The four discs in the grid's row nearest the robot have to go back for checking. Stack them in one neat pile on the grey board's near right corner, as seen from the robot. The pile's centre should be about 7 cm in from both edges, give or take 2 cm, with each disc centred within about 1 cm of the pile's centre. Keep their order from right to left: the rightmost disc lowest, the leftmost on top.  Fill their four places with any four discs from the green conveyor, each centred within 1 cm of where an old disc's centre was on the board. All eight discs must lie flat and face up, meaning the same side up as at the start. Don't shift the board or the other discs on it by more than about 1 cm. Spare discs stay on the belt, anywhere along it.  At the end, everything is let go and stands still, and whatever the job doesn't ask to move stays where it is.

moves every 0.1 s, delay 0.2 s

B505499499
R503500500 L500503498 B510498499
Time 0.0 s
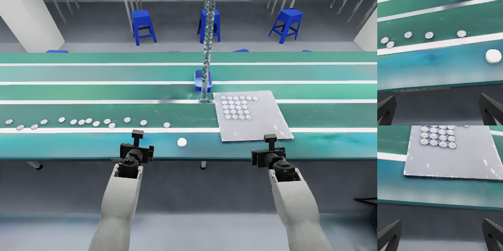C552 R587683356505562578599488502089e580650205 L447678360493559580598517496089e451649208 E500551

R503500500 L500504498 B514497498
R502500500 L500502499 B518497498
L500502499 B519496498
L499502499 B520496498
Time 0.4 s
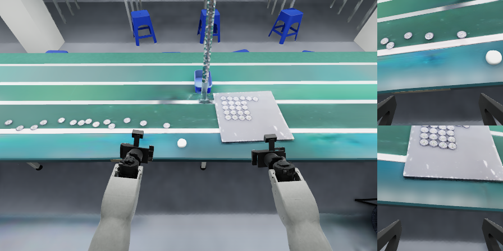C552 R587683357505562578599488502089e580650206 L447678361493559580598517496089e451649209 E500551

B520496497
B520496497
B520496497
B520496498
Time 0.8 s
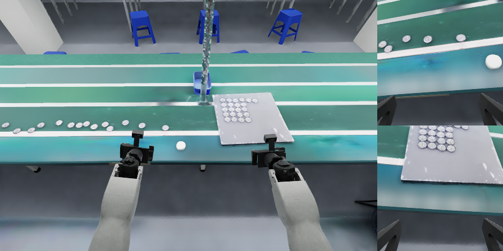C552 R585685360506562578599488502089e578652209 L445680365493559580598517496089e449652212 E500551

B520496498
B520496497
B520496497
B520496497
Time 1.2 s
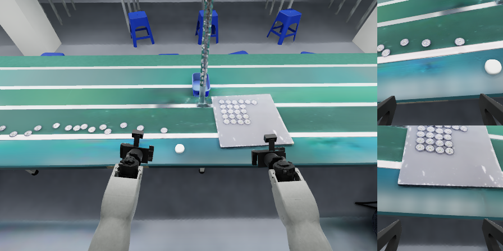C552 R584686362505562578599488503089e577653211 L444681366492559580598517497089e448652214 E500551

B519496498
B519496498
B519496497
B520496497
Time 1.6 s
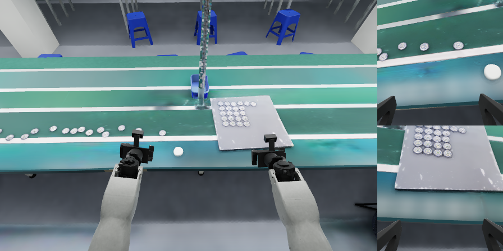C551 R589685363505562578599488503089e583652212 L449680367492559580598517497089e454651214 E500551

B520496497
B520496497
B520496498
B520496498
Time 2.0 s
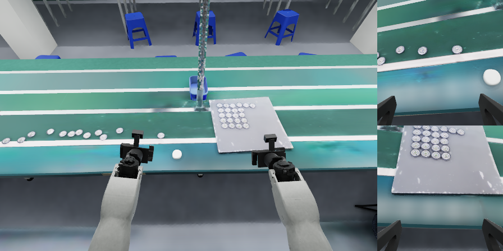C552 R583688358505562578599488503089e577655207 L443683361492559580598517498089e448655209 E500551

B520496498
B520496497
B520496497
B520496497
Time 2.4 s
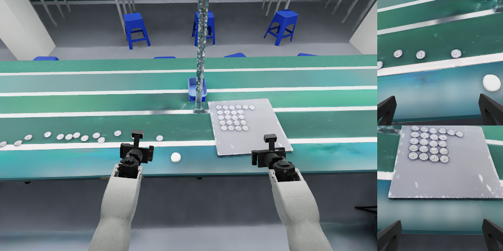C551 R585686362505562578599488502089e578653211 L445681367492559580598517497089e449652214 E500551

B520496497
B520495498
B520495498
B520495497
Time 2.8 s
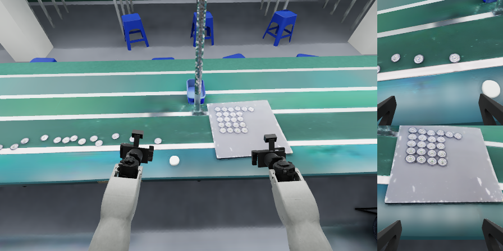C552 R586687361505562578599488503089e580654210 L446682364492559580598517497089e451653212 E500551

B520496497
B520496497
B520496498
B520496498
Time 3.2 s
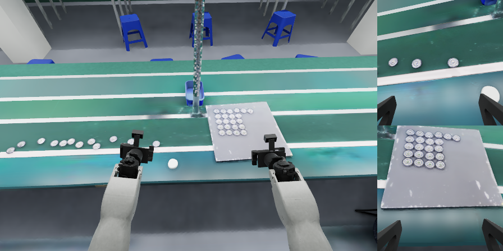C552 R586687361505562578599488503089e580654210 L446682365492559580598517497089e451653212 E500551

B519496498
B519496497
B519496497
B520496497
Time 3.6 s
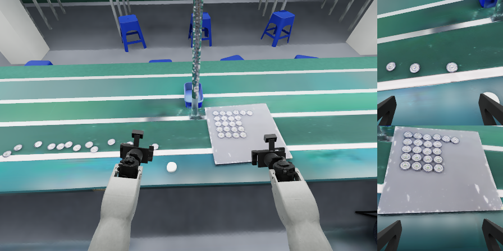C551 R584685362506562578599488502089e576652211 L444680367493559580598517496089e447651215 E500551

B520496497
B520496497
B520496498
B520496498
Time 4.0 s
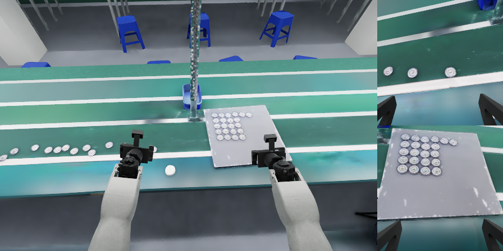C551 R584686363505562578599488503089e577653212 L443681366492559580598517497089e448652214 E500551

B520496497
B520496497
B520496497
B520496498
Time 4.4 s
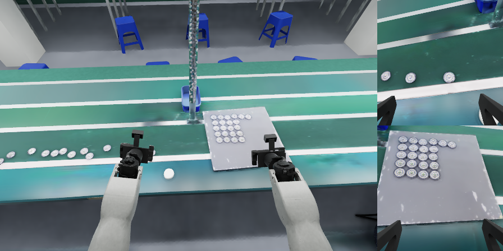C551 R586684363505562578599488503089e580651212 L446679367492559580598517497089e451650214 E500551

B520496498
B520496498
B520496497
B520496497
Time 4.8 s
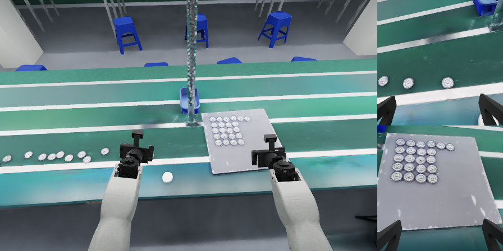C552 R583690356506562578599488502089e575657205 L443685361493559580598517496089e446657209 E500551

B520496497
B520496497
B519496498
B519496498
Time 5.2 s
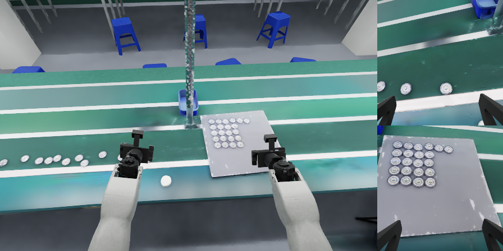C551 R585684362505562578599488503089e578651211 L444680366492559580598517497089e449651214 E500551

B519496497
B520496497
B520496497
B520496498
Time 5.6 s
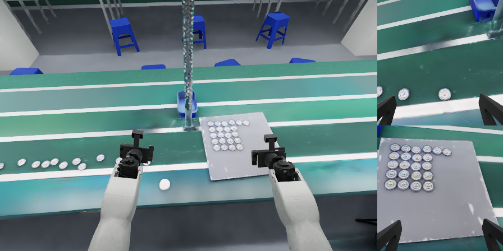C551 R586685362505562578599488503089e580651211 L446680366492559580598517497089e451651213 E500551

B520496498
B520496498
B520496497
B520496497
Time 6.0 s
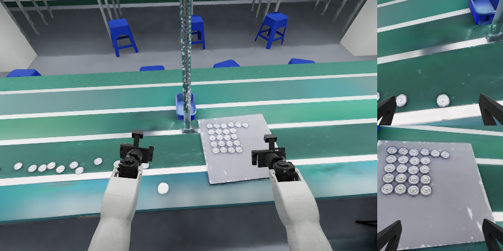C552 R584685362505562578599488503089e578652211 L444680366492559580598517497089e449652213 E500551

B520496497
B520496497
B520496498
B520496498
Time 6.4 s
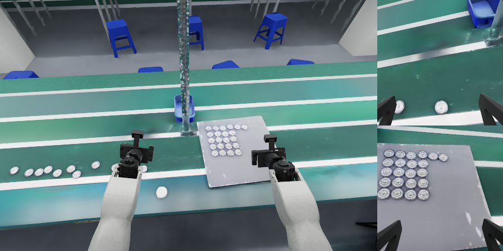C551 R584685360507562578599488501089e575651209 L444680366494559580598517495089e446651214 E500551

B520496497
B520496497
B520496497
B520496497
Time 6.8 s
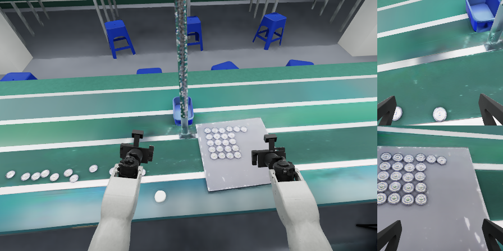C551 R590686364505562578599488503089e584653213 L450681367492559580598517497089e455653215 E500551

B520496498
B520496498
B520495498
B520495497
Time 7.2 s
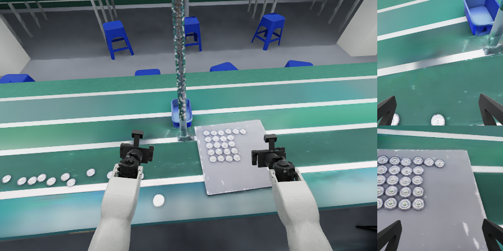C552 R583686361506562578599488502089e576653210 L443681365493559580598517496089e447653213 E500551

B520496497
B520496497
B520496497
B520496498
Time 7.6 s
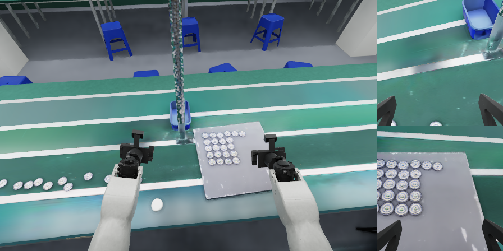C551 R586684367505562578599488503089e580651216 L446679370492559580598517498089e451651218 E500551

B520496498
B520496497
B520496497
B520496497
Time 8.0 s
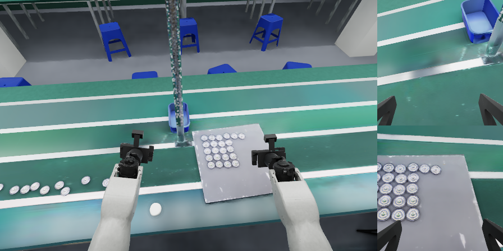C552 R589688358506562578599488501089e580654207 L448683364493559580598517495089e451654211 E500551

B519496498
B519496498
B519496497
B520496497
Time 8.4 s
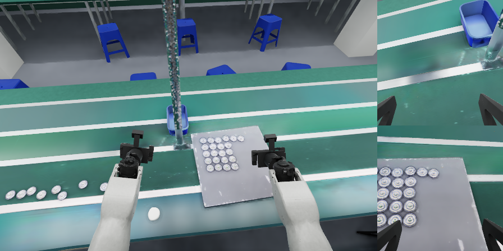C551 R582684362504562578599488504089e577651211 L442679365491559580598517498089e448650212 E500551

B520496497
B520496497
B520496498
B520496498
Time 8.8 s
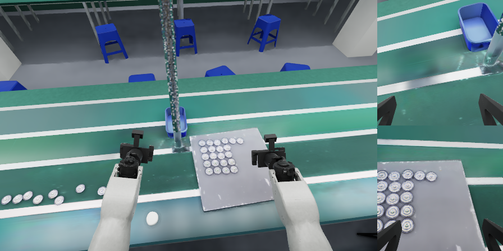C553 R584688358504562578599488505089e580655207 L444684359491559580598517499089e451655207 E500551

B520496498
B520496497
B520496497
B520496497
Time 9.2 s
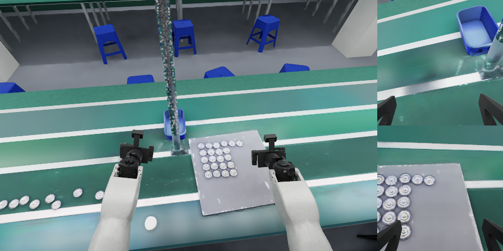C552 R583690362505562578599488503089e577656211 L443685365492559580598517498089e448656212 E500551

B520496497
B520496498
B520496498
B520496498
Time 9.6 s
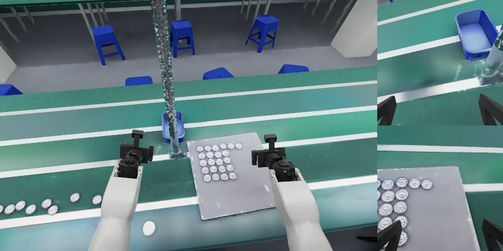C551 R586680364505562578599488502089e579647213 L446675368492559580598517497089e450647216 E500551

B520496497
B520496497
B520496497
B520496497
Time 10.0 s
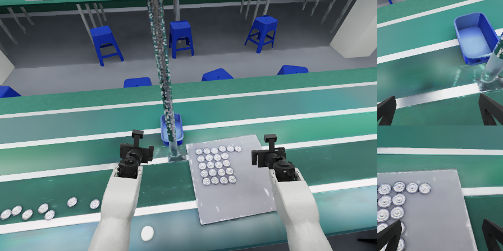C553 R584688362505562578599488502089e577654211 L444683366492559580598517497089e448654214 E500551

B520496498
B520496498
B520496497
B515497498
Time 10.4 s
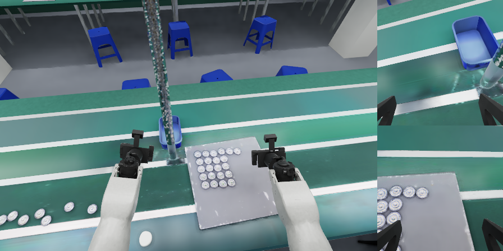C552 R586685362505562578599488502089e578652211 L445680366492559580598517497089e449652214 E500551

B510498499
B505498500
hold
hold
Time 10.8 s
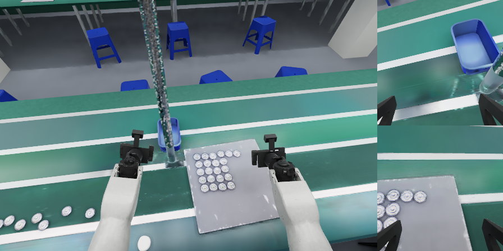C551 R580685359506562578599488501089e571652208 L440680365493559580598517495089e442651212 E500551

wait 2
R498504498499498500500 L499503496
R495508496498497500500 L497507492499500500500
R493514492497495499500 L494513485497499499500
R491519490496493498500 L492516481497499499500
R490526486494489498473 L491519477496499498481
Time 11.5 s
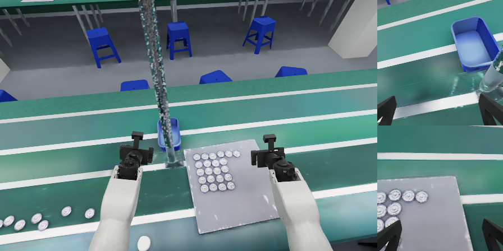C551 R578686358503563578599489505089e573651207 L439683362493560579598517496089e442651210 E500551

R491528485493487498473 L491522473495500498481
R493527485492486497485 L489523472494499498491
R493526486492486496500 L487522472494499498500
R492527486492485496500 L488522473494499498500
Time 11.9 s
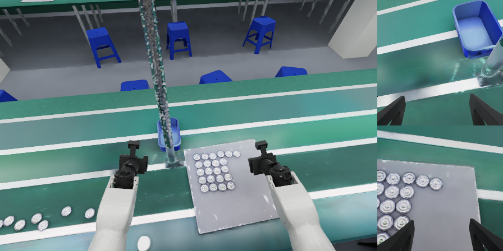C551 R572696353491570571597489523060e581650206 L435691353493565576599515496069e441651203 E500551

R492526487492484497500 L490522473494499498500
R493524489492484497500 L489523472493498498500
R495523490492484496500 L489523472492498497500
R494524490492484496500 L489523473493499497500
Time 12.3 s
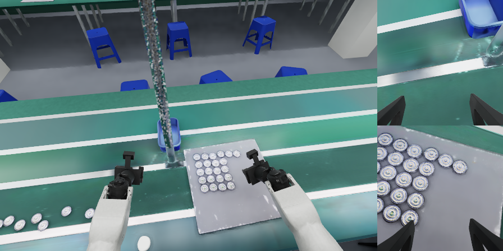C552 R571709347476579557587491549060e602648211 L436700340491571570599512500070e450651194 E500551

R493524490492484497500 L488522473493499498500
R494524491493485497500 L487523472493498498500
R494524492493486497500 L488524471492498497500
R493524493493487497500 L489524472492499497500
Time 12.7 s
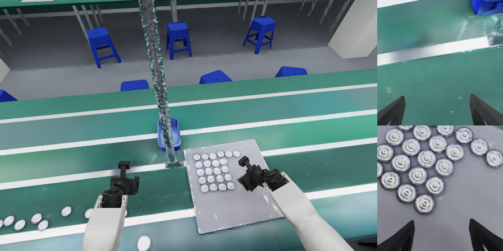C552 R566719341468585541573495568060e610645218 L432707330493578563600508502070e449650189 E500551

R492525495494488497500 L489524472493499498500
R493522499496490498500 L487523472493498498500
R495519502497493499500 L488523472493498498500
R496515504498496499500 L489523472493499498500
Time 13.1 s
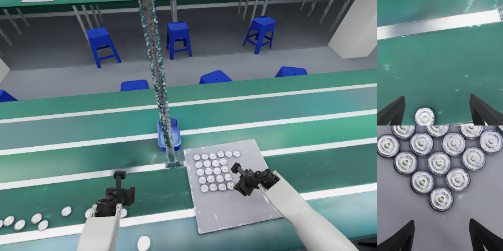C552 R561730337465590527559499580060e612644225 L428716320494583555600505503070e448648185 E500551

R496513505 L489523472494499498500e488495489
R494510505 L487524473494499498500e487495490
R493508502 L487523475495499499500
R495505500 L492515484497499499500
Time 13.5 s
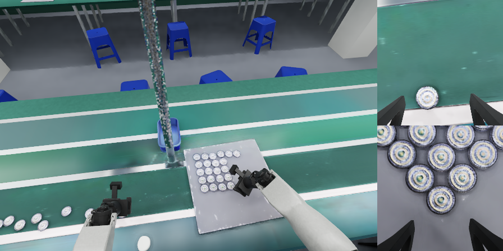C552 R562735339465590524557500582060e611644230 L424725309496588548600502505070e446647181 E500551

R497504501 L495513489498500499500
R498504503 L496514492498500499500
R498503503 L495512493
R497501501 L497510497
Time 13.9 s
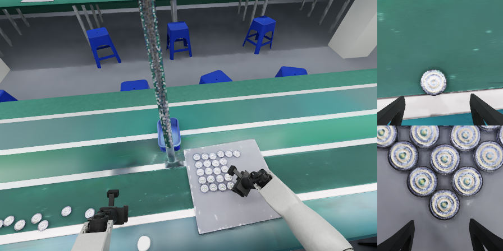C552 R561737339465591524557500582060e609644231 L421732303497590544600501505070e444646179 E500551

R498500500 L499510499
L498510500e492499504
L498506500e491499503
L497503504
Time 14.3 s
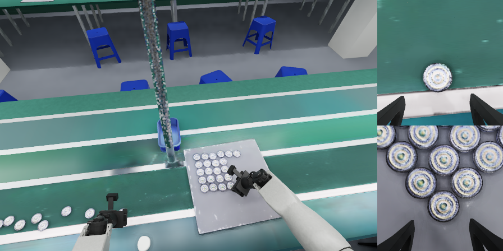C552 R560737339465590524557500582060e609644231 L420736301497590543600500506070e443646179 E500551

L498504506
L499504506
L498504505
L499504504
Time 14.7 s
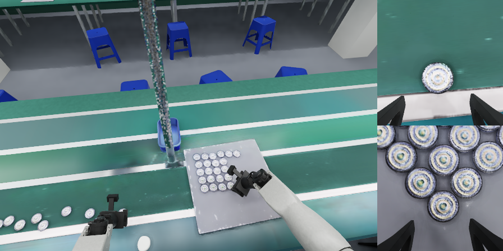C552 R560737339465590524557500582060e609644231 L420738302497590543600501506070e441646180 E500551

L500503503
L500500503
L500499503
L500499502
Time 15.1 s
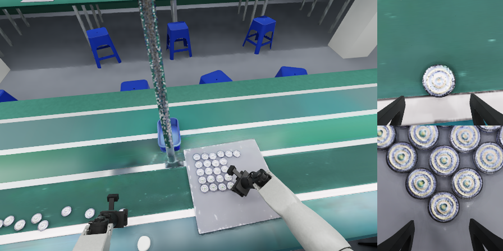C552 R560737339465590524557500582060e608644231 L420739302497590543600500506070e442646182 E500551

L500500502
L500500502
hold
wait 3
R499507503 L500506502499500500500
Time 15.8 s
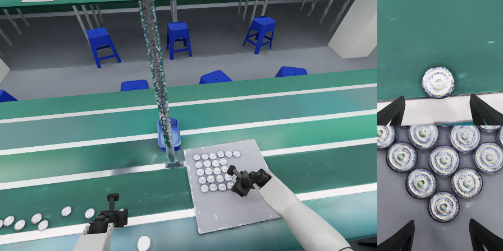C552 R560737339465590524557500582060e608644231 L420739303497590543600501506070e442647183 E500551

R497513505 L500511505
R495516505 L500514507
R494515505 L500513507500499499500
R495513505 L500512506
R496512504 L501511505
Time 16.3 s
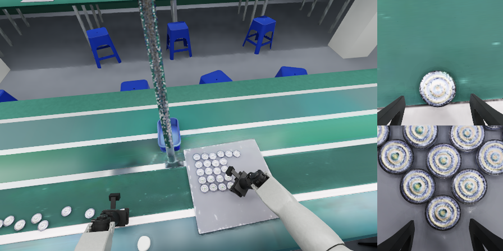C552 R558743341465590524556500583060e605645234 L420744305497591542600500506070e442647186 E500551

R497509503 L502509504
R498507502 L502507503
R499504501 L501505501
R501503501 L502503500
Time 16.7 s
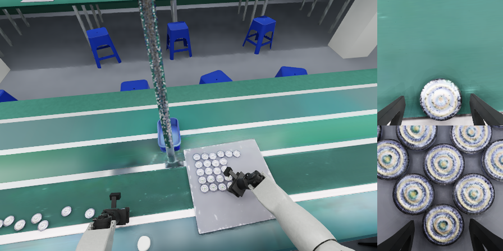C552 R557747341465590524556500583060e601645236 L419748306497591542600500507070e442648189 E500551

R501502501500500500479 L502501500500501500469
R501501501500500500479 L502501500500501500469
R501501501500501500488 L502501500500500500481
R502501500499501500494 L501501500500500500493
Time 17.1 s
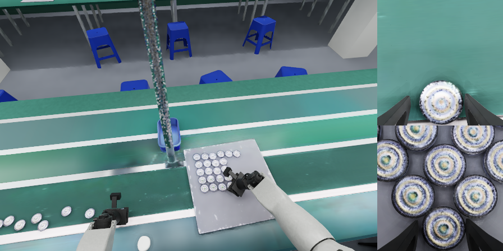C552 R557747342464590524556500583046e601645237 L419748306497591542600500506046e442648189 E500551

R502501499499500500494 L500500500500500500493e496499500
R501501499500500500494 L500500500500500500493
R503501499500500500504 L501497499
R506500498 L502494499
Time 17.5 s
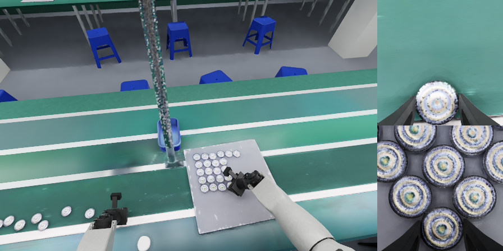C552 R557747342464590524557501583046e601645237 L419748306497591542600501506046e442648189 E500551

R508497497 L501489497
R507493497 L500484496
R508488496500501500500 L503480495499501500490
R509483496 L505476495499502500490
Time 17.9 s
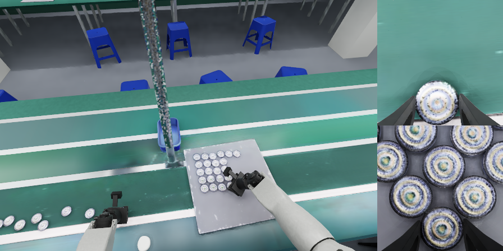C552 R557746341464590524556500583046e602645236 L421744307498590543600500505046e441648188 E500551

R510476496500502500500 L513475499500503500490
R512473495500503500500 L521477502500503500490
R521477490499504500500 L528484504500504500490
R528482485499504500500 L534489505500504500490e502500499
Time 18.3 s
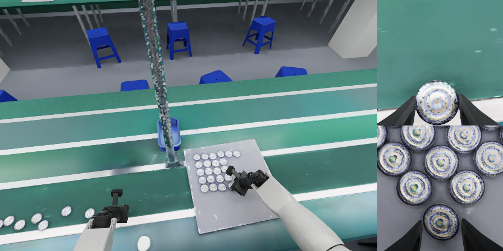C552 R560738341465590526559500581039e607645231 L424735307499590543600500503046e441647184 E500551

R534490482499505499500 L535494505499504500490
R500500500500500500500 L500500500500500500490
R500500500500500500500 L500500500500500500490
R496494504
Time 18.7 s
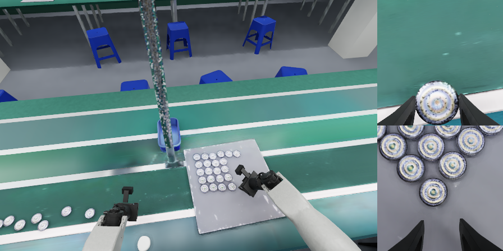C552 R572734336468591527564500577039e613644225 L437733308502591542600499497046e441647183 E500551

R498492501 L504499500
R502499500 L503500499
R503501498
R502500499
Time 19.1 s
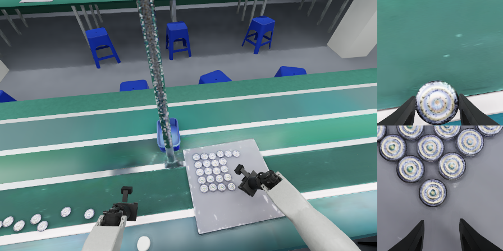C552 R567733338466590528563500578039e613644225 L434733308500591542600501498046e441647183 E500551

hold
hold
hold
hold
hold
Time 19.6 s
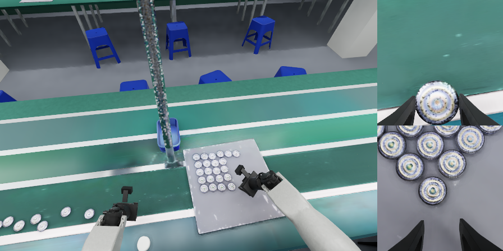C552 R568733337466590527563500578039e613644225 L434733308500591542600501498046e441647183 E500551

hold
R497499500500500500523 L500497500
R494498499500500500523 L500493500
R489497499500500500513 L500487500
R484497499 L500483500
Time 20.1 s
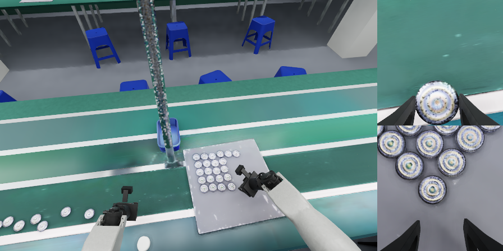C552 R568733337467590527563500578059e613644225 L435731309500591542600501498046e441647183 E500551

R482504501 L507483501500502500490
R480510503500498501500 L513483502e493498498
R483513503 L523489506500503500490
R489512505 L531495508500505500490
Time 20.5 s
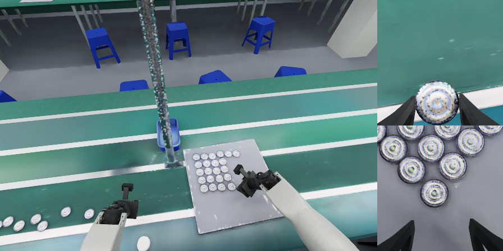C552 R565734337467591527563500577060e611644226 L438725310501590543600500497046e441646182 E500551

R494509507 L532501509500505501490
R495507506 L531502512501504501490
R495505505 L533505511500504500490
R494504504 L534506510500504499490
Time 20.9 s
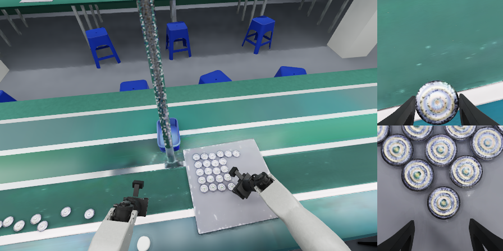C552 R562739338466591526563501578060e608645228 L451724313504590542599501490046e442647185 E500551

R495502503 L532506510500504500490
R496500502 L529505510501503501490e504503513
R496499502 L520503507e499502510
R497499502 L516503506500501499490
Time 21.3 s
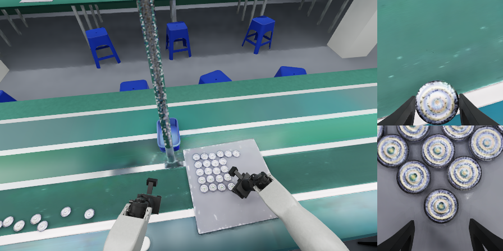C552 R562740338466591526563501578060e606645229 L464726316506591542599501484046e446649189 E500551

R496499502 L511503506500501500490
R497500502 L509503506
R497499501 L510501506
R498500501 L512502504
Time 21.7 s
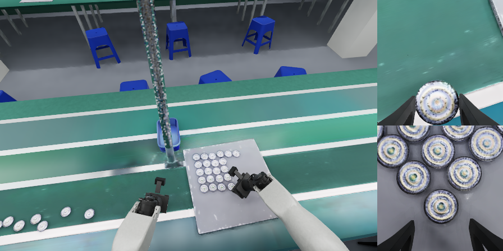C552 R561740338466590526563501578060e606645229 L470727317507591541599500483046e447650192 E500551

L510503503e500501505
L505502503e495500505
L504501503
L501501503
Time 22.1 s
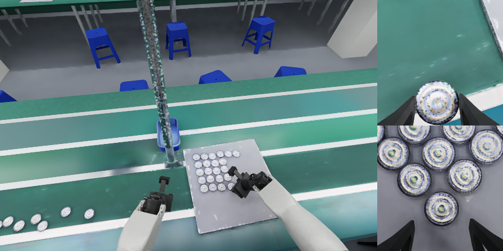C552 R561740339466590526563501578060e606646229 L476728318509591541598499482046e448650193 E500551

L500501503
L503501503
L504502503
L503501503e495500504
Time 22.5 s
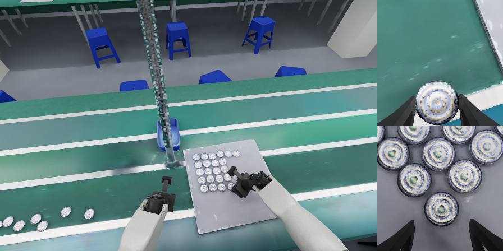C552 R561740339466590526563501578060e606646229 L476728319508591541598500482046e448650194 E500551

L502500502e494499503
hold
L495500502
L494501502
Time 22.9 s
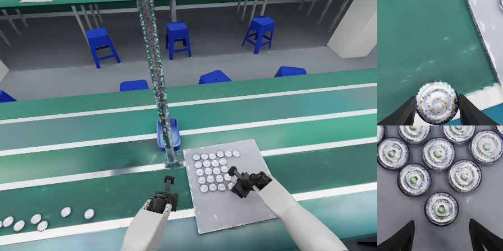C552 R561740339466590526563501578060e606646229 L480728318509591541598498482046e448650195 E500551

L497501501
hold
hold
hold
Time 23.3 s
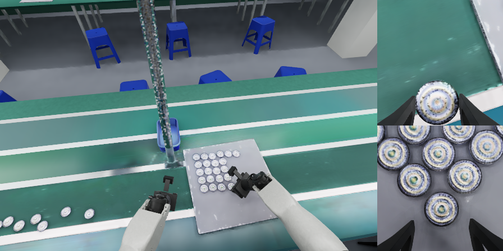C552 R561740339466590526563501578060e606646229 L478728319508591541598499483046e448650195 E500551

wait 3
R498505501
R496509503
R495511503
R494509503500500499500
R496507503
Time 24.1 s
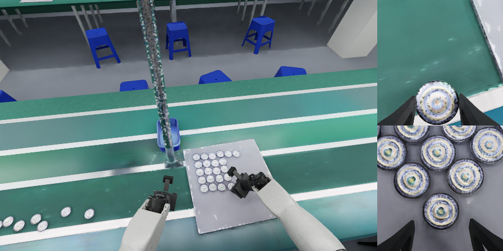C552 R560743339466590526562501578060e604646231 L478728319508591541598499483046e448650195 E500551

R497506502
R498505503
R499505502
R499505501
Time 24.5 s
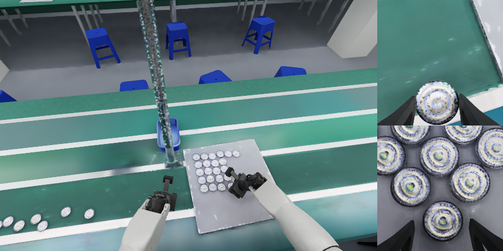C552 R559746340467591526562500578060e601646232 L478728319508591541598499483046e448650195 E500551

R499504501
R499503501
R499502501
R499501500500500500479
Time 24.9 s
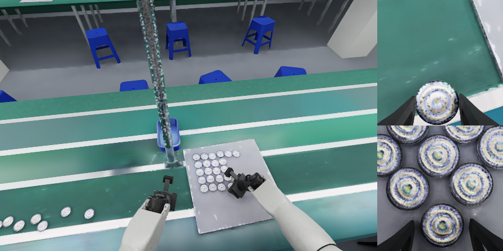C552 R559747341467591526563500578060e600646233 L478728319508591541598499483046e448650195 E500551

R500501499500500500479
R500501499500500500489
R501501499500500500494
R501501499500500500494
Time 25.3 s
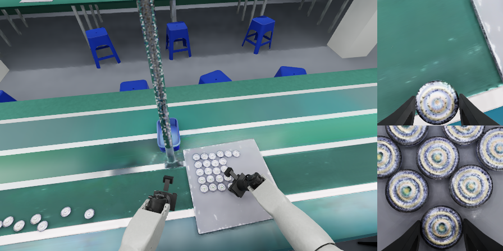C552 R558747341467591527562500578046e600646234 L478728319508591541598499483046e448650195 E500551

R501500500500500500494
R501501500500500500504
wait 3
R501497499499500500490
R501494499
R502487499
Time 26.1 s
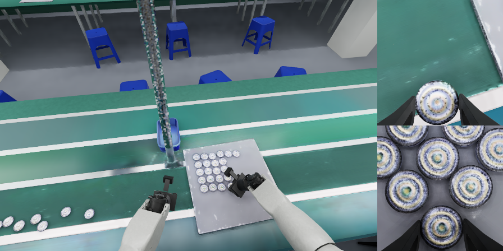C552 R558747341467590527562500578046e600646233 L478728319508591541598499483046e448650195 E500551

R500480499
R507476496501501501490
R513475494500502500490
R523478489500503500490
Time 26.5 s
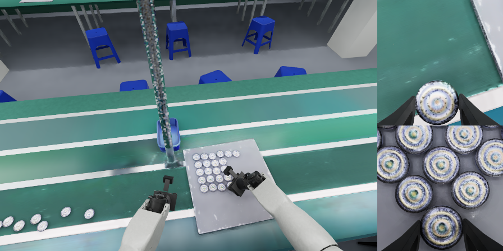C552 R557741341467590527562500578046e603646231 L478728319508591541598499483046e448650195 E500551

R528480486500503500490
R534487483500504500490
R536494481499504500490
R535497482499504500490
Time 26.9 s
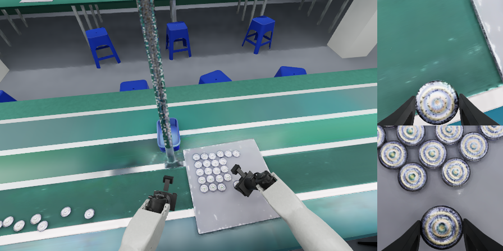C552 R567733337468590529566500575046e611645224 L478728319508591541598499483046e448650195 E500551

R534499482499504500490
R533498484500504500490
R534499483500504500490
R534499483500504500490
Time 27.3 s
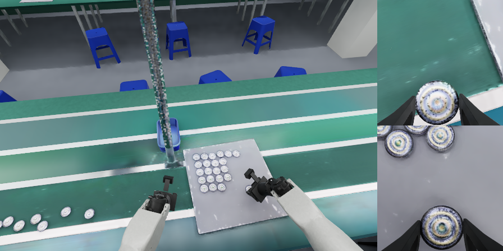C552 R581733331469590530571501570046e618642216 L478728319508591541598499483046e448650195 E500551

R534499483500504500490
R534499484500503500490
R531500485500502500490
R520499490
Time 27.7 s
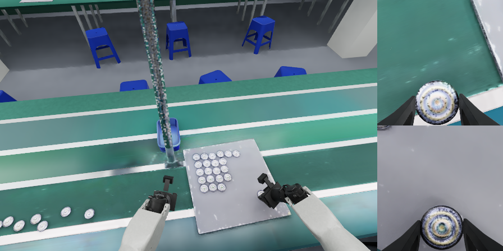C552 R594733325471590531575501566046e623640210 L478728319508591541598499483046e448650195 E500551

R516501492500501500490
R514502494
R512502495500501500490
R512504495
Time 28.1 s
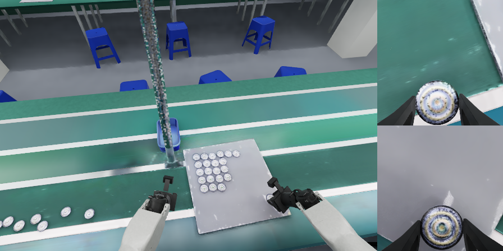C552 R601734322472590532576501565046e626638206 L478728319508591541598499483046e448650195 E500551

R510505496
R507506498
R504503499
R501502501
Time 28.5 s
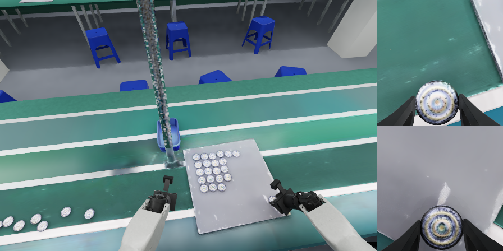C552 R605736320473591532577501564046e626638206 L478728319508591541598499483046e448650195 E500551

R499503502
R499504502
R499504503
R497503504
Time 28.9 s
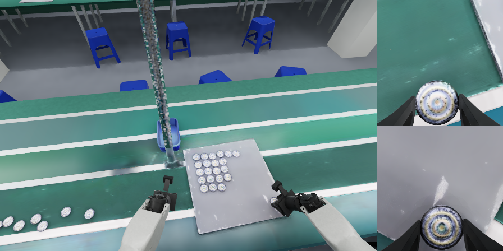C552 R608738319473591532577501563046e626638206 L478728319508591541598499483046e448650195 E500551

R496502503
R496500502
R497498502
R498498502
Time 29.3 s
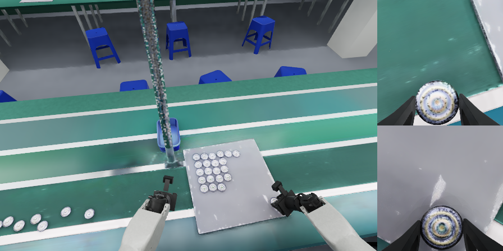C552 R607740320473591532577501563046e626638207 L478728319508591541598499483046e448650195 E500551

R498498502
R499498502
R499499502
hold
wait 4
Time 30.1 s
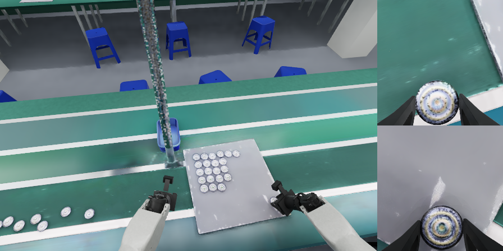C552 R607739320473591532577501564046e625639207 L478728319508591541598499483046e448650195 E500551

R498503500
R497505502501500500490
R497506503
R498507502
R498507502
R499506503
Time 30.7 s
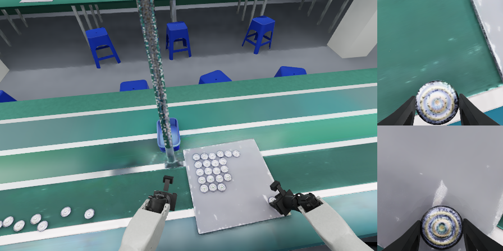C552 R606741321472590533577500564046e624639208 L478728319508591541598499483046e448650195 E500551

R499506503
R500507501
R501505500
R501504500
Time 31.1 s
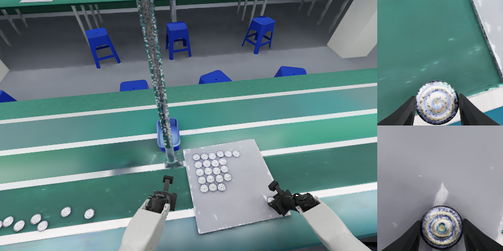C552 R605744322473590533577500564046e623640209 L478728319508591541598499483046e448650195 E500551

R501504500
R501504501
R500505500
R500505500
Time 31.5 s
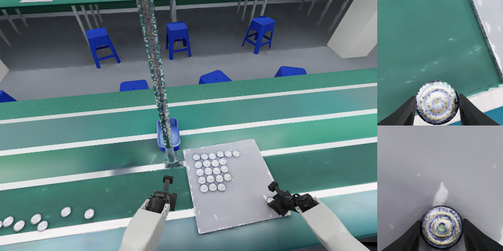C552 R606745321473590533577500564046e622641210 L478728319508591541598499483046e448650195 E500551

R500505500
R500500500
R500500500
hold
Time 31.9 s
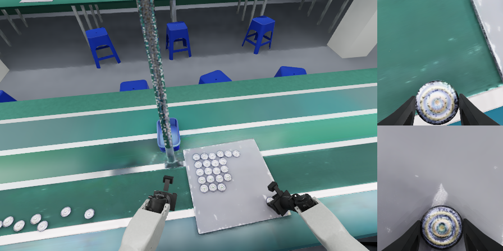C552 R605746322472590533577500564046e622641211 L478728319508591541598499483046e448650195 E500551

hold
R500501499500500500516
R500501499500500500516
R500501499500500500513
hold
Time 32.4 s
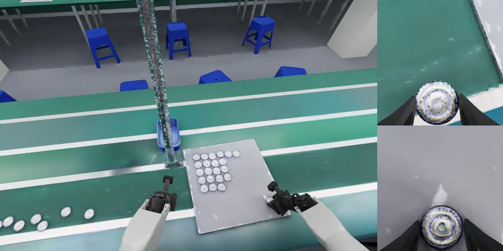C552 R605746322472590533577500564058e621641211 L478728319508591541598499483046e448650195 E500551

hold
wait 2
R499488500
R498476500
R482467505501497500500
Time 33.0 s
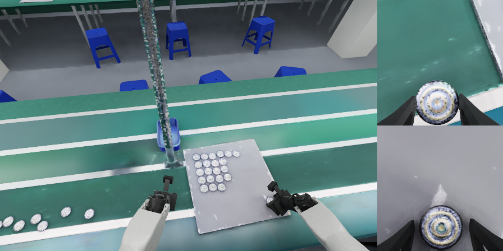C552 R605745322473590533577500564060e622641210 L478728319508591541598499483046e448650195 E500551

R473466508500495500500
R467476511500495500500
R464486513501496500500
R466494512501496500500
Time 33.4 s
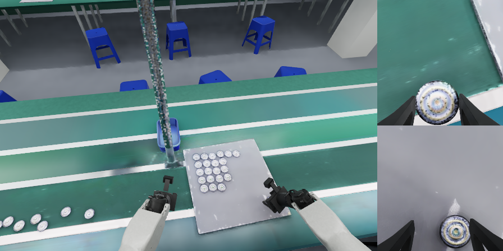C552 R595734324471590532574500567060e623640209 L478728319508591541598499483046e448650195 E500551

R463497511500496500500
R462498511500496500500
R464496514501497501500
R466497514501497501500
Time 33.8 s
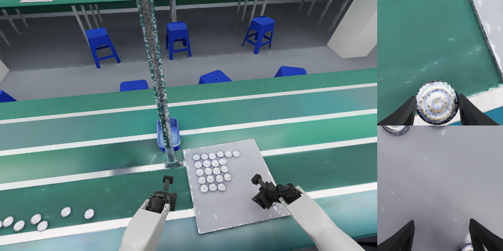C552 R581734327470591530570500572060e619642213 L478728319508591541598499483046e448650195 E500551

R465498513500496500500
R465499512500496500500
R465499514501497500500
R467501513500498500500
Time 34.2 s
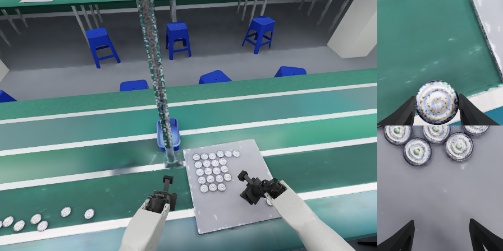C552 R566733331468590529566500576060e613644218 L478728319508591541598499483046e448650195 E500551

R469503511500498500500
R479501509
R486504508
R490508507500499500500
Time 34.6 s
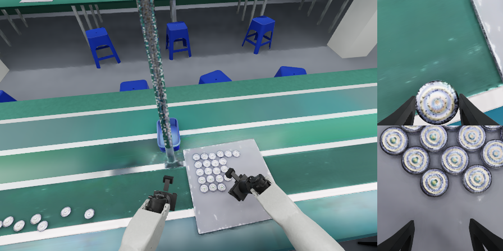C552 R554734334466590527563500578060e606646223 L478728319508591541598499483046e448650195 E500551

R492510506
R492506506
R491504505
R493504504
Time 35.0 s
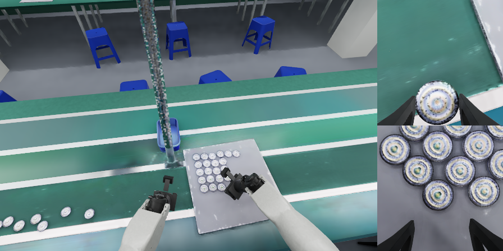C552 R551737336466590527563500578060e602647226 L478728319508591541598499483046e448650195 E500551

R495504504
R496504505
R495504505
R496503504
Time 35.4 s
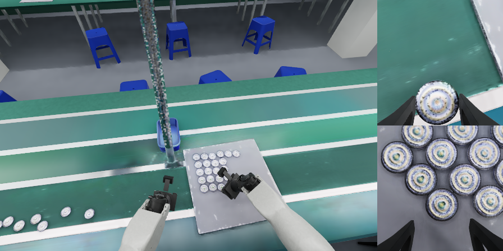C552 R548739337466590527563500578060e600648228 L478728319508591541598499483046e448650195 E500551

R498501502
hold
R502500501
R502500501
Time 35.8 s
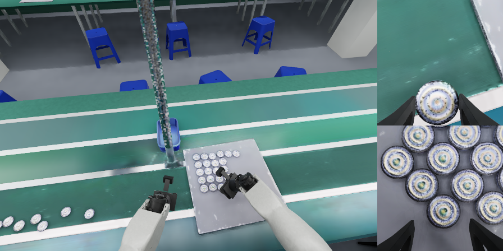C552 R546739338466590527562500578060e598648229 L478728319508591541598499483046e448650195 E500551

R502500501
R502500501
R502500501
R501506502
R500511503500499499500
R498513503
R494511504
R493509504 Le490499503
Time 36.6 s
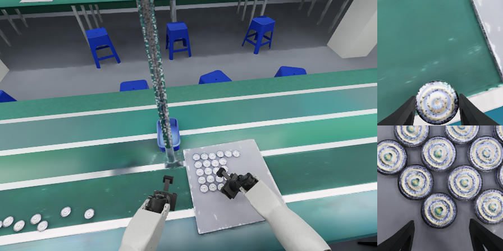C552 R548743338467591527562499579060e597648231 L478728319508591541598499483046e447650195 E500551

R494509503 Le488498503
R496507502 L498499501
R496506501
R497504501
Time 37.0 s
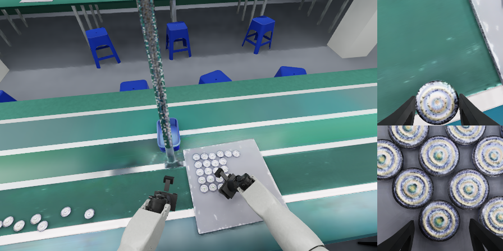C552 R546747340467590527562499579060e594648233 L478729319508591541598500482046e445650196 E500551

R498502501 L502500499
R498502500499500500477 L501500499e490498503
R498502499499500500477 Le490498503
R499502499500500500487
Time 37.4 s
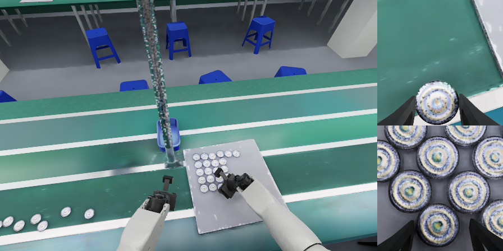C552 R545747340466590526562500579051e593648234 L478729319508591541599499483046e444650196 E500551

R501502499500500500492 L498500501
R501501499500500500492
R500501500500500500492
R503501498
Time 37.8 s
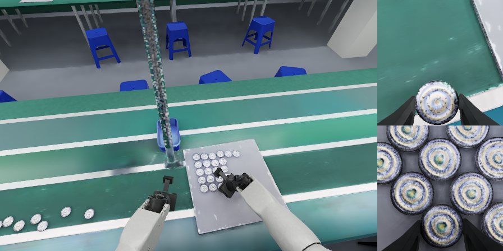C552 R545747340466590526562500579046e593648234 L478729319508591541598499483046e443650197 E500551

R505501497
R506498496 L503500500
R506494496 L507500501
R507489495 L514500502e498500507
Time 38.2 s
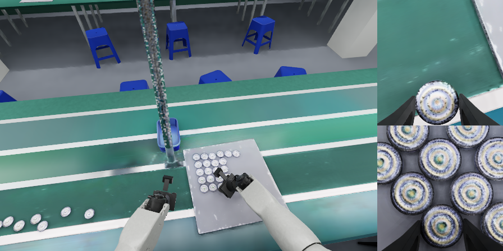C552 R545747340466590527562500579046e594648233 L477728319507591542599500483046e443650197 E500551

R508485495499501500490 L519500503e499501510
R509478496 L526500505500503499490
R510474495500502500490 L525500507
R518476492500503500490 L530500509500503500490
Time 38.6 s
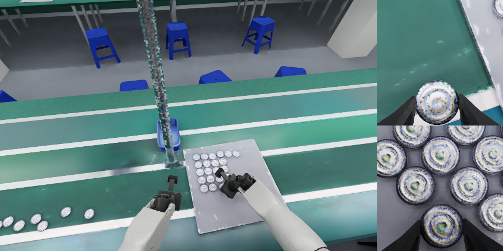C552 R547742339467590527562500579046e598648230 L485729320509591541598499481046e443650200 E500551

R525480489 L538499508500504500490
R532487486499503500490 L543499508500505499490
R535491486499503500490 L541499507500504500490e512502519
R535495486499503500490 L537500508500504500490e509502521
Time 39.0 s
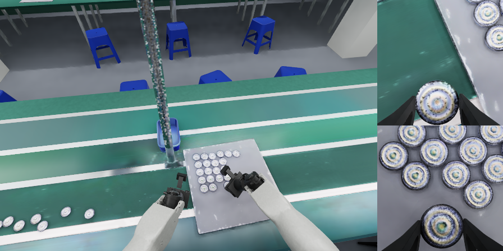C552 R555733336467590528565499576046e605647224 L496729323510590541597499477046e447651205 E500551

R533496486499503500490 L537499510500505499490
R533497486500504500490 L534499511501504500490
R533497487500503500490 L538498510501505500490
R533499486499503500490 L543498507500505499490
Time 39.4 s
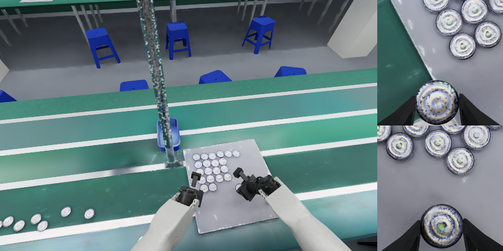C552 R568731332469590530569499572046e612645218 L509729326512591540596501471046e452652212 E500551

R534498487499503501490 L542499507500505499490e514500523
R534497488500503501490 L540498508500505500490e513499525
R534497487500503500490 L538497511500505500490
R532498486499503500490 L534498512500504500490
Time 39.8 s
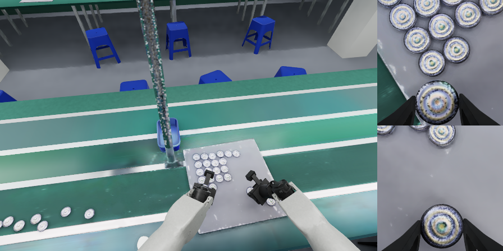C552 R582731328471590531573500569046e618642212 L526730327516591539593500463046e459652220 E500551

R531498486499502500490 L539497510501505500490
R532498488500502500490 L542498507500505499490
R533498488500502500490 L543499507500505499490
R529501489 L541501509500504500490e521494526
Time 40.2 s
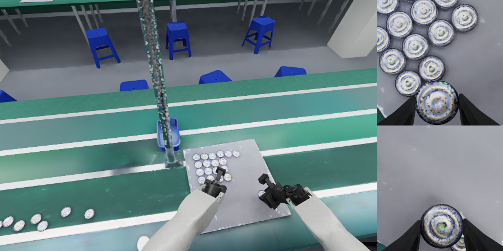C552 R595731324473591532575499566046e623640207 L538730331517591538591501458046e465651228 E500551

R522503490499501501490 L537502510501504500490e519493527
R513503494 L524500509
R508505496 L516504510
R506507497 L514510506500501500490
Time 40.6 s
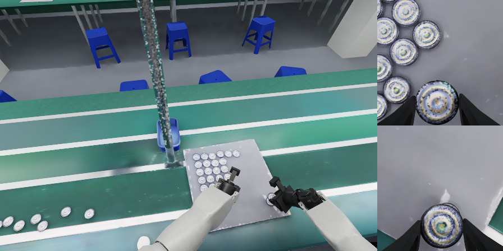C552 R604731322473590533577499564046e627638205 L552731334519591538588500453046e472649236 E500551

R505506498 L510511503e506495515
R502505499 L508508504e502495515
R499505500 L506507505
R498504502 L502507506
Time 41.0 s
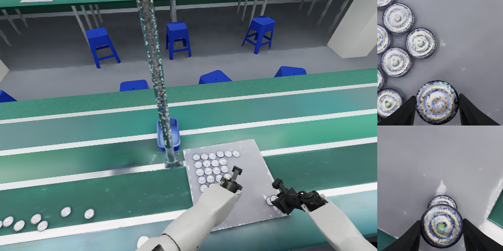C552 R607734320473591533577500564046e627638205 L555735335520591537588501452046e475647240 E500551

R498502502 L502505502
R497501502 L504504500
R497502501 L506504501e501497509
R497503501 L506504501e500497510
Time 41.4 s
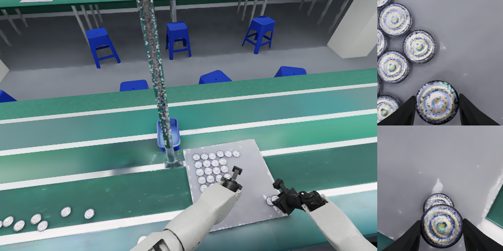C552 R608735321474591533577499564046e627638206 L554738337519591538588501453046e476646243 E500551

R497502500 L503503503
R497500500 L501504504
R497499501 L501504502
R497499501 L502501500
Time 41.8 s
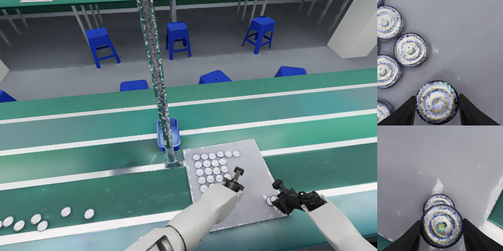C552 R608736321474591533577500564046e626638206 L555740338519591538588501453046e476646246 E500551

R497499500 L505498499
R498499500 L506499499
L505499498
L506498499
L503499499
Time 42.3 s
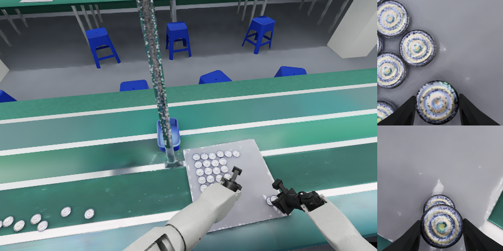C552 R607736321473591533577500564046e626638206 L555741338519591538588501453046e476645246 E500551

hold
hold
hold
R498505501 L502504502500501499490
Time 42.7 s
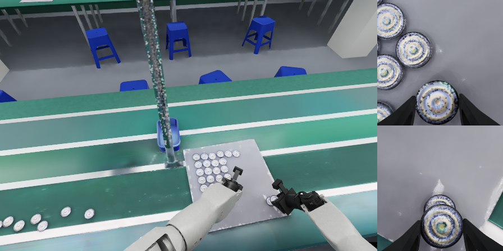C552 R607736321473591533577500564046e626638206 L556740338519591538588501453046e477645247 E500551

R497509502 L504507504
R496512502 L504509507
R497512502 L505508507
R499511503 L506507505
R500509504 L505505504
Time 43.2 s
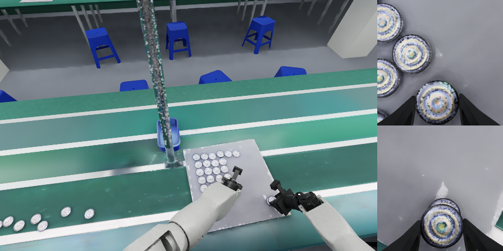C552 R605740321472591532577501564046e624639208 L557744339520591537588500453046e480644248 E500551

R500506503 L503504504
R500505502 L502503505e503495510
R501504501 L502501505e502495511
R502503501 L501498507
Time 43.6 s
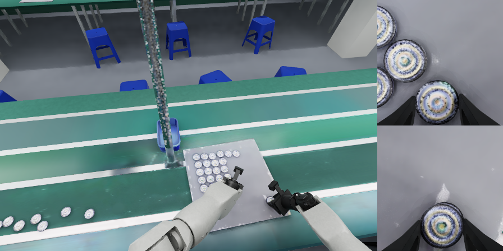C552 R605743321472590532577501564046e623640209 L558746340520590538588500452046e483642251 E500551

R501501502 L499500505
R501500502 L500501502
R501500501501501500516 L502500501499500500515
R501500501501501500516 L502499501499500500515
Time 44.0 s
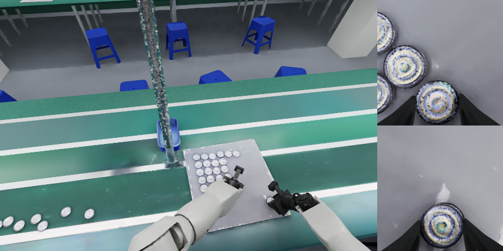C552 R605744322472590532577501564046e622640210 L559746342520590538587501452046e483641253 E500551

R500501500500500500513 L501499500500500500512
hold
hold
L498501500
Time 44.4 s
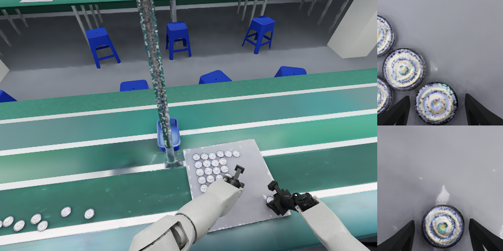C552 R605744322472590533577500564060e622641210 L559746342520590538587500451060e484641253 E500551

L498501500
L498499497
L496497494
L497491493
L491490490
L486486491499498500500
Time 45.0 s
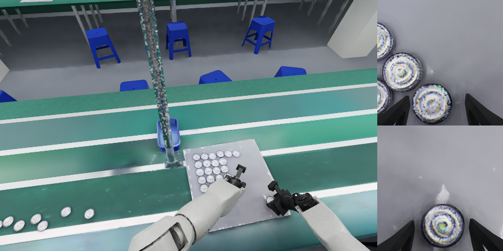C552 R605744322472590533577500564060e622641210 L561742341521590538587500451060e481642252 E500551

L484481492499497500500
L475485491500497500500e466508488
L468491489500497500500e461507487
L457498490500496501500
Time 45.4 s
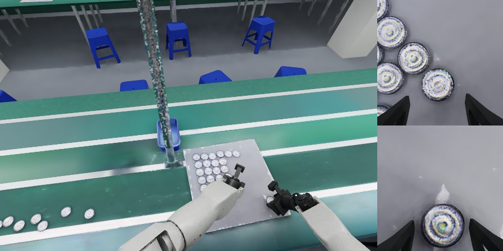C552 R605744322472590533577500564060e622641210 L557734339521590539589499455060e472645247 E500551

L455503489499496502500
L457504488499496502510
L461503489499496501510
L463502490500496500507
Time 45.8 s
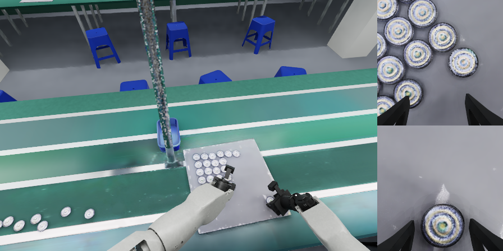C552 R605744322472590533577500564060e622641210 L541734335518590539591500459064e460647242 E500551

L461503491500496500500
L459504490499495501500e468499488
L458503491499495501500e468498488
L459501494501495501500
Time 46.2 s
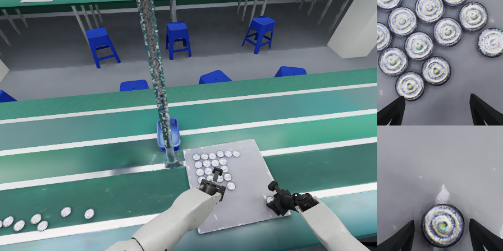C552 R605744322472590533577500564060e622641210 L528734332516591539594499465070e449648236 E500551

L461501492501495501500
L461503489500495501500
L462503488499495500500
L460503490500495500500
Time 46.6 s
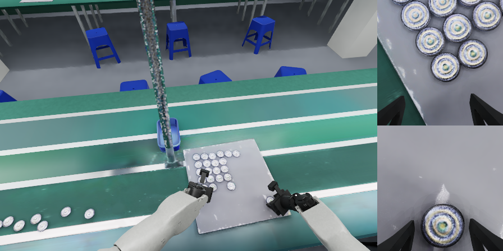C552 R605744322472590533577500564060e622641210 L514734329513590541596500471070e439647231 E500551

L460502492500495501500
L460502491500494501500
L461502490500494500500
L462502490500494500500e475493487
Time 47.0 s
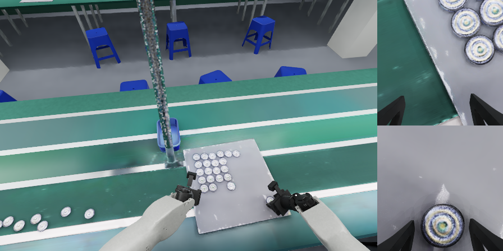C552 R605744322472590533577500564060e622641210 L499734326509590542598500478070e430646225 E500551

L461503489499495501500
L460501492500495501500
L461500492500494501500
R500496500 L461501490500494501500
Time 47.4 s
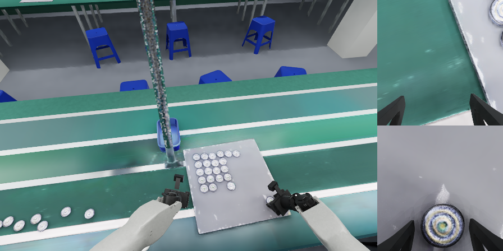C552 R605744322472590533577500564060e622641210 L485734323507590542599499486070e422643220 E500551

R499493500 L462502489500494500500
R499487500 L462502489500495500500
R499483499 L461502490500495501500
R497479499500499499500 L462501491500494501500e486493483
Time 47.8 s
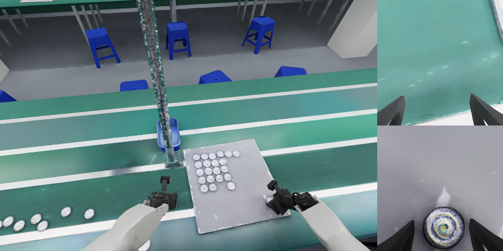C552 R603742323472590533577500564060e623640209 L471734320503590543600499494070e416640214 E500551

R493477500 L463501491500494500500e488493483
R480480503500497500500 L465502488499495500500
R471485505500496501500 L463502488499495500500
R468490507500496500500 L462502489500495500500
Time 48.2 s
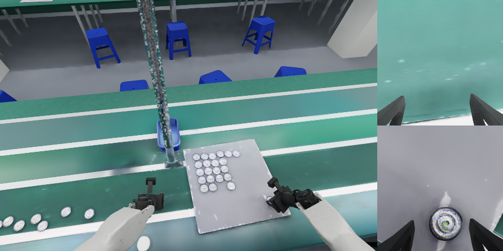C552 R601733323472590533576500565060e624639207 L456734318499590543600500502070e410637209 E500551

R464494507500496500500 L462501490500495500500
R463495510500496501500 L461500491500495501500
R460497510500496501500 L462500491500495501500e490492486
R462498510500496500500 L463501491500495500500e491493486
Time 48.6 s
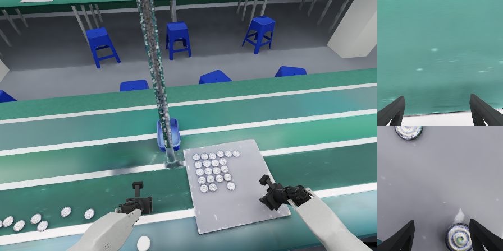C552 R589731325471591531572500569060e622640209 L442735314496591542600500509070e404634204 E500551

R463497510501496500500 L465503488499495500500
R463497510501496501500 L464502488499495501500
R463498510500496501500 L462502489499495501500
R463498510500496500500 L461502490500495501500
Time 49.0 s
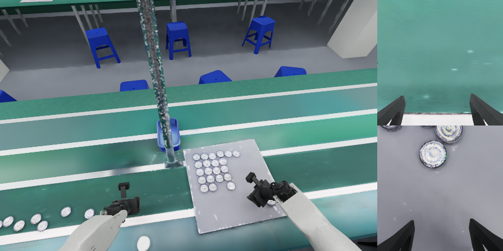C552 R575731328469590529568500574060e617643214 L429734312494591542599499516070e400631200 E500551

R463498510500496500500 L459501491500495501500
R463499509500496501500 L461501490500496500500
R463499509500496501500 L461501489500496500500
R464499509500496500500 L461501490499496501500
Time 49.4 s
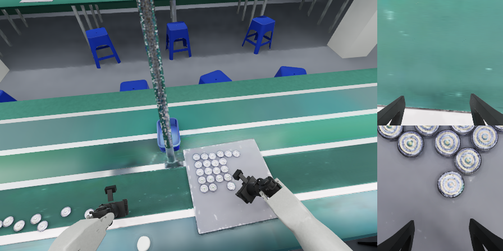C552 R561731331467590528563499577060e611645219 L415734309491590542597499523070e396627198 E500551

R463499509500496500500 L460501490499496501500e494493492
R463501510500497500500 L462501491500496501500e495494492
R463503510500497501500 L463503489500496501500
R469507509 L465505488499497500500
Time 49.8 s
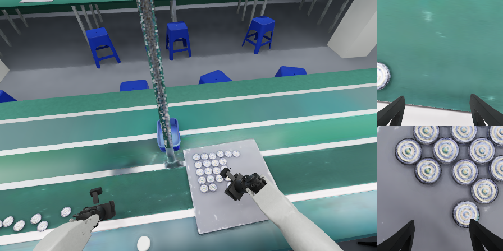C552 R547731334466590526559499581060e605647225 L400733307488590542596499529070e393623195 E500551

R477509508500498500500 L465504490499497500500
R487507505 L473501495
R493507504 L478501498500498501500
R495509503 L482504498
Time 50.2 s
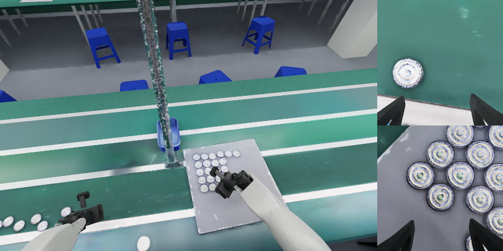C552 R538734336465590524556500583060e598648229 L388736303487591540595500532070e391621194 E500551

R497509503 L486504499
R496507503 L486506500
R495505503 L489505503
R496505502 L491504505
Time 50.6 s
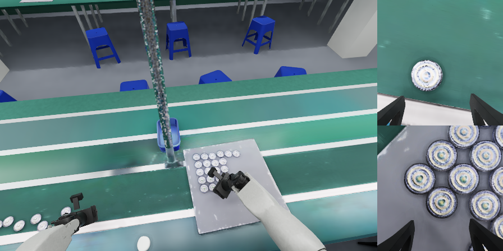C552 R537738337465590524556500583060e596648231 L383738301487591539594499534070e390620195 E500551

R497502501 L496503503e505505501
R498502501 L498504503e506506501
R497503502 L501507502
R497503502 L501508501
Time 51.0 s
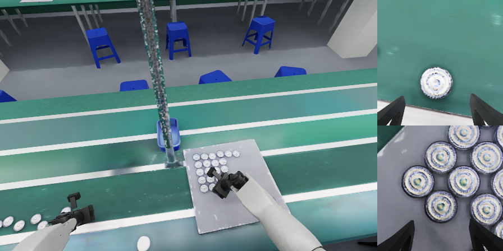C552 R537739337465590524557500582060e594648232 L380738303486590540594500534070e390621196 E500551

R497501501 L501506503
R497500500 L501506503
Re494501498 L500503503
L501502501
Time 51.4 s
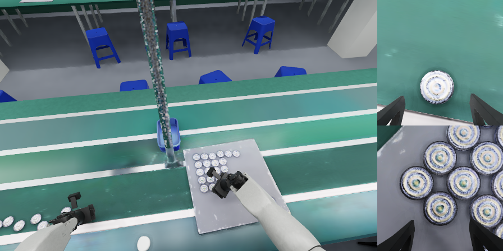C552 R536740338465590524557500582060e593648232 L379741304486591540594500534070e392623197 E500551

R496500499
R499501498
R502501500
hold
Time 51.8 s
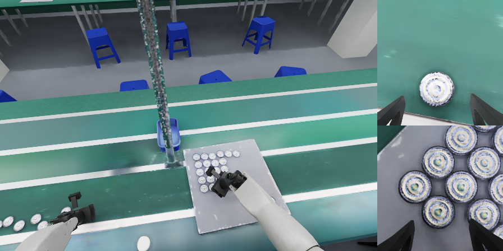C552 R535739339465590525557499582060e592648232 L379741304486591540594500534070e392623198 E500551

hold
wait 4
R498505500 L499504501500499501500
R496510500499500501500 L498509501
R496512501 L498512502501498500500
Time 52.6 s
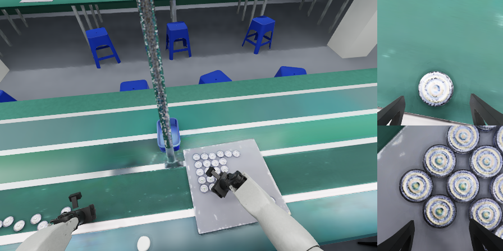C552 R535740338465590525556499583060e592649232 L379742304486591540594500534070e393624198 E500551

R495511502 L499511502
R495508506 L499509503
R496507506 L499508504
R498506505 L498506505
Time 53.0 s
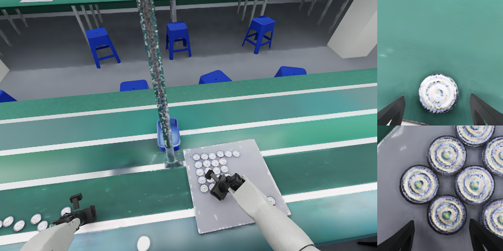C552 R534746337464590523556501583060e589649233 L379746304485591540594500535070e395626200 E500551

R499504504 L499504504
R500502503 L500503502
R500502503 L500502501
R500502502500501499477 L500501500500500501466
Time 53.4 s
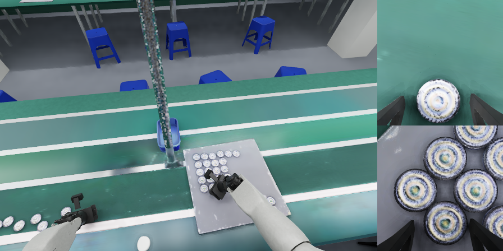C552 R533747338464590523556501583060e587649235 L378748305485590540593500536070e396628202 E500551

R500501502500501499477 L500500500500500501466
R501501501501501499487 L500500501500500500479
R502501501501500499492 L500500501500500500491
R502501502501500499492 L500499501500500500491
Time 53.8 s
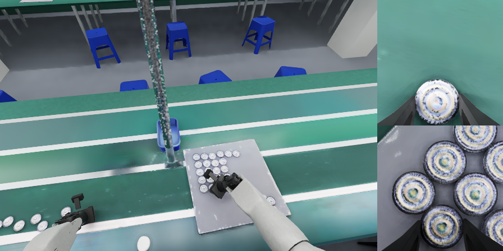C552 R533747339464590523557502582046e587649236 L378749305485590540594500535046e397628202 E500551

R502500502501500499492 L500500500500500500491
R505501500 L500497499
R507501499 L500493499
R508497499 L500487498
R508494498 L500483496
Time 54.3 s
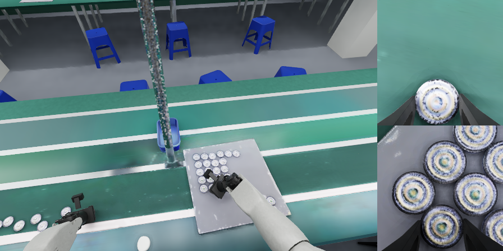C552 R533747339464590524557501582046e587649235 L380748305485590540594500535046e396627201 E500551

R510488497500501500490 L500476495500502501490
R510483498 L504473496500503501490
R510477497500502500490 L517476497499504500490
R512474497 L526481499499504500490
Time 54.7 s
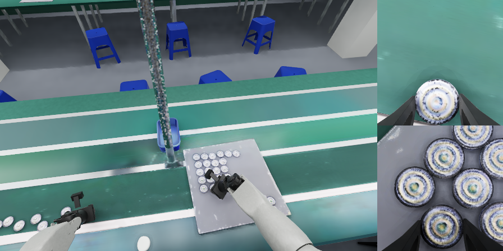C552 R534744337464590524557500582046e590649232 L382740305485590541594500533046e393624198 E500551

R521476494500503500490 L534487503500505499490e504502492
R530480491500503500490 L536492504500505499490e508506494
R537487489499504499490 L537497504499505500490
R539492488499504499490 L540498505499505499490
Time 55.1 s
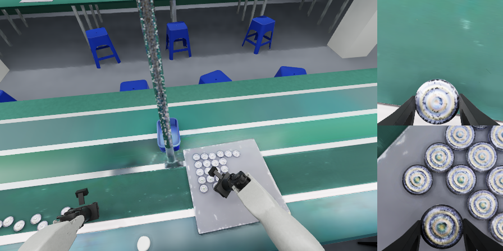C552 R540734336464590526560500580046e597648227 L391733307487590542596501528046e392623195 E500551

R537494489499504499490 L540499506500506499490
R536495489500504500490 L538496510501506500490
R536496489500504500490 L536496510500506500490
R537497489500504500490 L537497510500505500490
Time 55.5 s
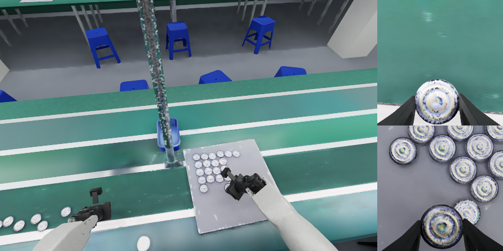C552 R555732333467590527564500577046e605647220 L407733308490590542598501521046e395626195 E500551

R537498488499504500490 L538497510500506500490e514512504
R537497489500504500490 L540497509500506499490
R537496490500504499490 L540498508500506499490
R536497490500504499490 L539498508500507499490
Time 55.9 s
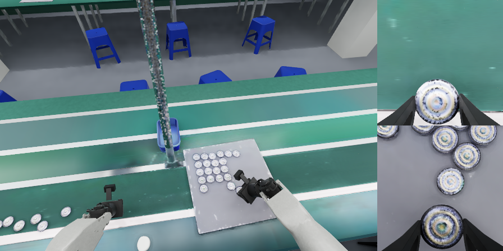C552 R569731329468590529569501572046e612645214 L420733311494590542599501513046e399629197 E500551

R536497490500504500490 L537497509500507500490
R536496490500504500490 L536495511501506500490
R537496489500503500490 L538496511501506500490
R536496489500503500490 L539497509500507499490
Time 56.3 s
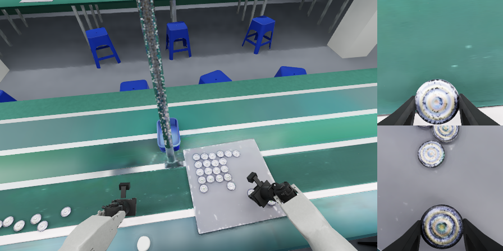C552 R582730325470590531573501568046e617643209 L435732314497590543600501504046e404633200 E500551

R536497490500503500490e512493487 L539497509500507499490
R536498490499503500490 L537496511501507500490
R530501491 L538496511501507500490
R526502493500501499490 L539496509500507499490
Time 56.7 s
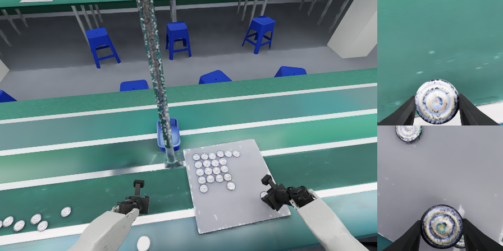C552 R597729322472590533577501564046e622640205 L450732317502590543600501494046e408636204 E500551

R520506495 L538496510500507499490
R515509497 L537496510500507500490
R508509499 L537496511500507500490
R503508501 L538496510500506500490
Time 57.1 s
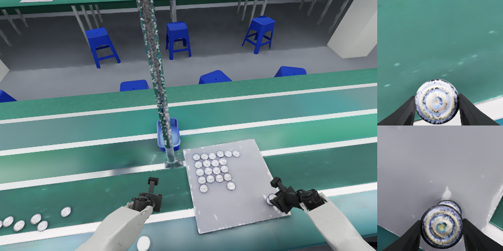C552 R604732320473590533577500564046e624639203 L465731319506590542599501484046e413639209 E500551

R499506503 L537498509500506500490
R499504504 L537498509500507499490
R499501504 L537498509500507500490e511504521
R498500502 L536496510501506500490
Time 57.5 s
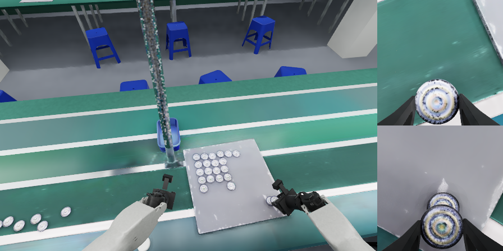C552 R606735320473591532577500564046e624639204 L480731322510590541597500475046e419642215 E500551

R499499502 L535495512501506500490
R499499502 L537496511500506499490
R499499502 L537497511500506500490
R499499502 L538497509500506500490e515502524
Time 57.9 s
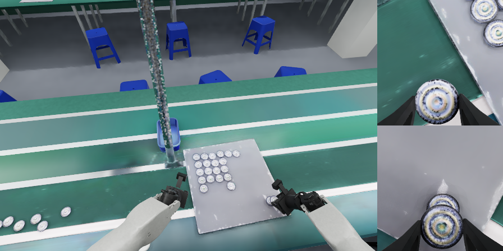C552 R606735320473591532577501564046e624639204 L494730325514590541594501467046e424644222 E500551

L539497508500506500490e515501525
L536496511500506500490
L535495514501505500490
L536496512501505500490
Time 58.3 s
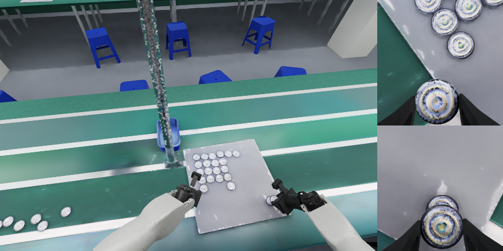C552 R606735320473591532577500564046e624639204 L509730327517591538591501458046e431645230 E500551

L538497509500505499490
L540498506499506499490e521499523
L539497508500505500490e520498525
L537495513500505500490
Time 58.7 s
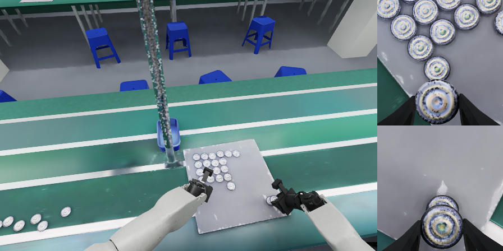C552 R606735320473591532577500564046e624639204 L523729330520590538588501452046e439646237 E500551

L537497514500504500490
L535500512500504499490
L524501507
L517507504
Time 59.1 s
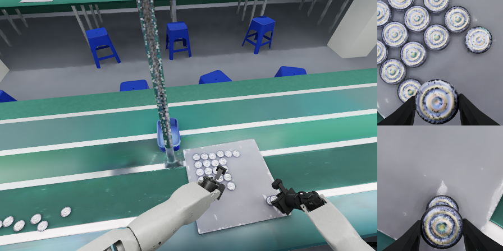C552 R606735320473591532577500564046e624639204 L537729335522590536585500447046e448645245 E500551

L512511505500502501490
L509511504e508495515
L505508506e504494514
L503506509
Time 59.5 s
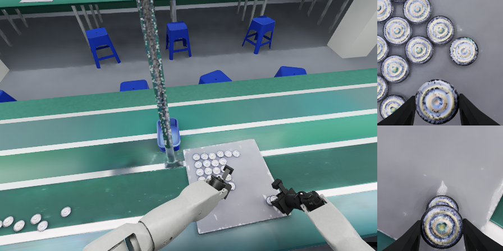C552 R606735320473591532577500564046e624639204 L542734334522591534583501444046e454644249 E500551

L502506507
L501505503
L501505502
L502505502
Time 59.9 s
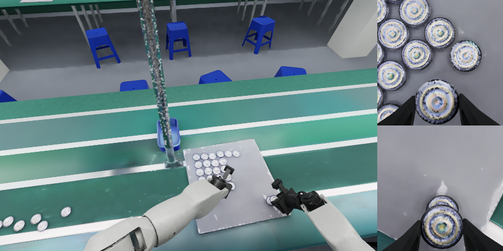C552 R606735320473591532577500564046e624639204 L543736337523591535583501444046e456643252 E500551

L503505502
L503505502e501497507
L502505502e501497508
L500502504
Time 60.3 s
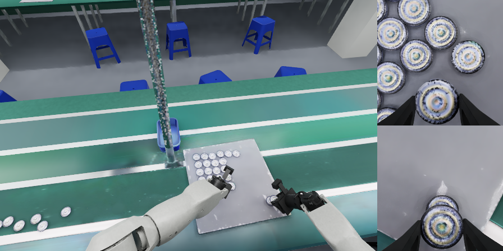C552 R606735320473591532577500564046e624639204 L544738337523591535583501444046e457643253 E500551

L499500504
L500499502
hold
hold
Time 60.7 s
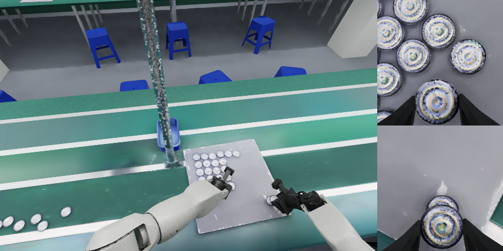C552 R606735320473591532577500564046e624639205 L544739337523591535583501444046e457642255 E500551

R499504501 L502504501
R499508502 L503509500500500499490
R498511503 L504512500
R498511503 L504513500500500499490
R499510503 L503512501
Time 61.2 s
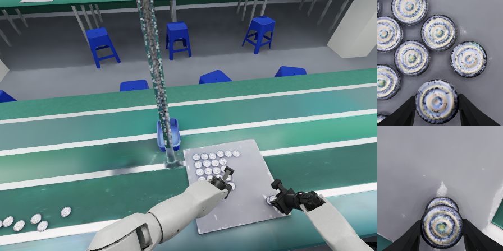C552 R606737321473591532577500564046e623640206 L544742338524591535583500444046e459642255 E500551

R499508502 L503510502
R500506502 L503506504
R500505501 L503503505
R500504500 L504500505
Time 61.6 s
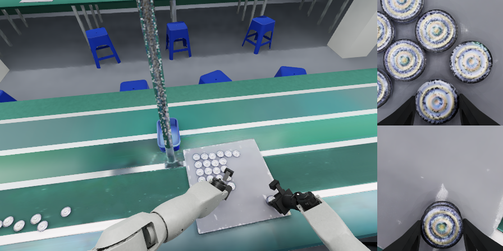C552 R605741322473591532577501564046e621641207 L545746338524591535583499445046e463642256 E500551

R500502500 L503500504
L503500503
L501501502
R501501500500500501517 L501501501501501500515
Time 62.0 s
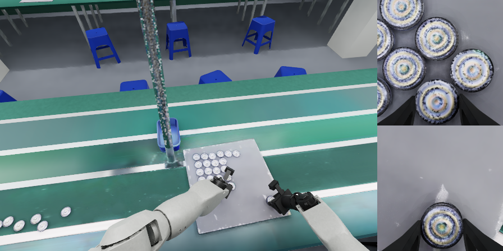C552 R605742322473591533577501563046e621641208 L547746340524590535583499445046e465641257 E500551

R501501500500500501517 L500500500501501500515
R501500500500500500513 L499500499500500500512
hold
L498502499
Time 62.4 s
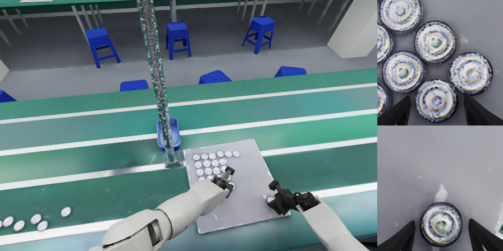C552 R605742322473590533577500564060e621641208 L547746341525590536583499444059e465641257 E500551

L499501499
hold
L497499497
L496497495
L496491494
L491489492
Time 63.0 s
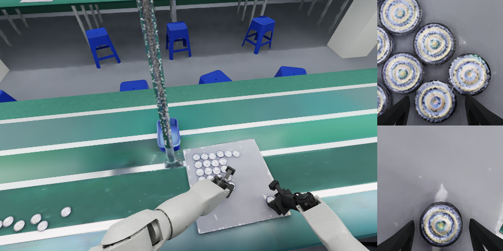C552 R605742322473590533577500564060e621641208 L548744340526589536583499444060e464642257 E500551

L487484491499498501500
L484479492500497501500
L476483491500497500500
L467491489499496500500
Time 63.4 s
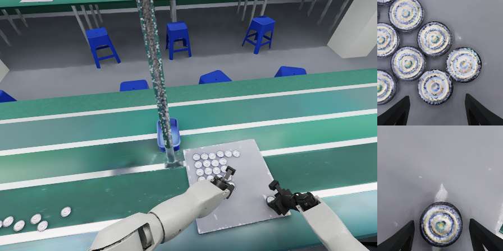C552 R605742322473590533577500564060e621641208 L545737338524590537584500445060e457643254 E500551

L458499489499495501500
L456502490499495501500
L458503490499496501511
L460502491499495500511
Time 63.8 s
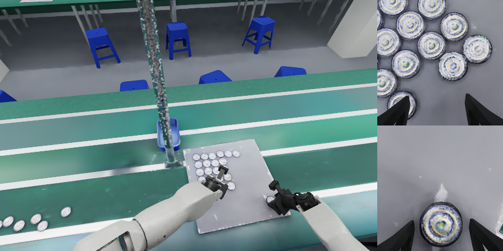C552 R605742322473590533577500564060e621641208 L533734335522590538587500450060e445643248 E500551

L461502492500495500506
L460503491500495501500
L460503490499494501500
L461502491499494500500
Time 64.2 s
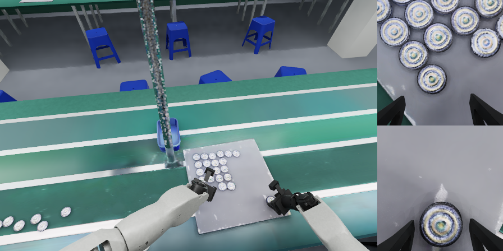C552 R605742322473590533577500564060e621641208 L518734332519590539590500455070e435643242 E500551

L461502492500494500500
L460503492500494500500
L460503491500494500500
L460502491499494501500
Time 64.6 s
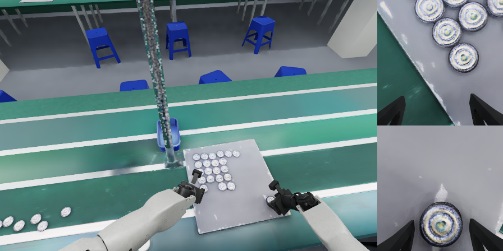C552 R605742322473590533577500564060e621641208 L504734330517590540593499463070e426641237 E500551

L460502491499494501500
L461502491500493500500
L461502491500493500500
L461503490499494501500
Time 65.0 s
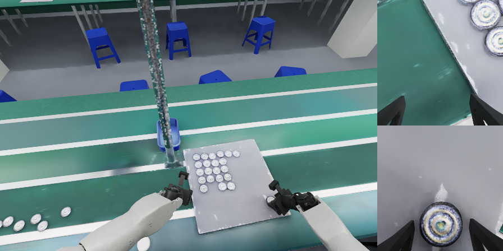C552 R605742322473590533577500564060e621641208 L490734327513590542596499471070e417639231 E500551

L461502491499494501500
L461501492500493500500
L461501491500493500500
L461502490500493501500e485494481
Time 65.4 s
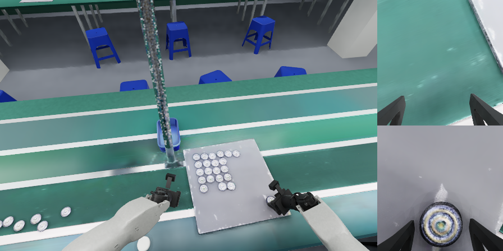C552 R605742322473590533577500564060e621641208 L475735325510590542598499480070e411636225 E500551

L461502490500493501500e487494481
L463503489499493500500
R499497500 L463503489499494500500
R499493500 L461502490500494500500
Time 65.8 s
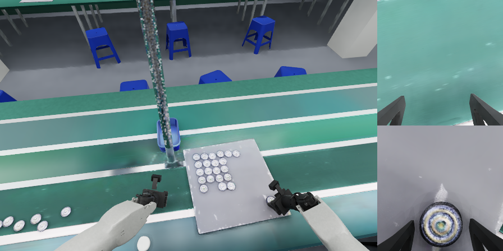C552 R605742322473590533577500564060e621641208 L461735323505590543599499490070e405634219 E500551

R499487501 L461501491500493500500
R500483499 L460500492499493501500
R494481499 L462501492499493501500
R489480501500499500500 L463501491500493500500e491493485
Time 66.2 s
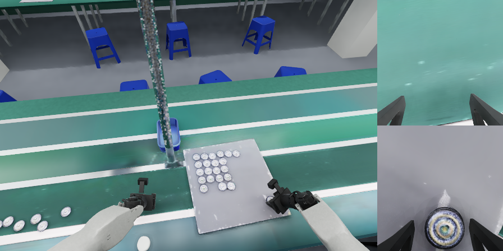C552 R603738322472590533577501564060e621641207 L446735319501590543600499499070e399630215 E500551

R475484504500498500500 L462502491500493500500e491494484
R468489505500497500500 L463504488499494500500
R462494505 L463503488499494500500
R460497506500498501500 L461502489499493501500
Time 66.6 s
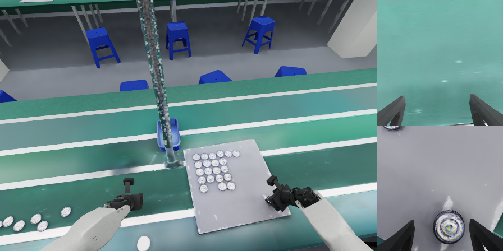C552 R598732323472591532576500565060e621641206 L433734318498590543600499508070e396627210 E500551

R459497509501497501500 L459501491500493501500
R461498509501497500500 L460501492500494501500
R463497509501498500500 L461502491500494500500
R462497508501498501500 L461502490499494500500e494493489
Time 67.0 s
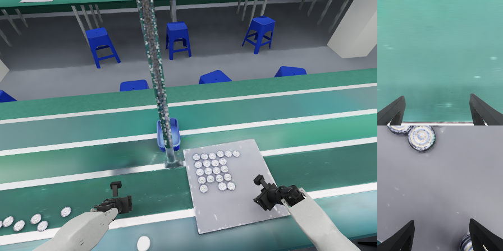C552 R583731324471591530573501568060e616643208 L419735314494590543599499517070e392624207 E500551

R461498508500497501500 L460501491499494501500e495494490
R462499508 L462503489499494501500
R462498509501497500500 L464504488499494500500
R462498508 L462503489499494500500
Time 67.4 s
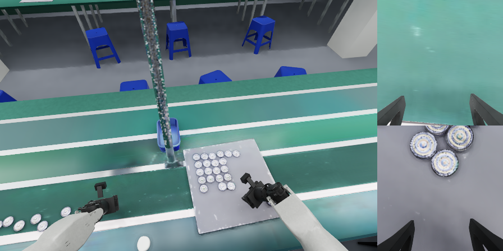C552 R568731326469590529571501571060e610646211 L404734313490590542597499525070e389621204 E500551

R463500507500498500500 L461502490500494500500
R462500507500497500500 L459499493500494501500
R462499508 L460500492500494501500
R464498509500498500500 L462501491500495500500
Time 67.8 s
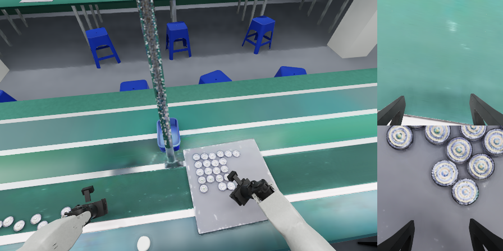C552 R553731328468590528568501573060e604648215 L390736309487590541595499533070e386618203 E500551

R462499508500498501500 L462501491500495500500
R462499508500498501500 L460501491499495501500e498497496
R462501508500498500500 L460500493499495501500e499498497
R462504508 L462501491499495500500
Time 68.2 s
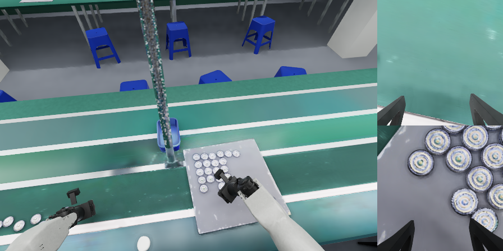C552 R540731331467590528566501575060e596650220 L376736306484590540592498539070e384616202 E500551

R468507508501499500500e471504510 L465503491499496500500
R476509508e474503508 L467505490499496500500
R483507503500499501500 L476502494
R492508503 L480503497
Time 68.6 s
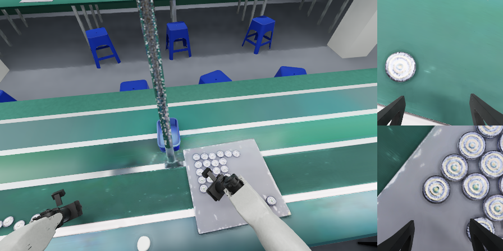C552 R527733333467590528564500577060e588651223 L362737303482590539590499545070e384615202 E500551

R496509504 L482503500500498500500
R499509505 L484502502
R498507505 L489505501
R496505503 L492507502
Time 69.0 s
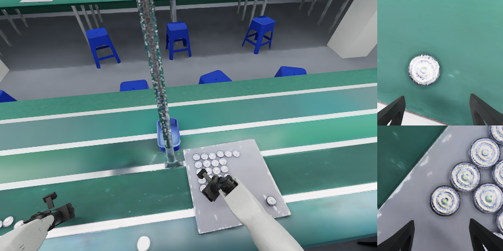C552 R525737333467591526563501577060e583651225 L354738302480590538588500547070e384615203 E500551

R495504503 L494507503
R497503502 L499506501
R498503502 L501506502
R498503502e491501500 L501507502
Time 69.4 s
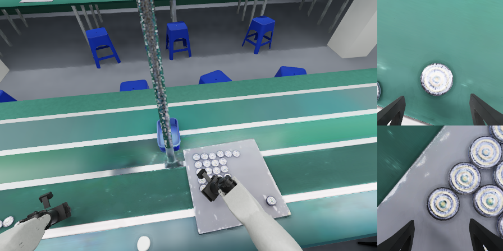C552 R524739334467590527564501577060e582651226 L351739303480590538588500547070e385617206 E500551

R498503502e491501500 L501507503
R495501501 L502506503
R496501499 L501506503
R498501499 L501504502
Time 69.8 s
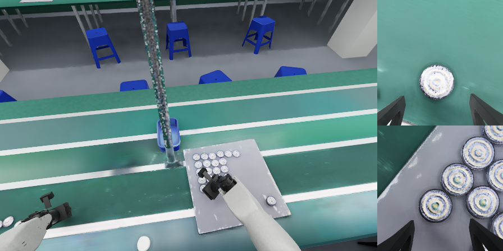C552 R525739336468590528564499577060e580651227 L350741304480590538588499547070e386618207 E500551

R498500499 L502503501
R498500499 L502501501
hold
hold
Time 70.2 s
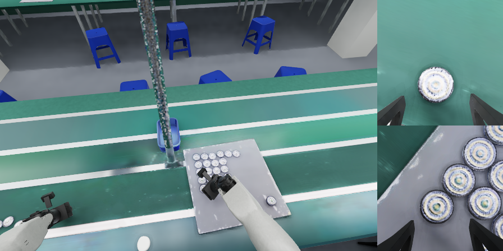C552 R525740336467590528564500577060e580651227 L350742304480590538588499547070e387619208 E500551

hold
hold
hold
hold
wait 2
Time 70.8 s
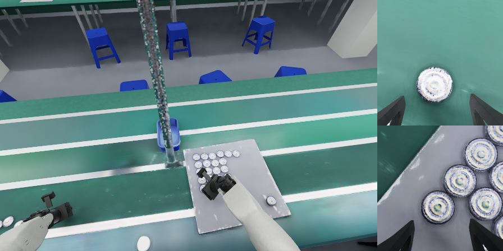C552 R525740336467590528564500577060e579651227 L350742304480590538588499547070e388620209 E500551

R497505501 L498504501
R494511501 L495508503
R493514501 L495510505
R492511504 L497509507
R494509506 L498507507
R496508506 L498506505
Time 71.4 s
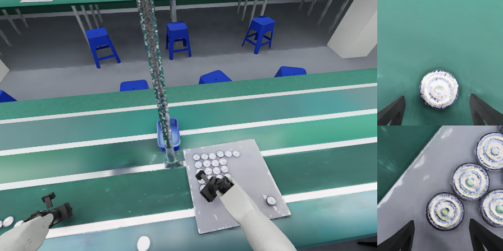C552 R522745335467590527564501577060e577651228 L349746305480591538588500547070e389621212 E500551

R499507504 L499505503
R500505503 L499504502
R501503502 L500503502
R501503502 L500502502
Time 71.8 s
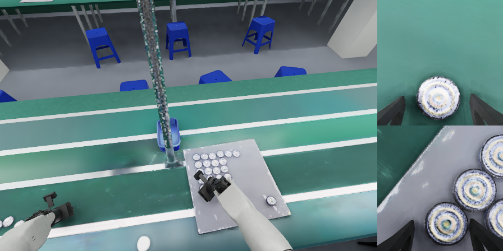C552 R521748336466590527564501577060e574651231 L348748306481591537588499547070e391623214 E500551

R501503501500500499477 L500500501501500501467
R501503500500500499477 L500500501501500501467
R502502500501500498487 L500500500500500501480
R504502500501500498492 L499500500500500500491
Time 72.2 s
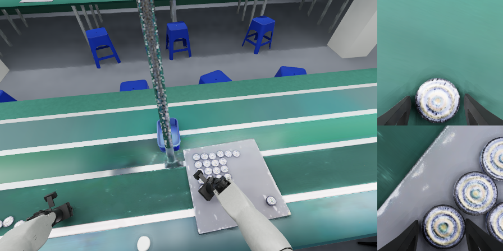C552 R520748337465590526564502577046e574650231 L348749307480590538588499547046e392624215 E500551

R504502501501500499492 L500500500500500500491
R504502502500500499492 L500500500500500500491
R506501500 L500497499
R508502497 L500493499
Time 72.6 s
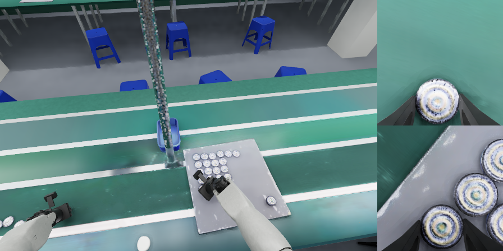C552 R520748337465590527563501577046e574650231 L348749306480590538588500547046e392624215 E500551

R509499497 L500487499
R509495497 L498482496
R510489496 L497475496500502501490
R509484496500501499490 L501472496500503501490
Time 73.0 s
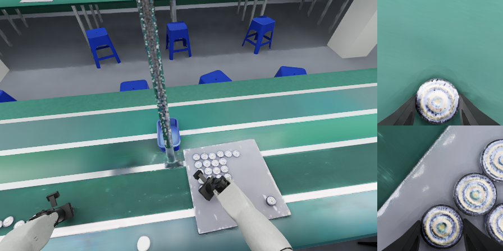C552 R521747337466590527563501577046e575651230 L351746307481590538588499547046e390622212 E500551

R510478496 L514475497499504500490
R511475496500501500490 L524479498499505500490
R522477494500502500490 L531486501500505500490
R530480493 L533491502500505500490e500499488
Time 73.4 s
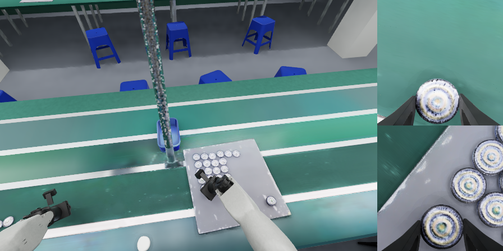C552 R522739335466590527564501577046e580651226 L356736307482590539591500542046e384616206 E500551

R538487492500502499490 L534495503500505500490e503503491
R540492492500503499490e519499481 L537498503499505499490
R539494492500503499490e517499482 L539501502499506499490
R536496490 L538500503499506500490
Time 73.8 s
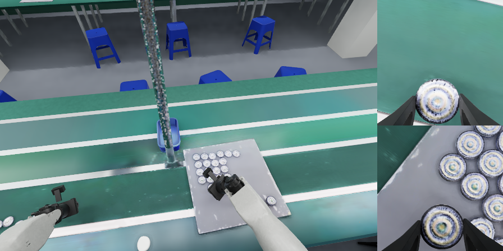C552 R535732333467590528566501575046e588651220 L368732309484590541593500536046e384615203 E500551

R535497489499502500490 L537499504500506500490
R538497491 L537498506500506499490
R540497493500503499490 L537499506500506500490
R539496494 L537499506500506500490e509510499
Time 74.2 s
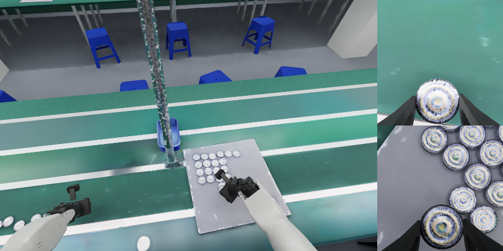C552 R548731330468590529569501573046e594650215 L383733310488590541596500528046e385617202 E500551

R537496493500502500490 L538497508500507499490
R537496492500502500490e514496486 L539499506500506499490
R538497492500503500490e513496486 L535497508500506500490
R535497491 L536497509500507500490
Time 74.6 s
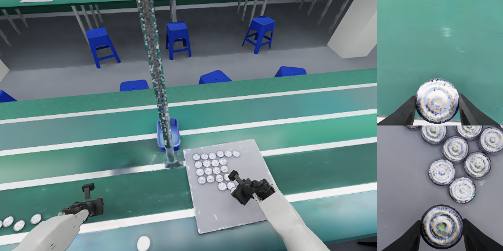C552 R562730328469590530571501570046e601649210 L397733312491590542598500520046e388620202 E500551

R535497491500502500490 L538497509500507500490
R537496493500502499490 L537497509501507500490
R537496493500503499490 L537497508501507499490
R538495493 L537497508500507499490e512511503
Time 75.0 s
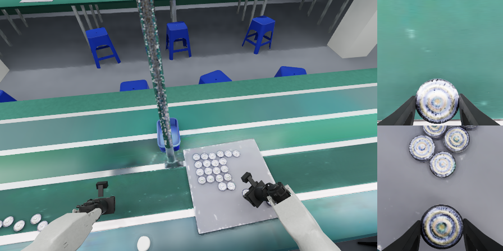C552 R576729325471590531574501568046e607647206 L411732314495590543599501510046e391622204 E500551

R537495493500502500490 L537497508500507500490e513512503
R537496492 L539498507500507499490
R537497493500502500490 L538496509501507499490
R537498493 L536496509500507500490
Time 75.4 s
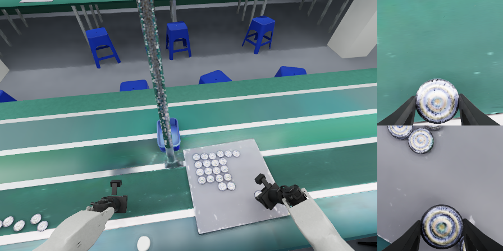C552 R590728323472590532576501565046e613644203 L425732316500590543600500500046e395626205 E500551

R532500494 L536496509500507500490
R528503494499501499490 L537496509501507500490
R520506496 L537496509501507500490
R514509498 L537497508500507500490
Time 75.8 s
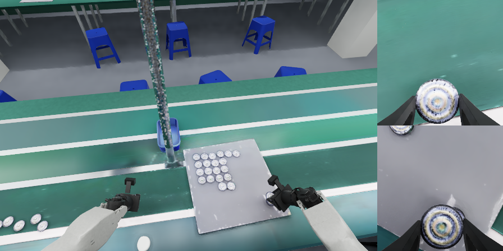C552 R602728321472590533577500564046e617642201 L439731319504590543599501490046e398629209 E500551

R507510500 L537496509500507499490
R504509501 L536496510501507499490
R500505504 L536496510501507500490
R499503504 L537496509500507500490
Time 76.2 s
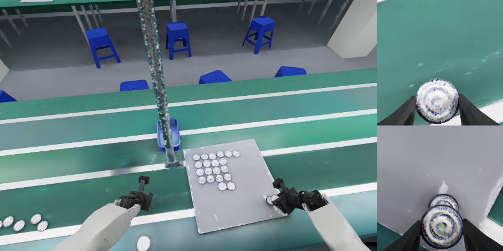C552 R606732320473591532577501563046e618642202 L453731321508590542598501480046e403633213 E500551

R500502503 L538496509500507499490
L537496510500507499490
L536497509500507500490
R499499501 L536497509500507500490
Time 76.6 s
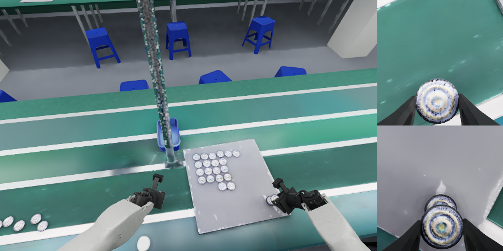C552 R607733320473591532577501564046e618642203 L469730323513590541595500470046e408636218 E500551

R499498502 L536497509500506500490
R499499501 L536497509501506500490
L536497509501506500490
L537497508500506499490
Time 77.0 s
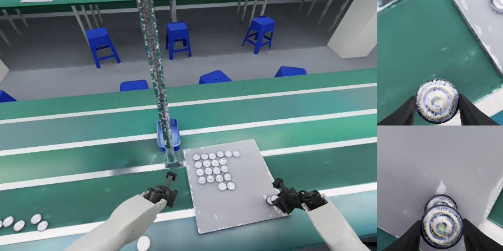C552 R606733321473591532577501563046e618642203 L482729325516590540592501462046e414639223 E500551

L536497509500506499490e514503522
L536496510500506500490e514502524
L534495512500506500490
L535495512501505500490
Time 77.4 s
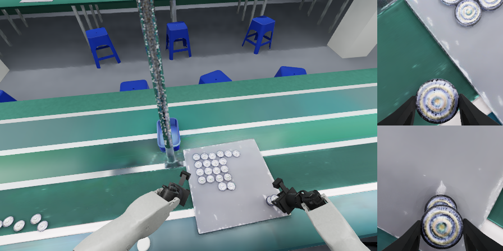C552 R606733321473591532577501563046e618642203 L497730326520590537588500452046e420641229 E500551

L536496510501505500490
L537497508500505500490
L538499506499505500490
L538498508500505500490e520500523
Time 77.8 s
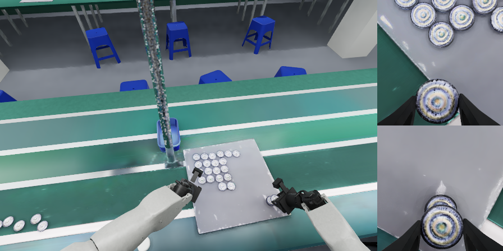C552 R606733321473591532577501563046e618642203 L511729330523590537585500447046e427642237 E500551

L537499510500505500490e521498525
L532500512501504500490
L520499512
L515505509501501499490
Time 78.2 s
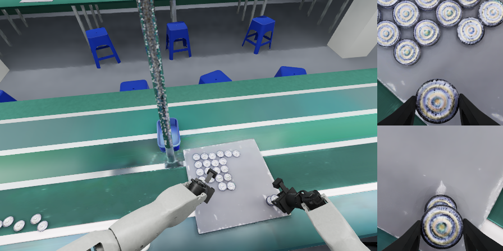C552 R606733321473591532577501563046e618642203 L525730331525591534581500441046e435643244 E500551

L513511506500502499490
L507511504e507496515
L506508504e505496514
L503505509
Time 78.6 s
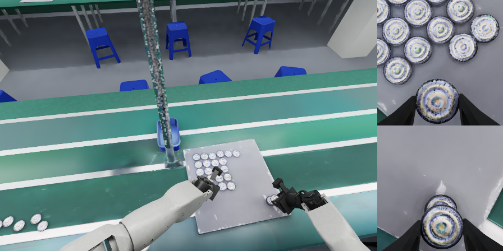C552 R606733321473591532577501563046e618642203 L529734333526591534579500439046e440642248 E500551

L500506510
L499505505
L500504503
L502505503
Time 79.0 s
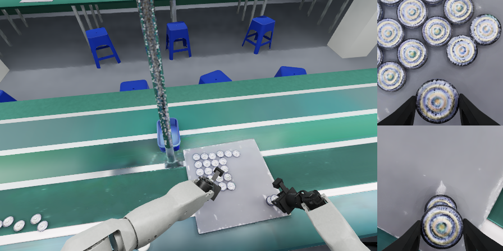C552 R606733321473591532577501563046e618642203 L531736335526590534579500439046e442642250 E500551

L502505503
L502505503e503497509
L502505503e503496509
L500502505
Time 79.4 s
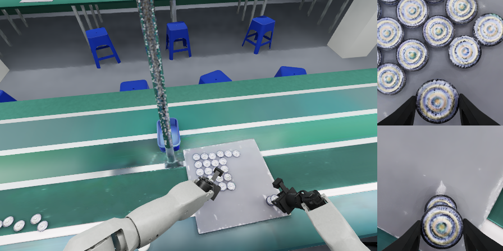C552 R606733321473591532577501563046e618642203 L531738335526590534579500439046e443642251 E500551

L499499505
L500498504
L500498503
L500498503
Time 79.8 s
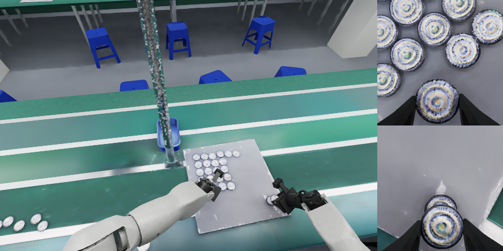C552 R606733321473591532577501563046e618642203 L532739334526590534579500439046e444641253 E500551

L500499503
L500499502
hold
hold
hold
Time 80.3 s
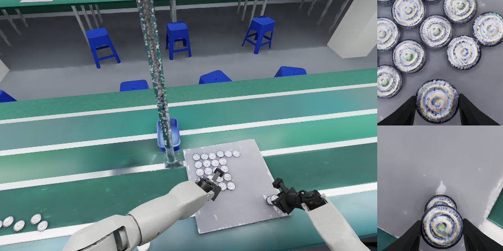C552 R606733321473591532577501563046e618642203 L532739335526590534579500439046e444641253 E500551

R499504501 L500505501
R499508502 L501510501499500501490
R497511503 L501514501
R497511503 L503513502
R497510503 L504512502
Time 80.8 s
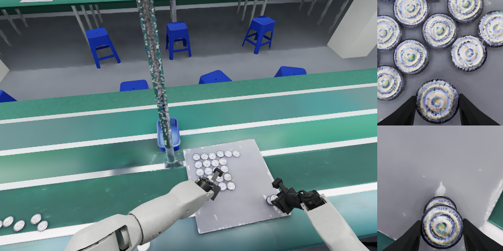C552 R606735321473591532577501563046e617643204 L531742337525591534580500440046e446641254 E500551

R499508503 L504511502
R500506502 L504507503
R500505501 L504504504
R499504500 L504501504
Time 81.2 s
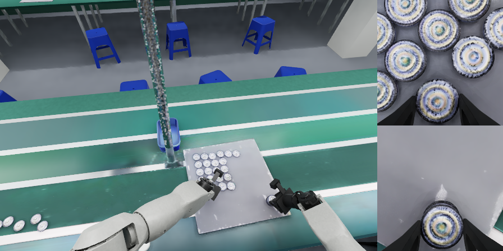C552 R605739322473591532577501563046e616644206 L532746337525591533580500440046e450641255 E500551

R499503500 L503501503
L502500502
L502501502
R500500501501500500516 L501501500500500500515
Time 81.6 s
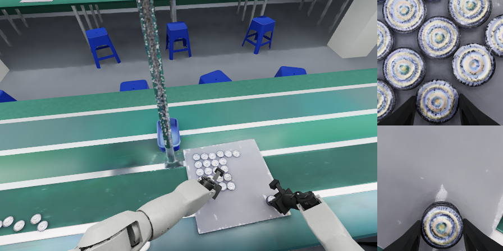C552 R605740322473591532577501563046e615644206 L533746339525591534580500440046e452641256 E500551

R500500501501500500516 L501501500500500500515
R500500500500500500513 L500500499500500500512
hold
L500501498
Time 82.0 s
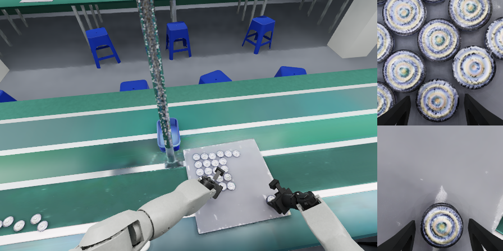C552 R605740322473590533577500564060e615644206 L534746339525591534580500440059e453641256 E500551

L499502498
hold
R500497500 L498499497
R500494500 L496497495
R501488499 L495490494
R500482501 L491488492
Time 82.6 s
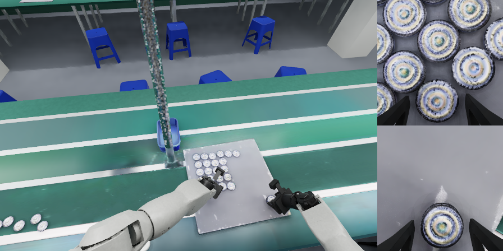C552 R605739322473590533577500563060e615644206 L535744339526590534580500439060e451641256 E500551

R502477498 L484484492499498501500
R508473497 L482480492499496501500
R511474496 L474484489500496500500
R513478493 L466491486500496500500
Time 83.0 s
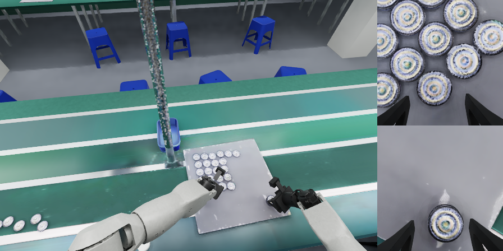C552 R604731322472590533577500564060e617643203 L532737337525590535581501441060e444641253 E500551

R513485492 L457499486499495501500
R513489492 L455503486498494502500
R511493493 L456503488499494501511
R509494494 L460502488499495500511e469494486
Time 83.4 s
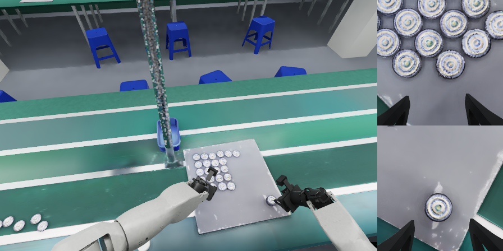C552 R609725320473590533577500564060e622640200 L519734333523590537585501447060e433641247 E500551

R507496495 L460503486499495500506e470493486
R506497496 L458501491500494501500
R504498498 L458502488500494501500
R502498499 L460503487499494501500
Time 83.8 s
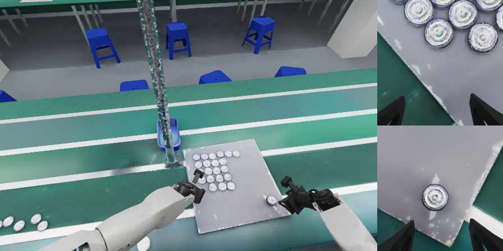C552 R612723318473590533577500563060e623639198 L505734330520590538588500453070e423639241 E500551

L460503487499493501500
L459502489499493500500
L460502488500493500500
L459502488500493501500
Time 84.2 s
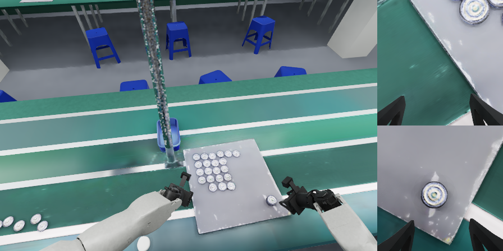C552 R612723318473591533577500563060e624639198 L491734326516590539592500461070e414636234 E500551

L459502487499493501500
L461502487499493500500
L460501488499493500500
L459502488499493501500
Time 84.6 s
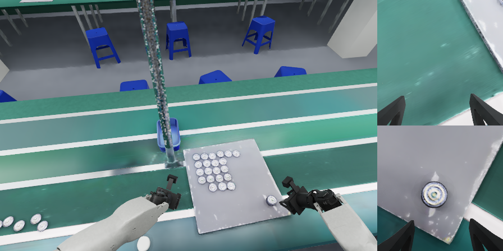C552 R612723318473590533577500564060e624639198 L476734322512590541596500470070e407633228 E500551

L459502488500493501500e485493478
L460502488500492501500e486493477
L462503484499492500500
L463504482498493500500
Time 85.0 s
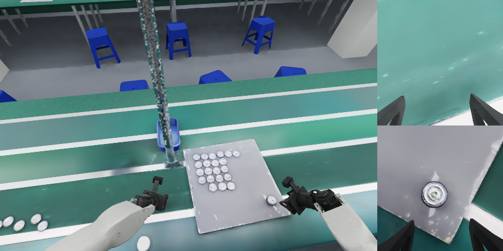C552 R612723318473590533577500564060e624639198 L461733321507590543598501481070e400630222 E500551

L461502485499493500500
L459501489500492501500
L459500490500492501500
L461501488499493501500
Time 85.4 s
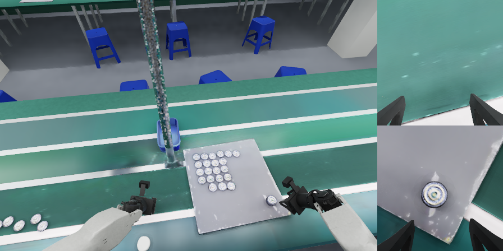C552 R612723318473590533577500564060e624639198 L447734315504590543600500491070e395626216 E500551

L462501487499493500500
L460501488500492500500e490491483
L460501488500492501500e491491482
L462503484499492501500
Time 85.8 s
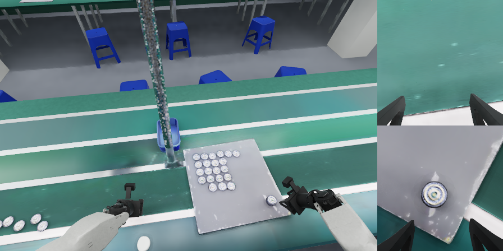C552 R612723318473590533577500564060e624639198 L433733313499590543600500502070e390622211 E500551

L464504483498493500500
L460503485499493500500
L458501489500492501500
L458499490500492501500
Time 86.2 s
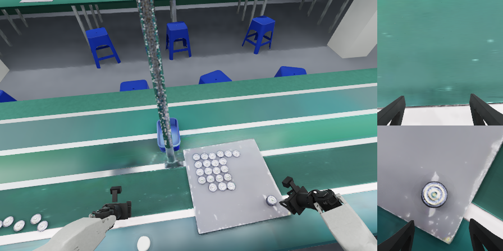C552 R612723318473590533577500564060e624639198 L420734308495591542599499512070e387619206 E500551

L460501488499493500500
L461501487499493500500
L459501487499493501500e494492489
L460500488500493501500e496493489
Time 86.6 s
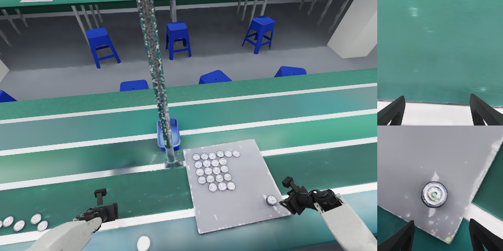C552 R612723318473590533577500564060e624639198 L405734305491590542597500523070e383615203 E500551

L462503486499493501500
L463504484498493500500
L462502487499493500500
L460499489500493501500
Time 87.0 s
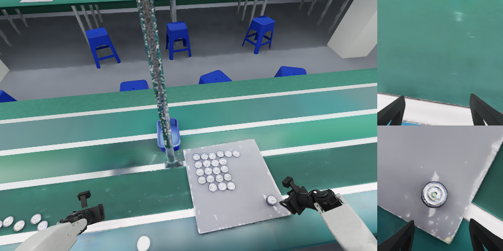C552 R612723318473590533577500564060e624639198 L391734301486591540595500532070e381612200 E500551

L459498491500493501500
L460500489500494500500
L460501488500494500500
L460500487499494501500e498496494
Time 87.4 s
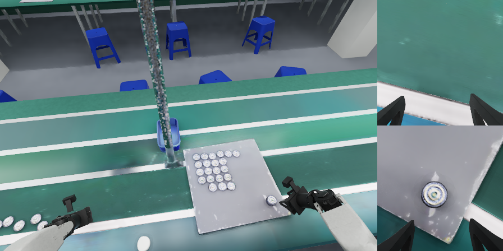C552 R612723318473590533577500564060e624639198 L376734298483590539591499541070e379609199 E500551

L460499489499494501500e499497494
L462501488499494500500
L464503486499494500500
L464503485499494500500
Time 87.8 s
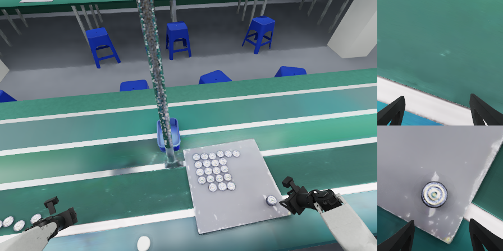C552 R612723318473590533577500564060e624639198 L360732296478590539587500549070e378607197 E500551

L462501487499495500500
L461498490499495500500
L460498492499495501500
L464500493500496500500
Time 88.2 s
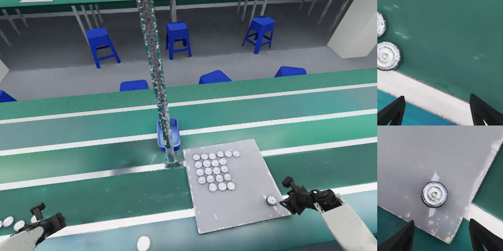C552 R612723318473590533577500564060e624639198 L347735289476591535583500555070e378607197 E500551

L476500496
L481502497500497500500
L483504498e506509503
L485503500
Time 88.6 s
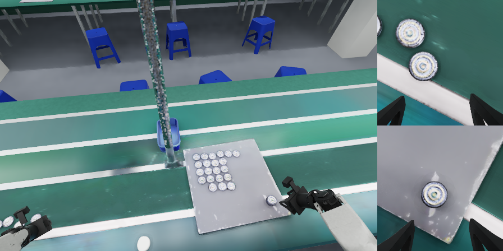C552 R612723318473590533577500564060e624639198 L336735287474590534581501559070e378607199 E500551

L491507499
L494509499
L495509501
L498505501
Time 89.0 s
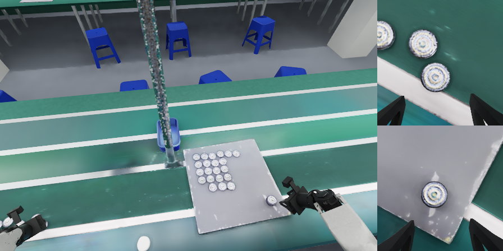C552 R612723318473590533577500564060e624639198 L330736287473590534580501560070e379609200 E500551

L500504502
L500506502
L500507502
L501507502
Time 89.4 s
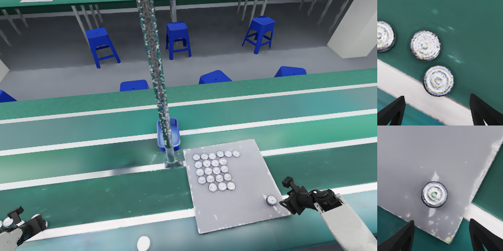C552 R612723318473590533577500564060e624639198 L328738288473590535580501560070e381611202 E500551

L500507503
L500505502
L501502501
hold
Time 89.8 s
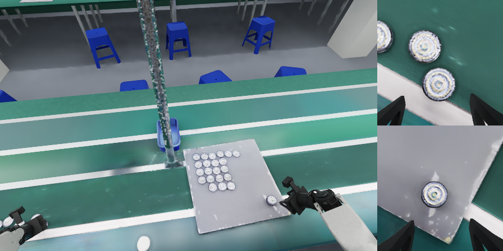C552 R612723318473590533577500564060e624639198 L328740288473590534580501560070e382613204 E500551

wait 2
L500506501500499499500
L500511502
L500514503
L503515505
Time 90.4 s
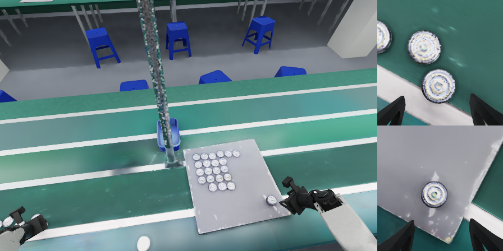C552 R612723318473590533577500564060e624639198 L327742288473590534579500561070e384615206 E500551

L500513505
L499510506
L499507505
L499506504
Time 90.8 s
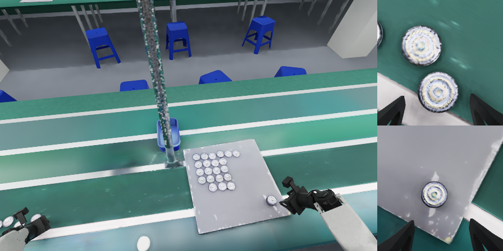C552 R612723318473590533577500564060e624639198 L327747289474590534579500561070e387619210 E500551

L500505502
L501503501
L501501502500500500467
L500501501500500500467
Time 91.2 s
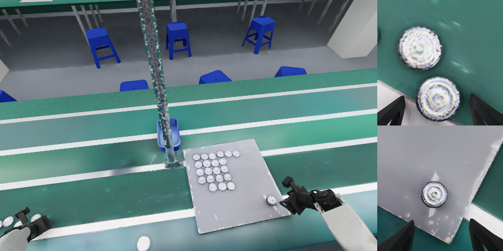C552 R612723318473590533577500564060e624639198 L327749290474590534579500561070e389621212 E500551

L501501501500500500479
L501501501500500500491
L501501500500500500491
L501500500500500500491
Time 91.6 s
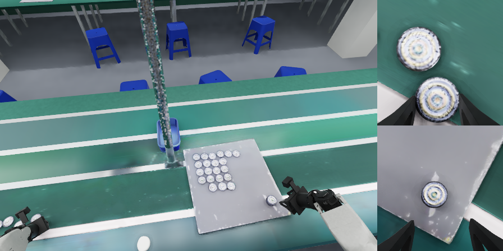C552 R612723318473590533577500564060e624639198 L327749290474590534579500561046e389621212 E500551

L501497500
L501494499
L500487498
L499482495
L498474495499502501490
L502470496499503501490
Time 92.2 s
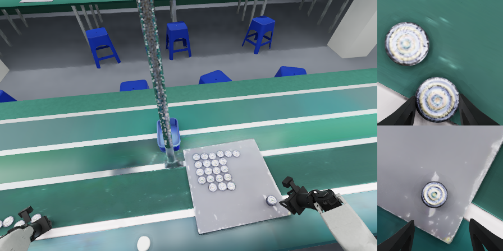C552 R612723318473590533577500564060e624639198 L331746290475591534580499561046e387619209 E500551

L514473499500504500490
L523478500500505500490
L531486502499506500490
L533490505500506500490e497494487
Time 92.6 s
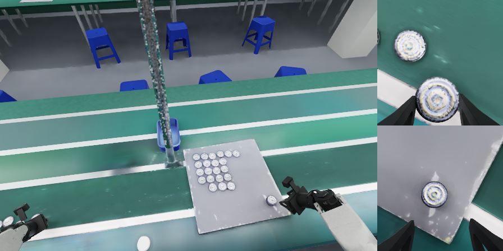C552 R612723318473590533577500564060e624639198 L335736291476591535582500557046e381611202 E500551

L534494507500505500490e501500489
L536498506500505500490
L539501504499506500490
L539501505500507500490
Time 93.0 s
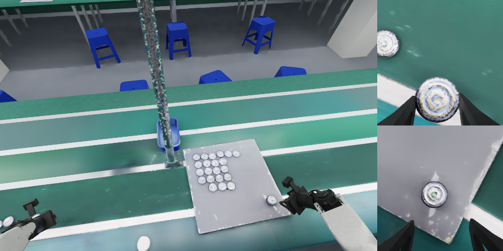C552 R612723318473590533577500564060e624639198 L347732295478590538586500551046e379608198 E500551

L538500507500507499490
L535498508500506500490
L535497509500506500490
L538498510500507500490
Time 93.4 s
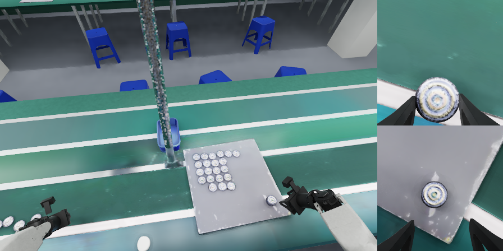C552 R612723318473590533577500564060e624639198 L362733297481590538590500543046e380609197 E500551

L537498510500507500490e507508498
L537497511501507499490e508509498
L539499509501506499490
L537498508500507500490
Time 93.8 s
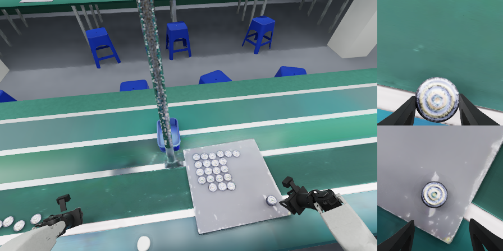C552 R612723318473590533577500564060e624639198 L377732300486590540594500534046e381611196 E500551

L537498509500507500490
L537497511500507499490
L536496512500507500490
L536496512500508500490
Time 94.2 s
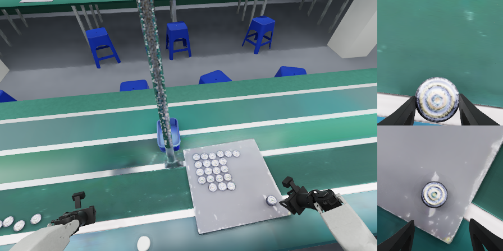C552 R612723318473590533577500564060e624639198 L391732303490591541597500525046e384614197 E500551

L537496512501508500490
L537496512501508499490
L537497511501507499490e511513503
L537497511500507500490e512513504
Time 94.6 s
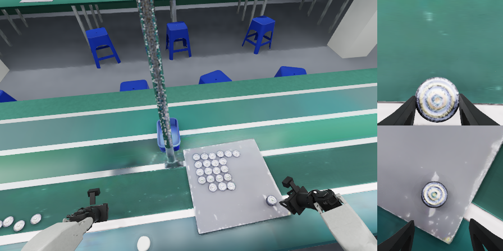C552 R612723318473590533577500564060e624639198 L405732306494591542599500514046e386617199 E500551

L540498509500507499490
L539496512501508499490
L536496513501508500490
L536496512500508500490
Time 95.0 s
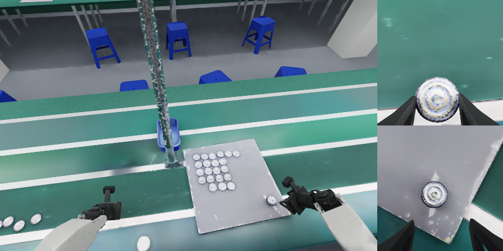C552 R612723318473590533577500564060e624639198 L420731309499591542600500503046e390622201 E500551

L537495513500508499490
L537495513501507499490
L537496513501507500490e515514507
L538497511501508500490e516514508
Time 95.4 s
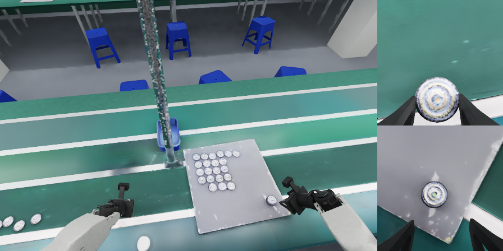C552 R612723318473590533577500564060e624639198 L433731313503591542600500492046e394626205 E500551

L540498509500508499490
L539497510500507499490
L536495513501507500490
L537495513501507500490
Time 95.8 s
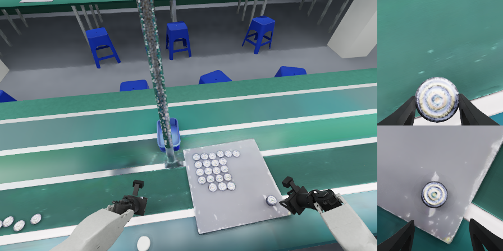C552 R612723318473590533577500564060e624639198 L448731315508591541598500481046e399630209 E500551

L537495513501507499490
L538496511500507499490
L537496511500507500490
L535497512500507500490
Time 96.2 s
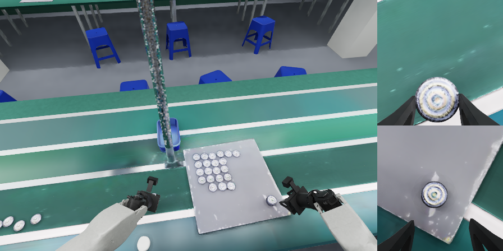C552 R612723318473590533577500564060e624639198 L463730319512590541596500471046e404634214 E500551

L536497512501506499490
L535496512501506500490
L536497511500506500490
L537497511500506499490e514504523
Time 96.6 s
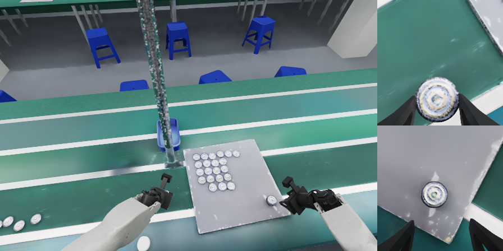C552 R612723318473590533577500564060e624639198 L477729323516590540593500463046e410637220 E500551

L537496513501506499490e514503524
L534495514501506500490
L534495514501505500490
L536496513500505500490
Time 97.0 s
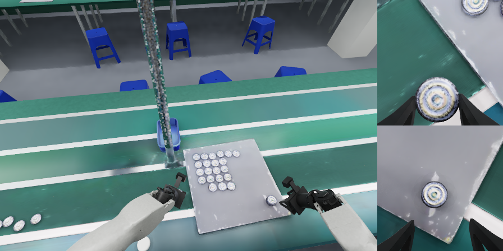C552 R612723318473590533577500564060e624639198 L492729325520591537589500454046e416639228 E500551

L538497511500505500490
L539498510500505500490
L538500511500505499490e520501525
L533502512500504499490e518499526
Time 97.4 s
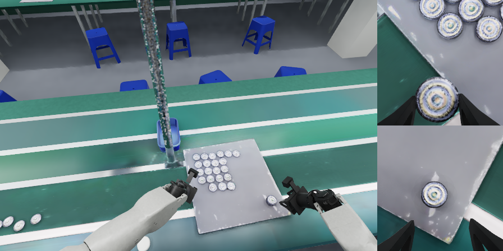C552 R612723318473590533577500564060e624639198 L506728329522591536585500448046e424641235 E500551

L519499512
L513503513501501500490
L512509509501502500490
L507509507
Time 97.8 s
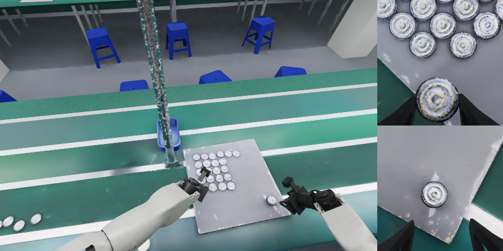C552 R612723318473590533577500564060e624639198 L516730332524591535583499444046e431642242 E500551

L507508505e505497512
L504509504e503497512
L500507507
L498502508
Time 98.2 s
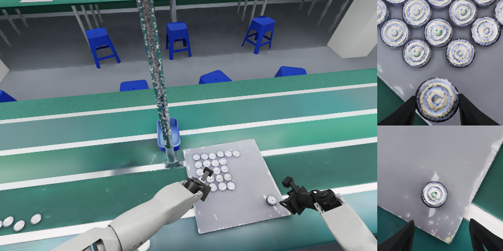C552 R612723318473590533577500564060e624639198 L520735332525591534581500442046e434642245 E500551

L500503505
L502505503
L502505503
L501505504
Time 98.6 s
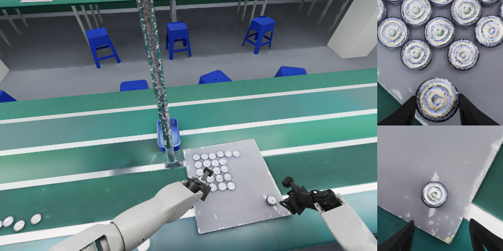C552 R612723318473590533577500564060e624639198 L519737334524591535582500443046e435641247 E500551

L501505504e501497508
L501503503e500497507
L499499504
L497498504
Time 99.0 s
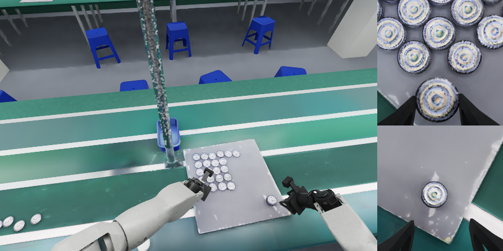C552 R612723318473590533577500564060e624639198 L520739334524591534581500442046e436641248 E500551

L497499503
L498499502
L498499502
L498499502
hold
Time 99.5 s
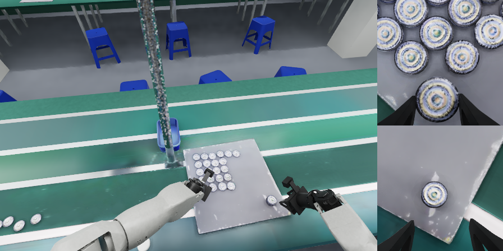C552 R612723318473590533577500564060e624639198 L520739334524591535582500442046e436641249 E500551

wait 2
L500505499
L500511496500501500490
L500515495
L502515495
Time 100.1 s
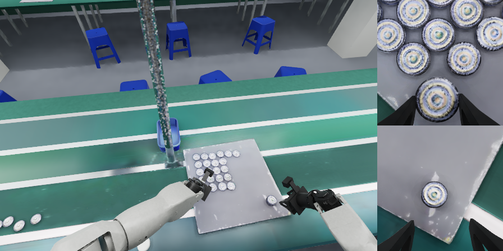C552 R612723318473590533577500564060e624639198 L519740335524590535582500443046e437641249 E500551

L506513498
L507511501
L507508502
L506504504
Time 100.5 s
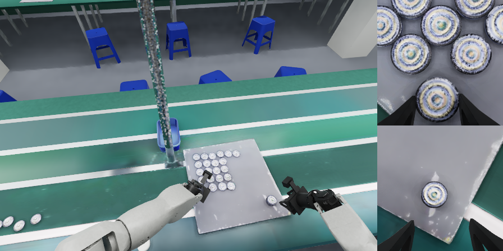C552 R612723318473590533577500564060e624639198 L519746335524591535582500443046e439641249 E500551

L506501503
L505501503
L505500502
L505501501
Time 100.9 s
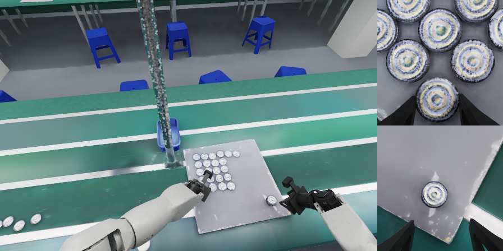C552 R612723318473590533577500564060e624639198 L520746336524590535582500443046e441642251 E500551

L504500499499501500516
L503500498499501500516
L502500498500501500512
L502501498
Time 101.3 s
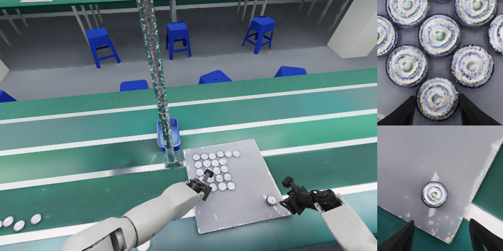C552 R612723318473590533577500564060e624639198 L521746337524590535582500443058e442641251 E500551

L501502498
L501501498
hold
L499498497
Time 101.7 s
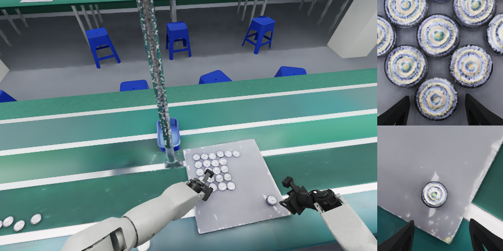C552 R612723318473590533577500564060e624639198 L521746337525590535582500442060e442641251 E500551

L498497495
L495492494
L491488493
L488483493
L488477494
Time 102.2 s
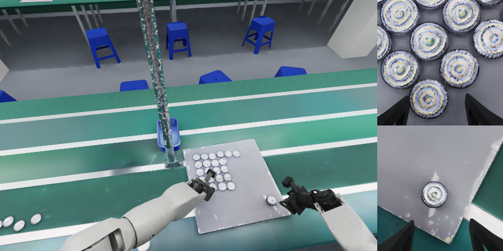C552 R612723318473590533577500564060e624639198 L523742335526590535581500441060e440641250 E500551

L487471497
L485469498
L481475500
L480480502
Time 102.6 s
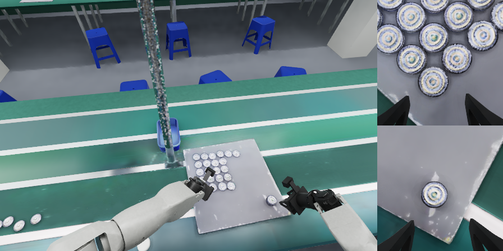C552 R612723318473590533577500564060e624639198 L520731334526590535581500441060e432640248 E500551

L483485502e480490505
L485488501e481489507
L487489504
L489489506
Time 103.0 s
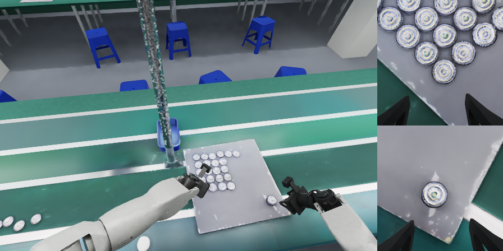C552 R612723318473590533577500564060e624639198 L515726333525591534581499441060e425637248 E500551

L491492505
L492495502
L494498501e492493507
L495499501e494494507
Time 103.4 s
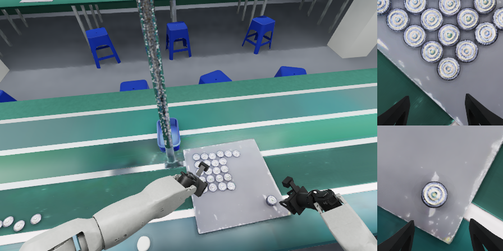C552 R612723318473590533577500564060e624639198 L513722334525590535581500441060e422635249 E500551

L495497505
L496497505
L497500501
L497500501
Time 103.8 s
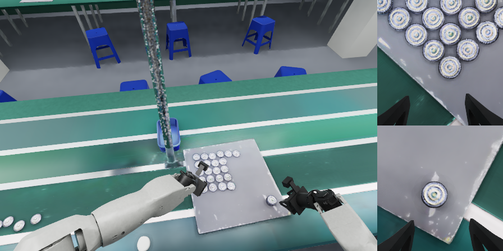C552 R612723318473590533577500564060e624639198 L512722335525591534581500441060e421634251 E500551

L498500500
hold
hold
hold
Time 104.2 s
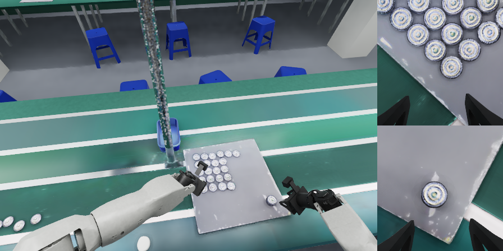C552 R612723318473590533577500564060e624639198 L511722335525591535581500442060e420634251 E500551

hold
hold
hold
hold
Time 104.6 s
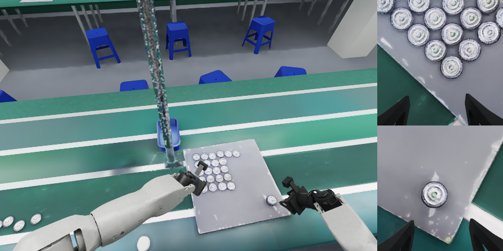C552 R612723318473590533577500564060e624639198 L511722335525591535581500442060e420634251 E500551

hold
hold
hold
hold
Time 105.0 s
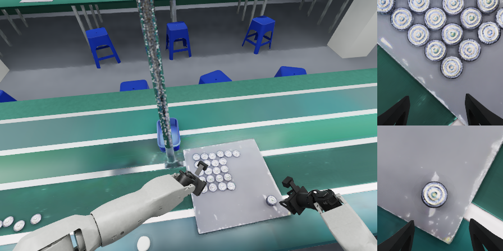C552 R612723318473590533577500564060e624639198 L511722335525590535581500442060e420634251 E500551

hold
hold
hold
hold
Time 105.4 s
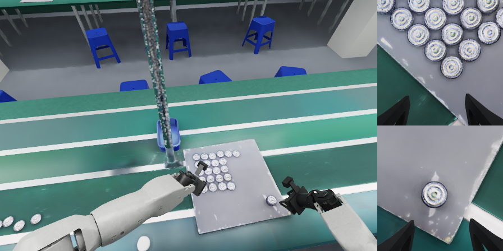C552 R612723318473590533577500564060e624639198 L511722335525590535581500442060e420634251 E500551

done
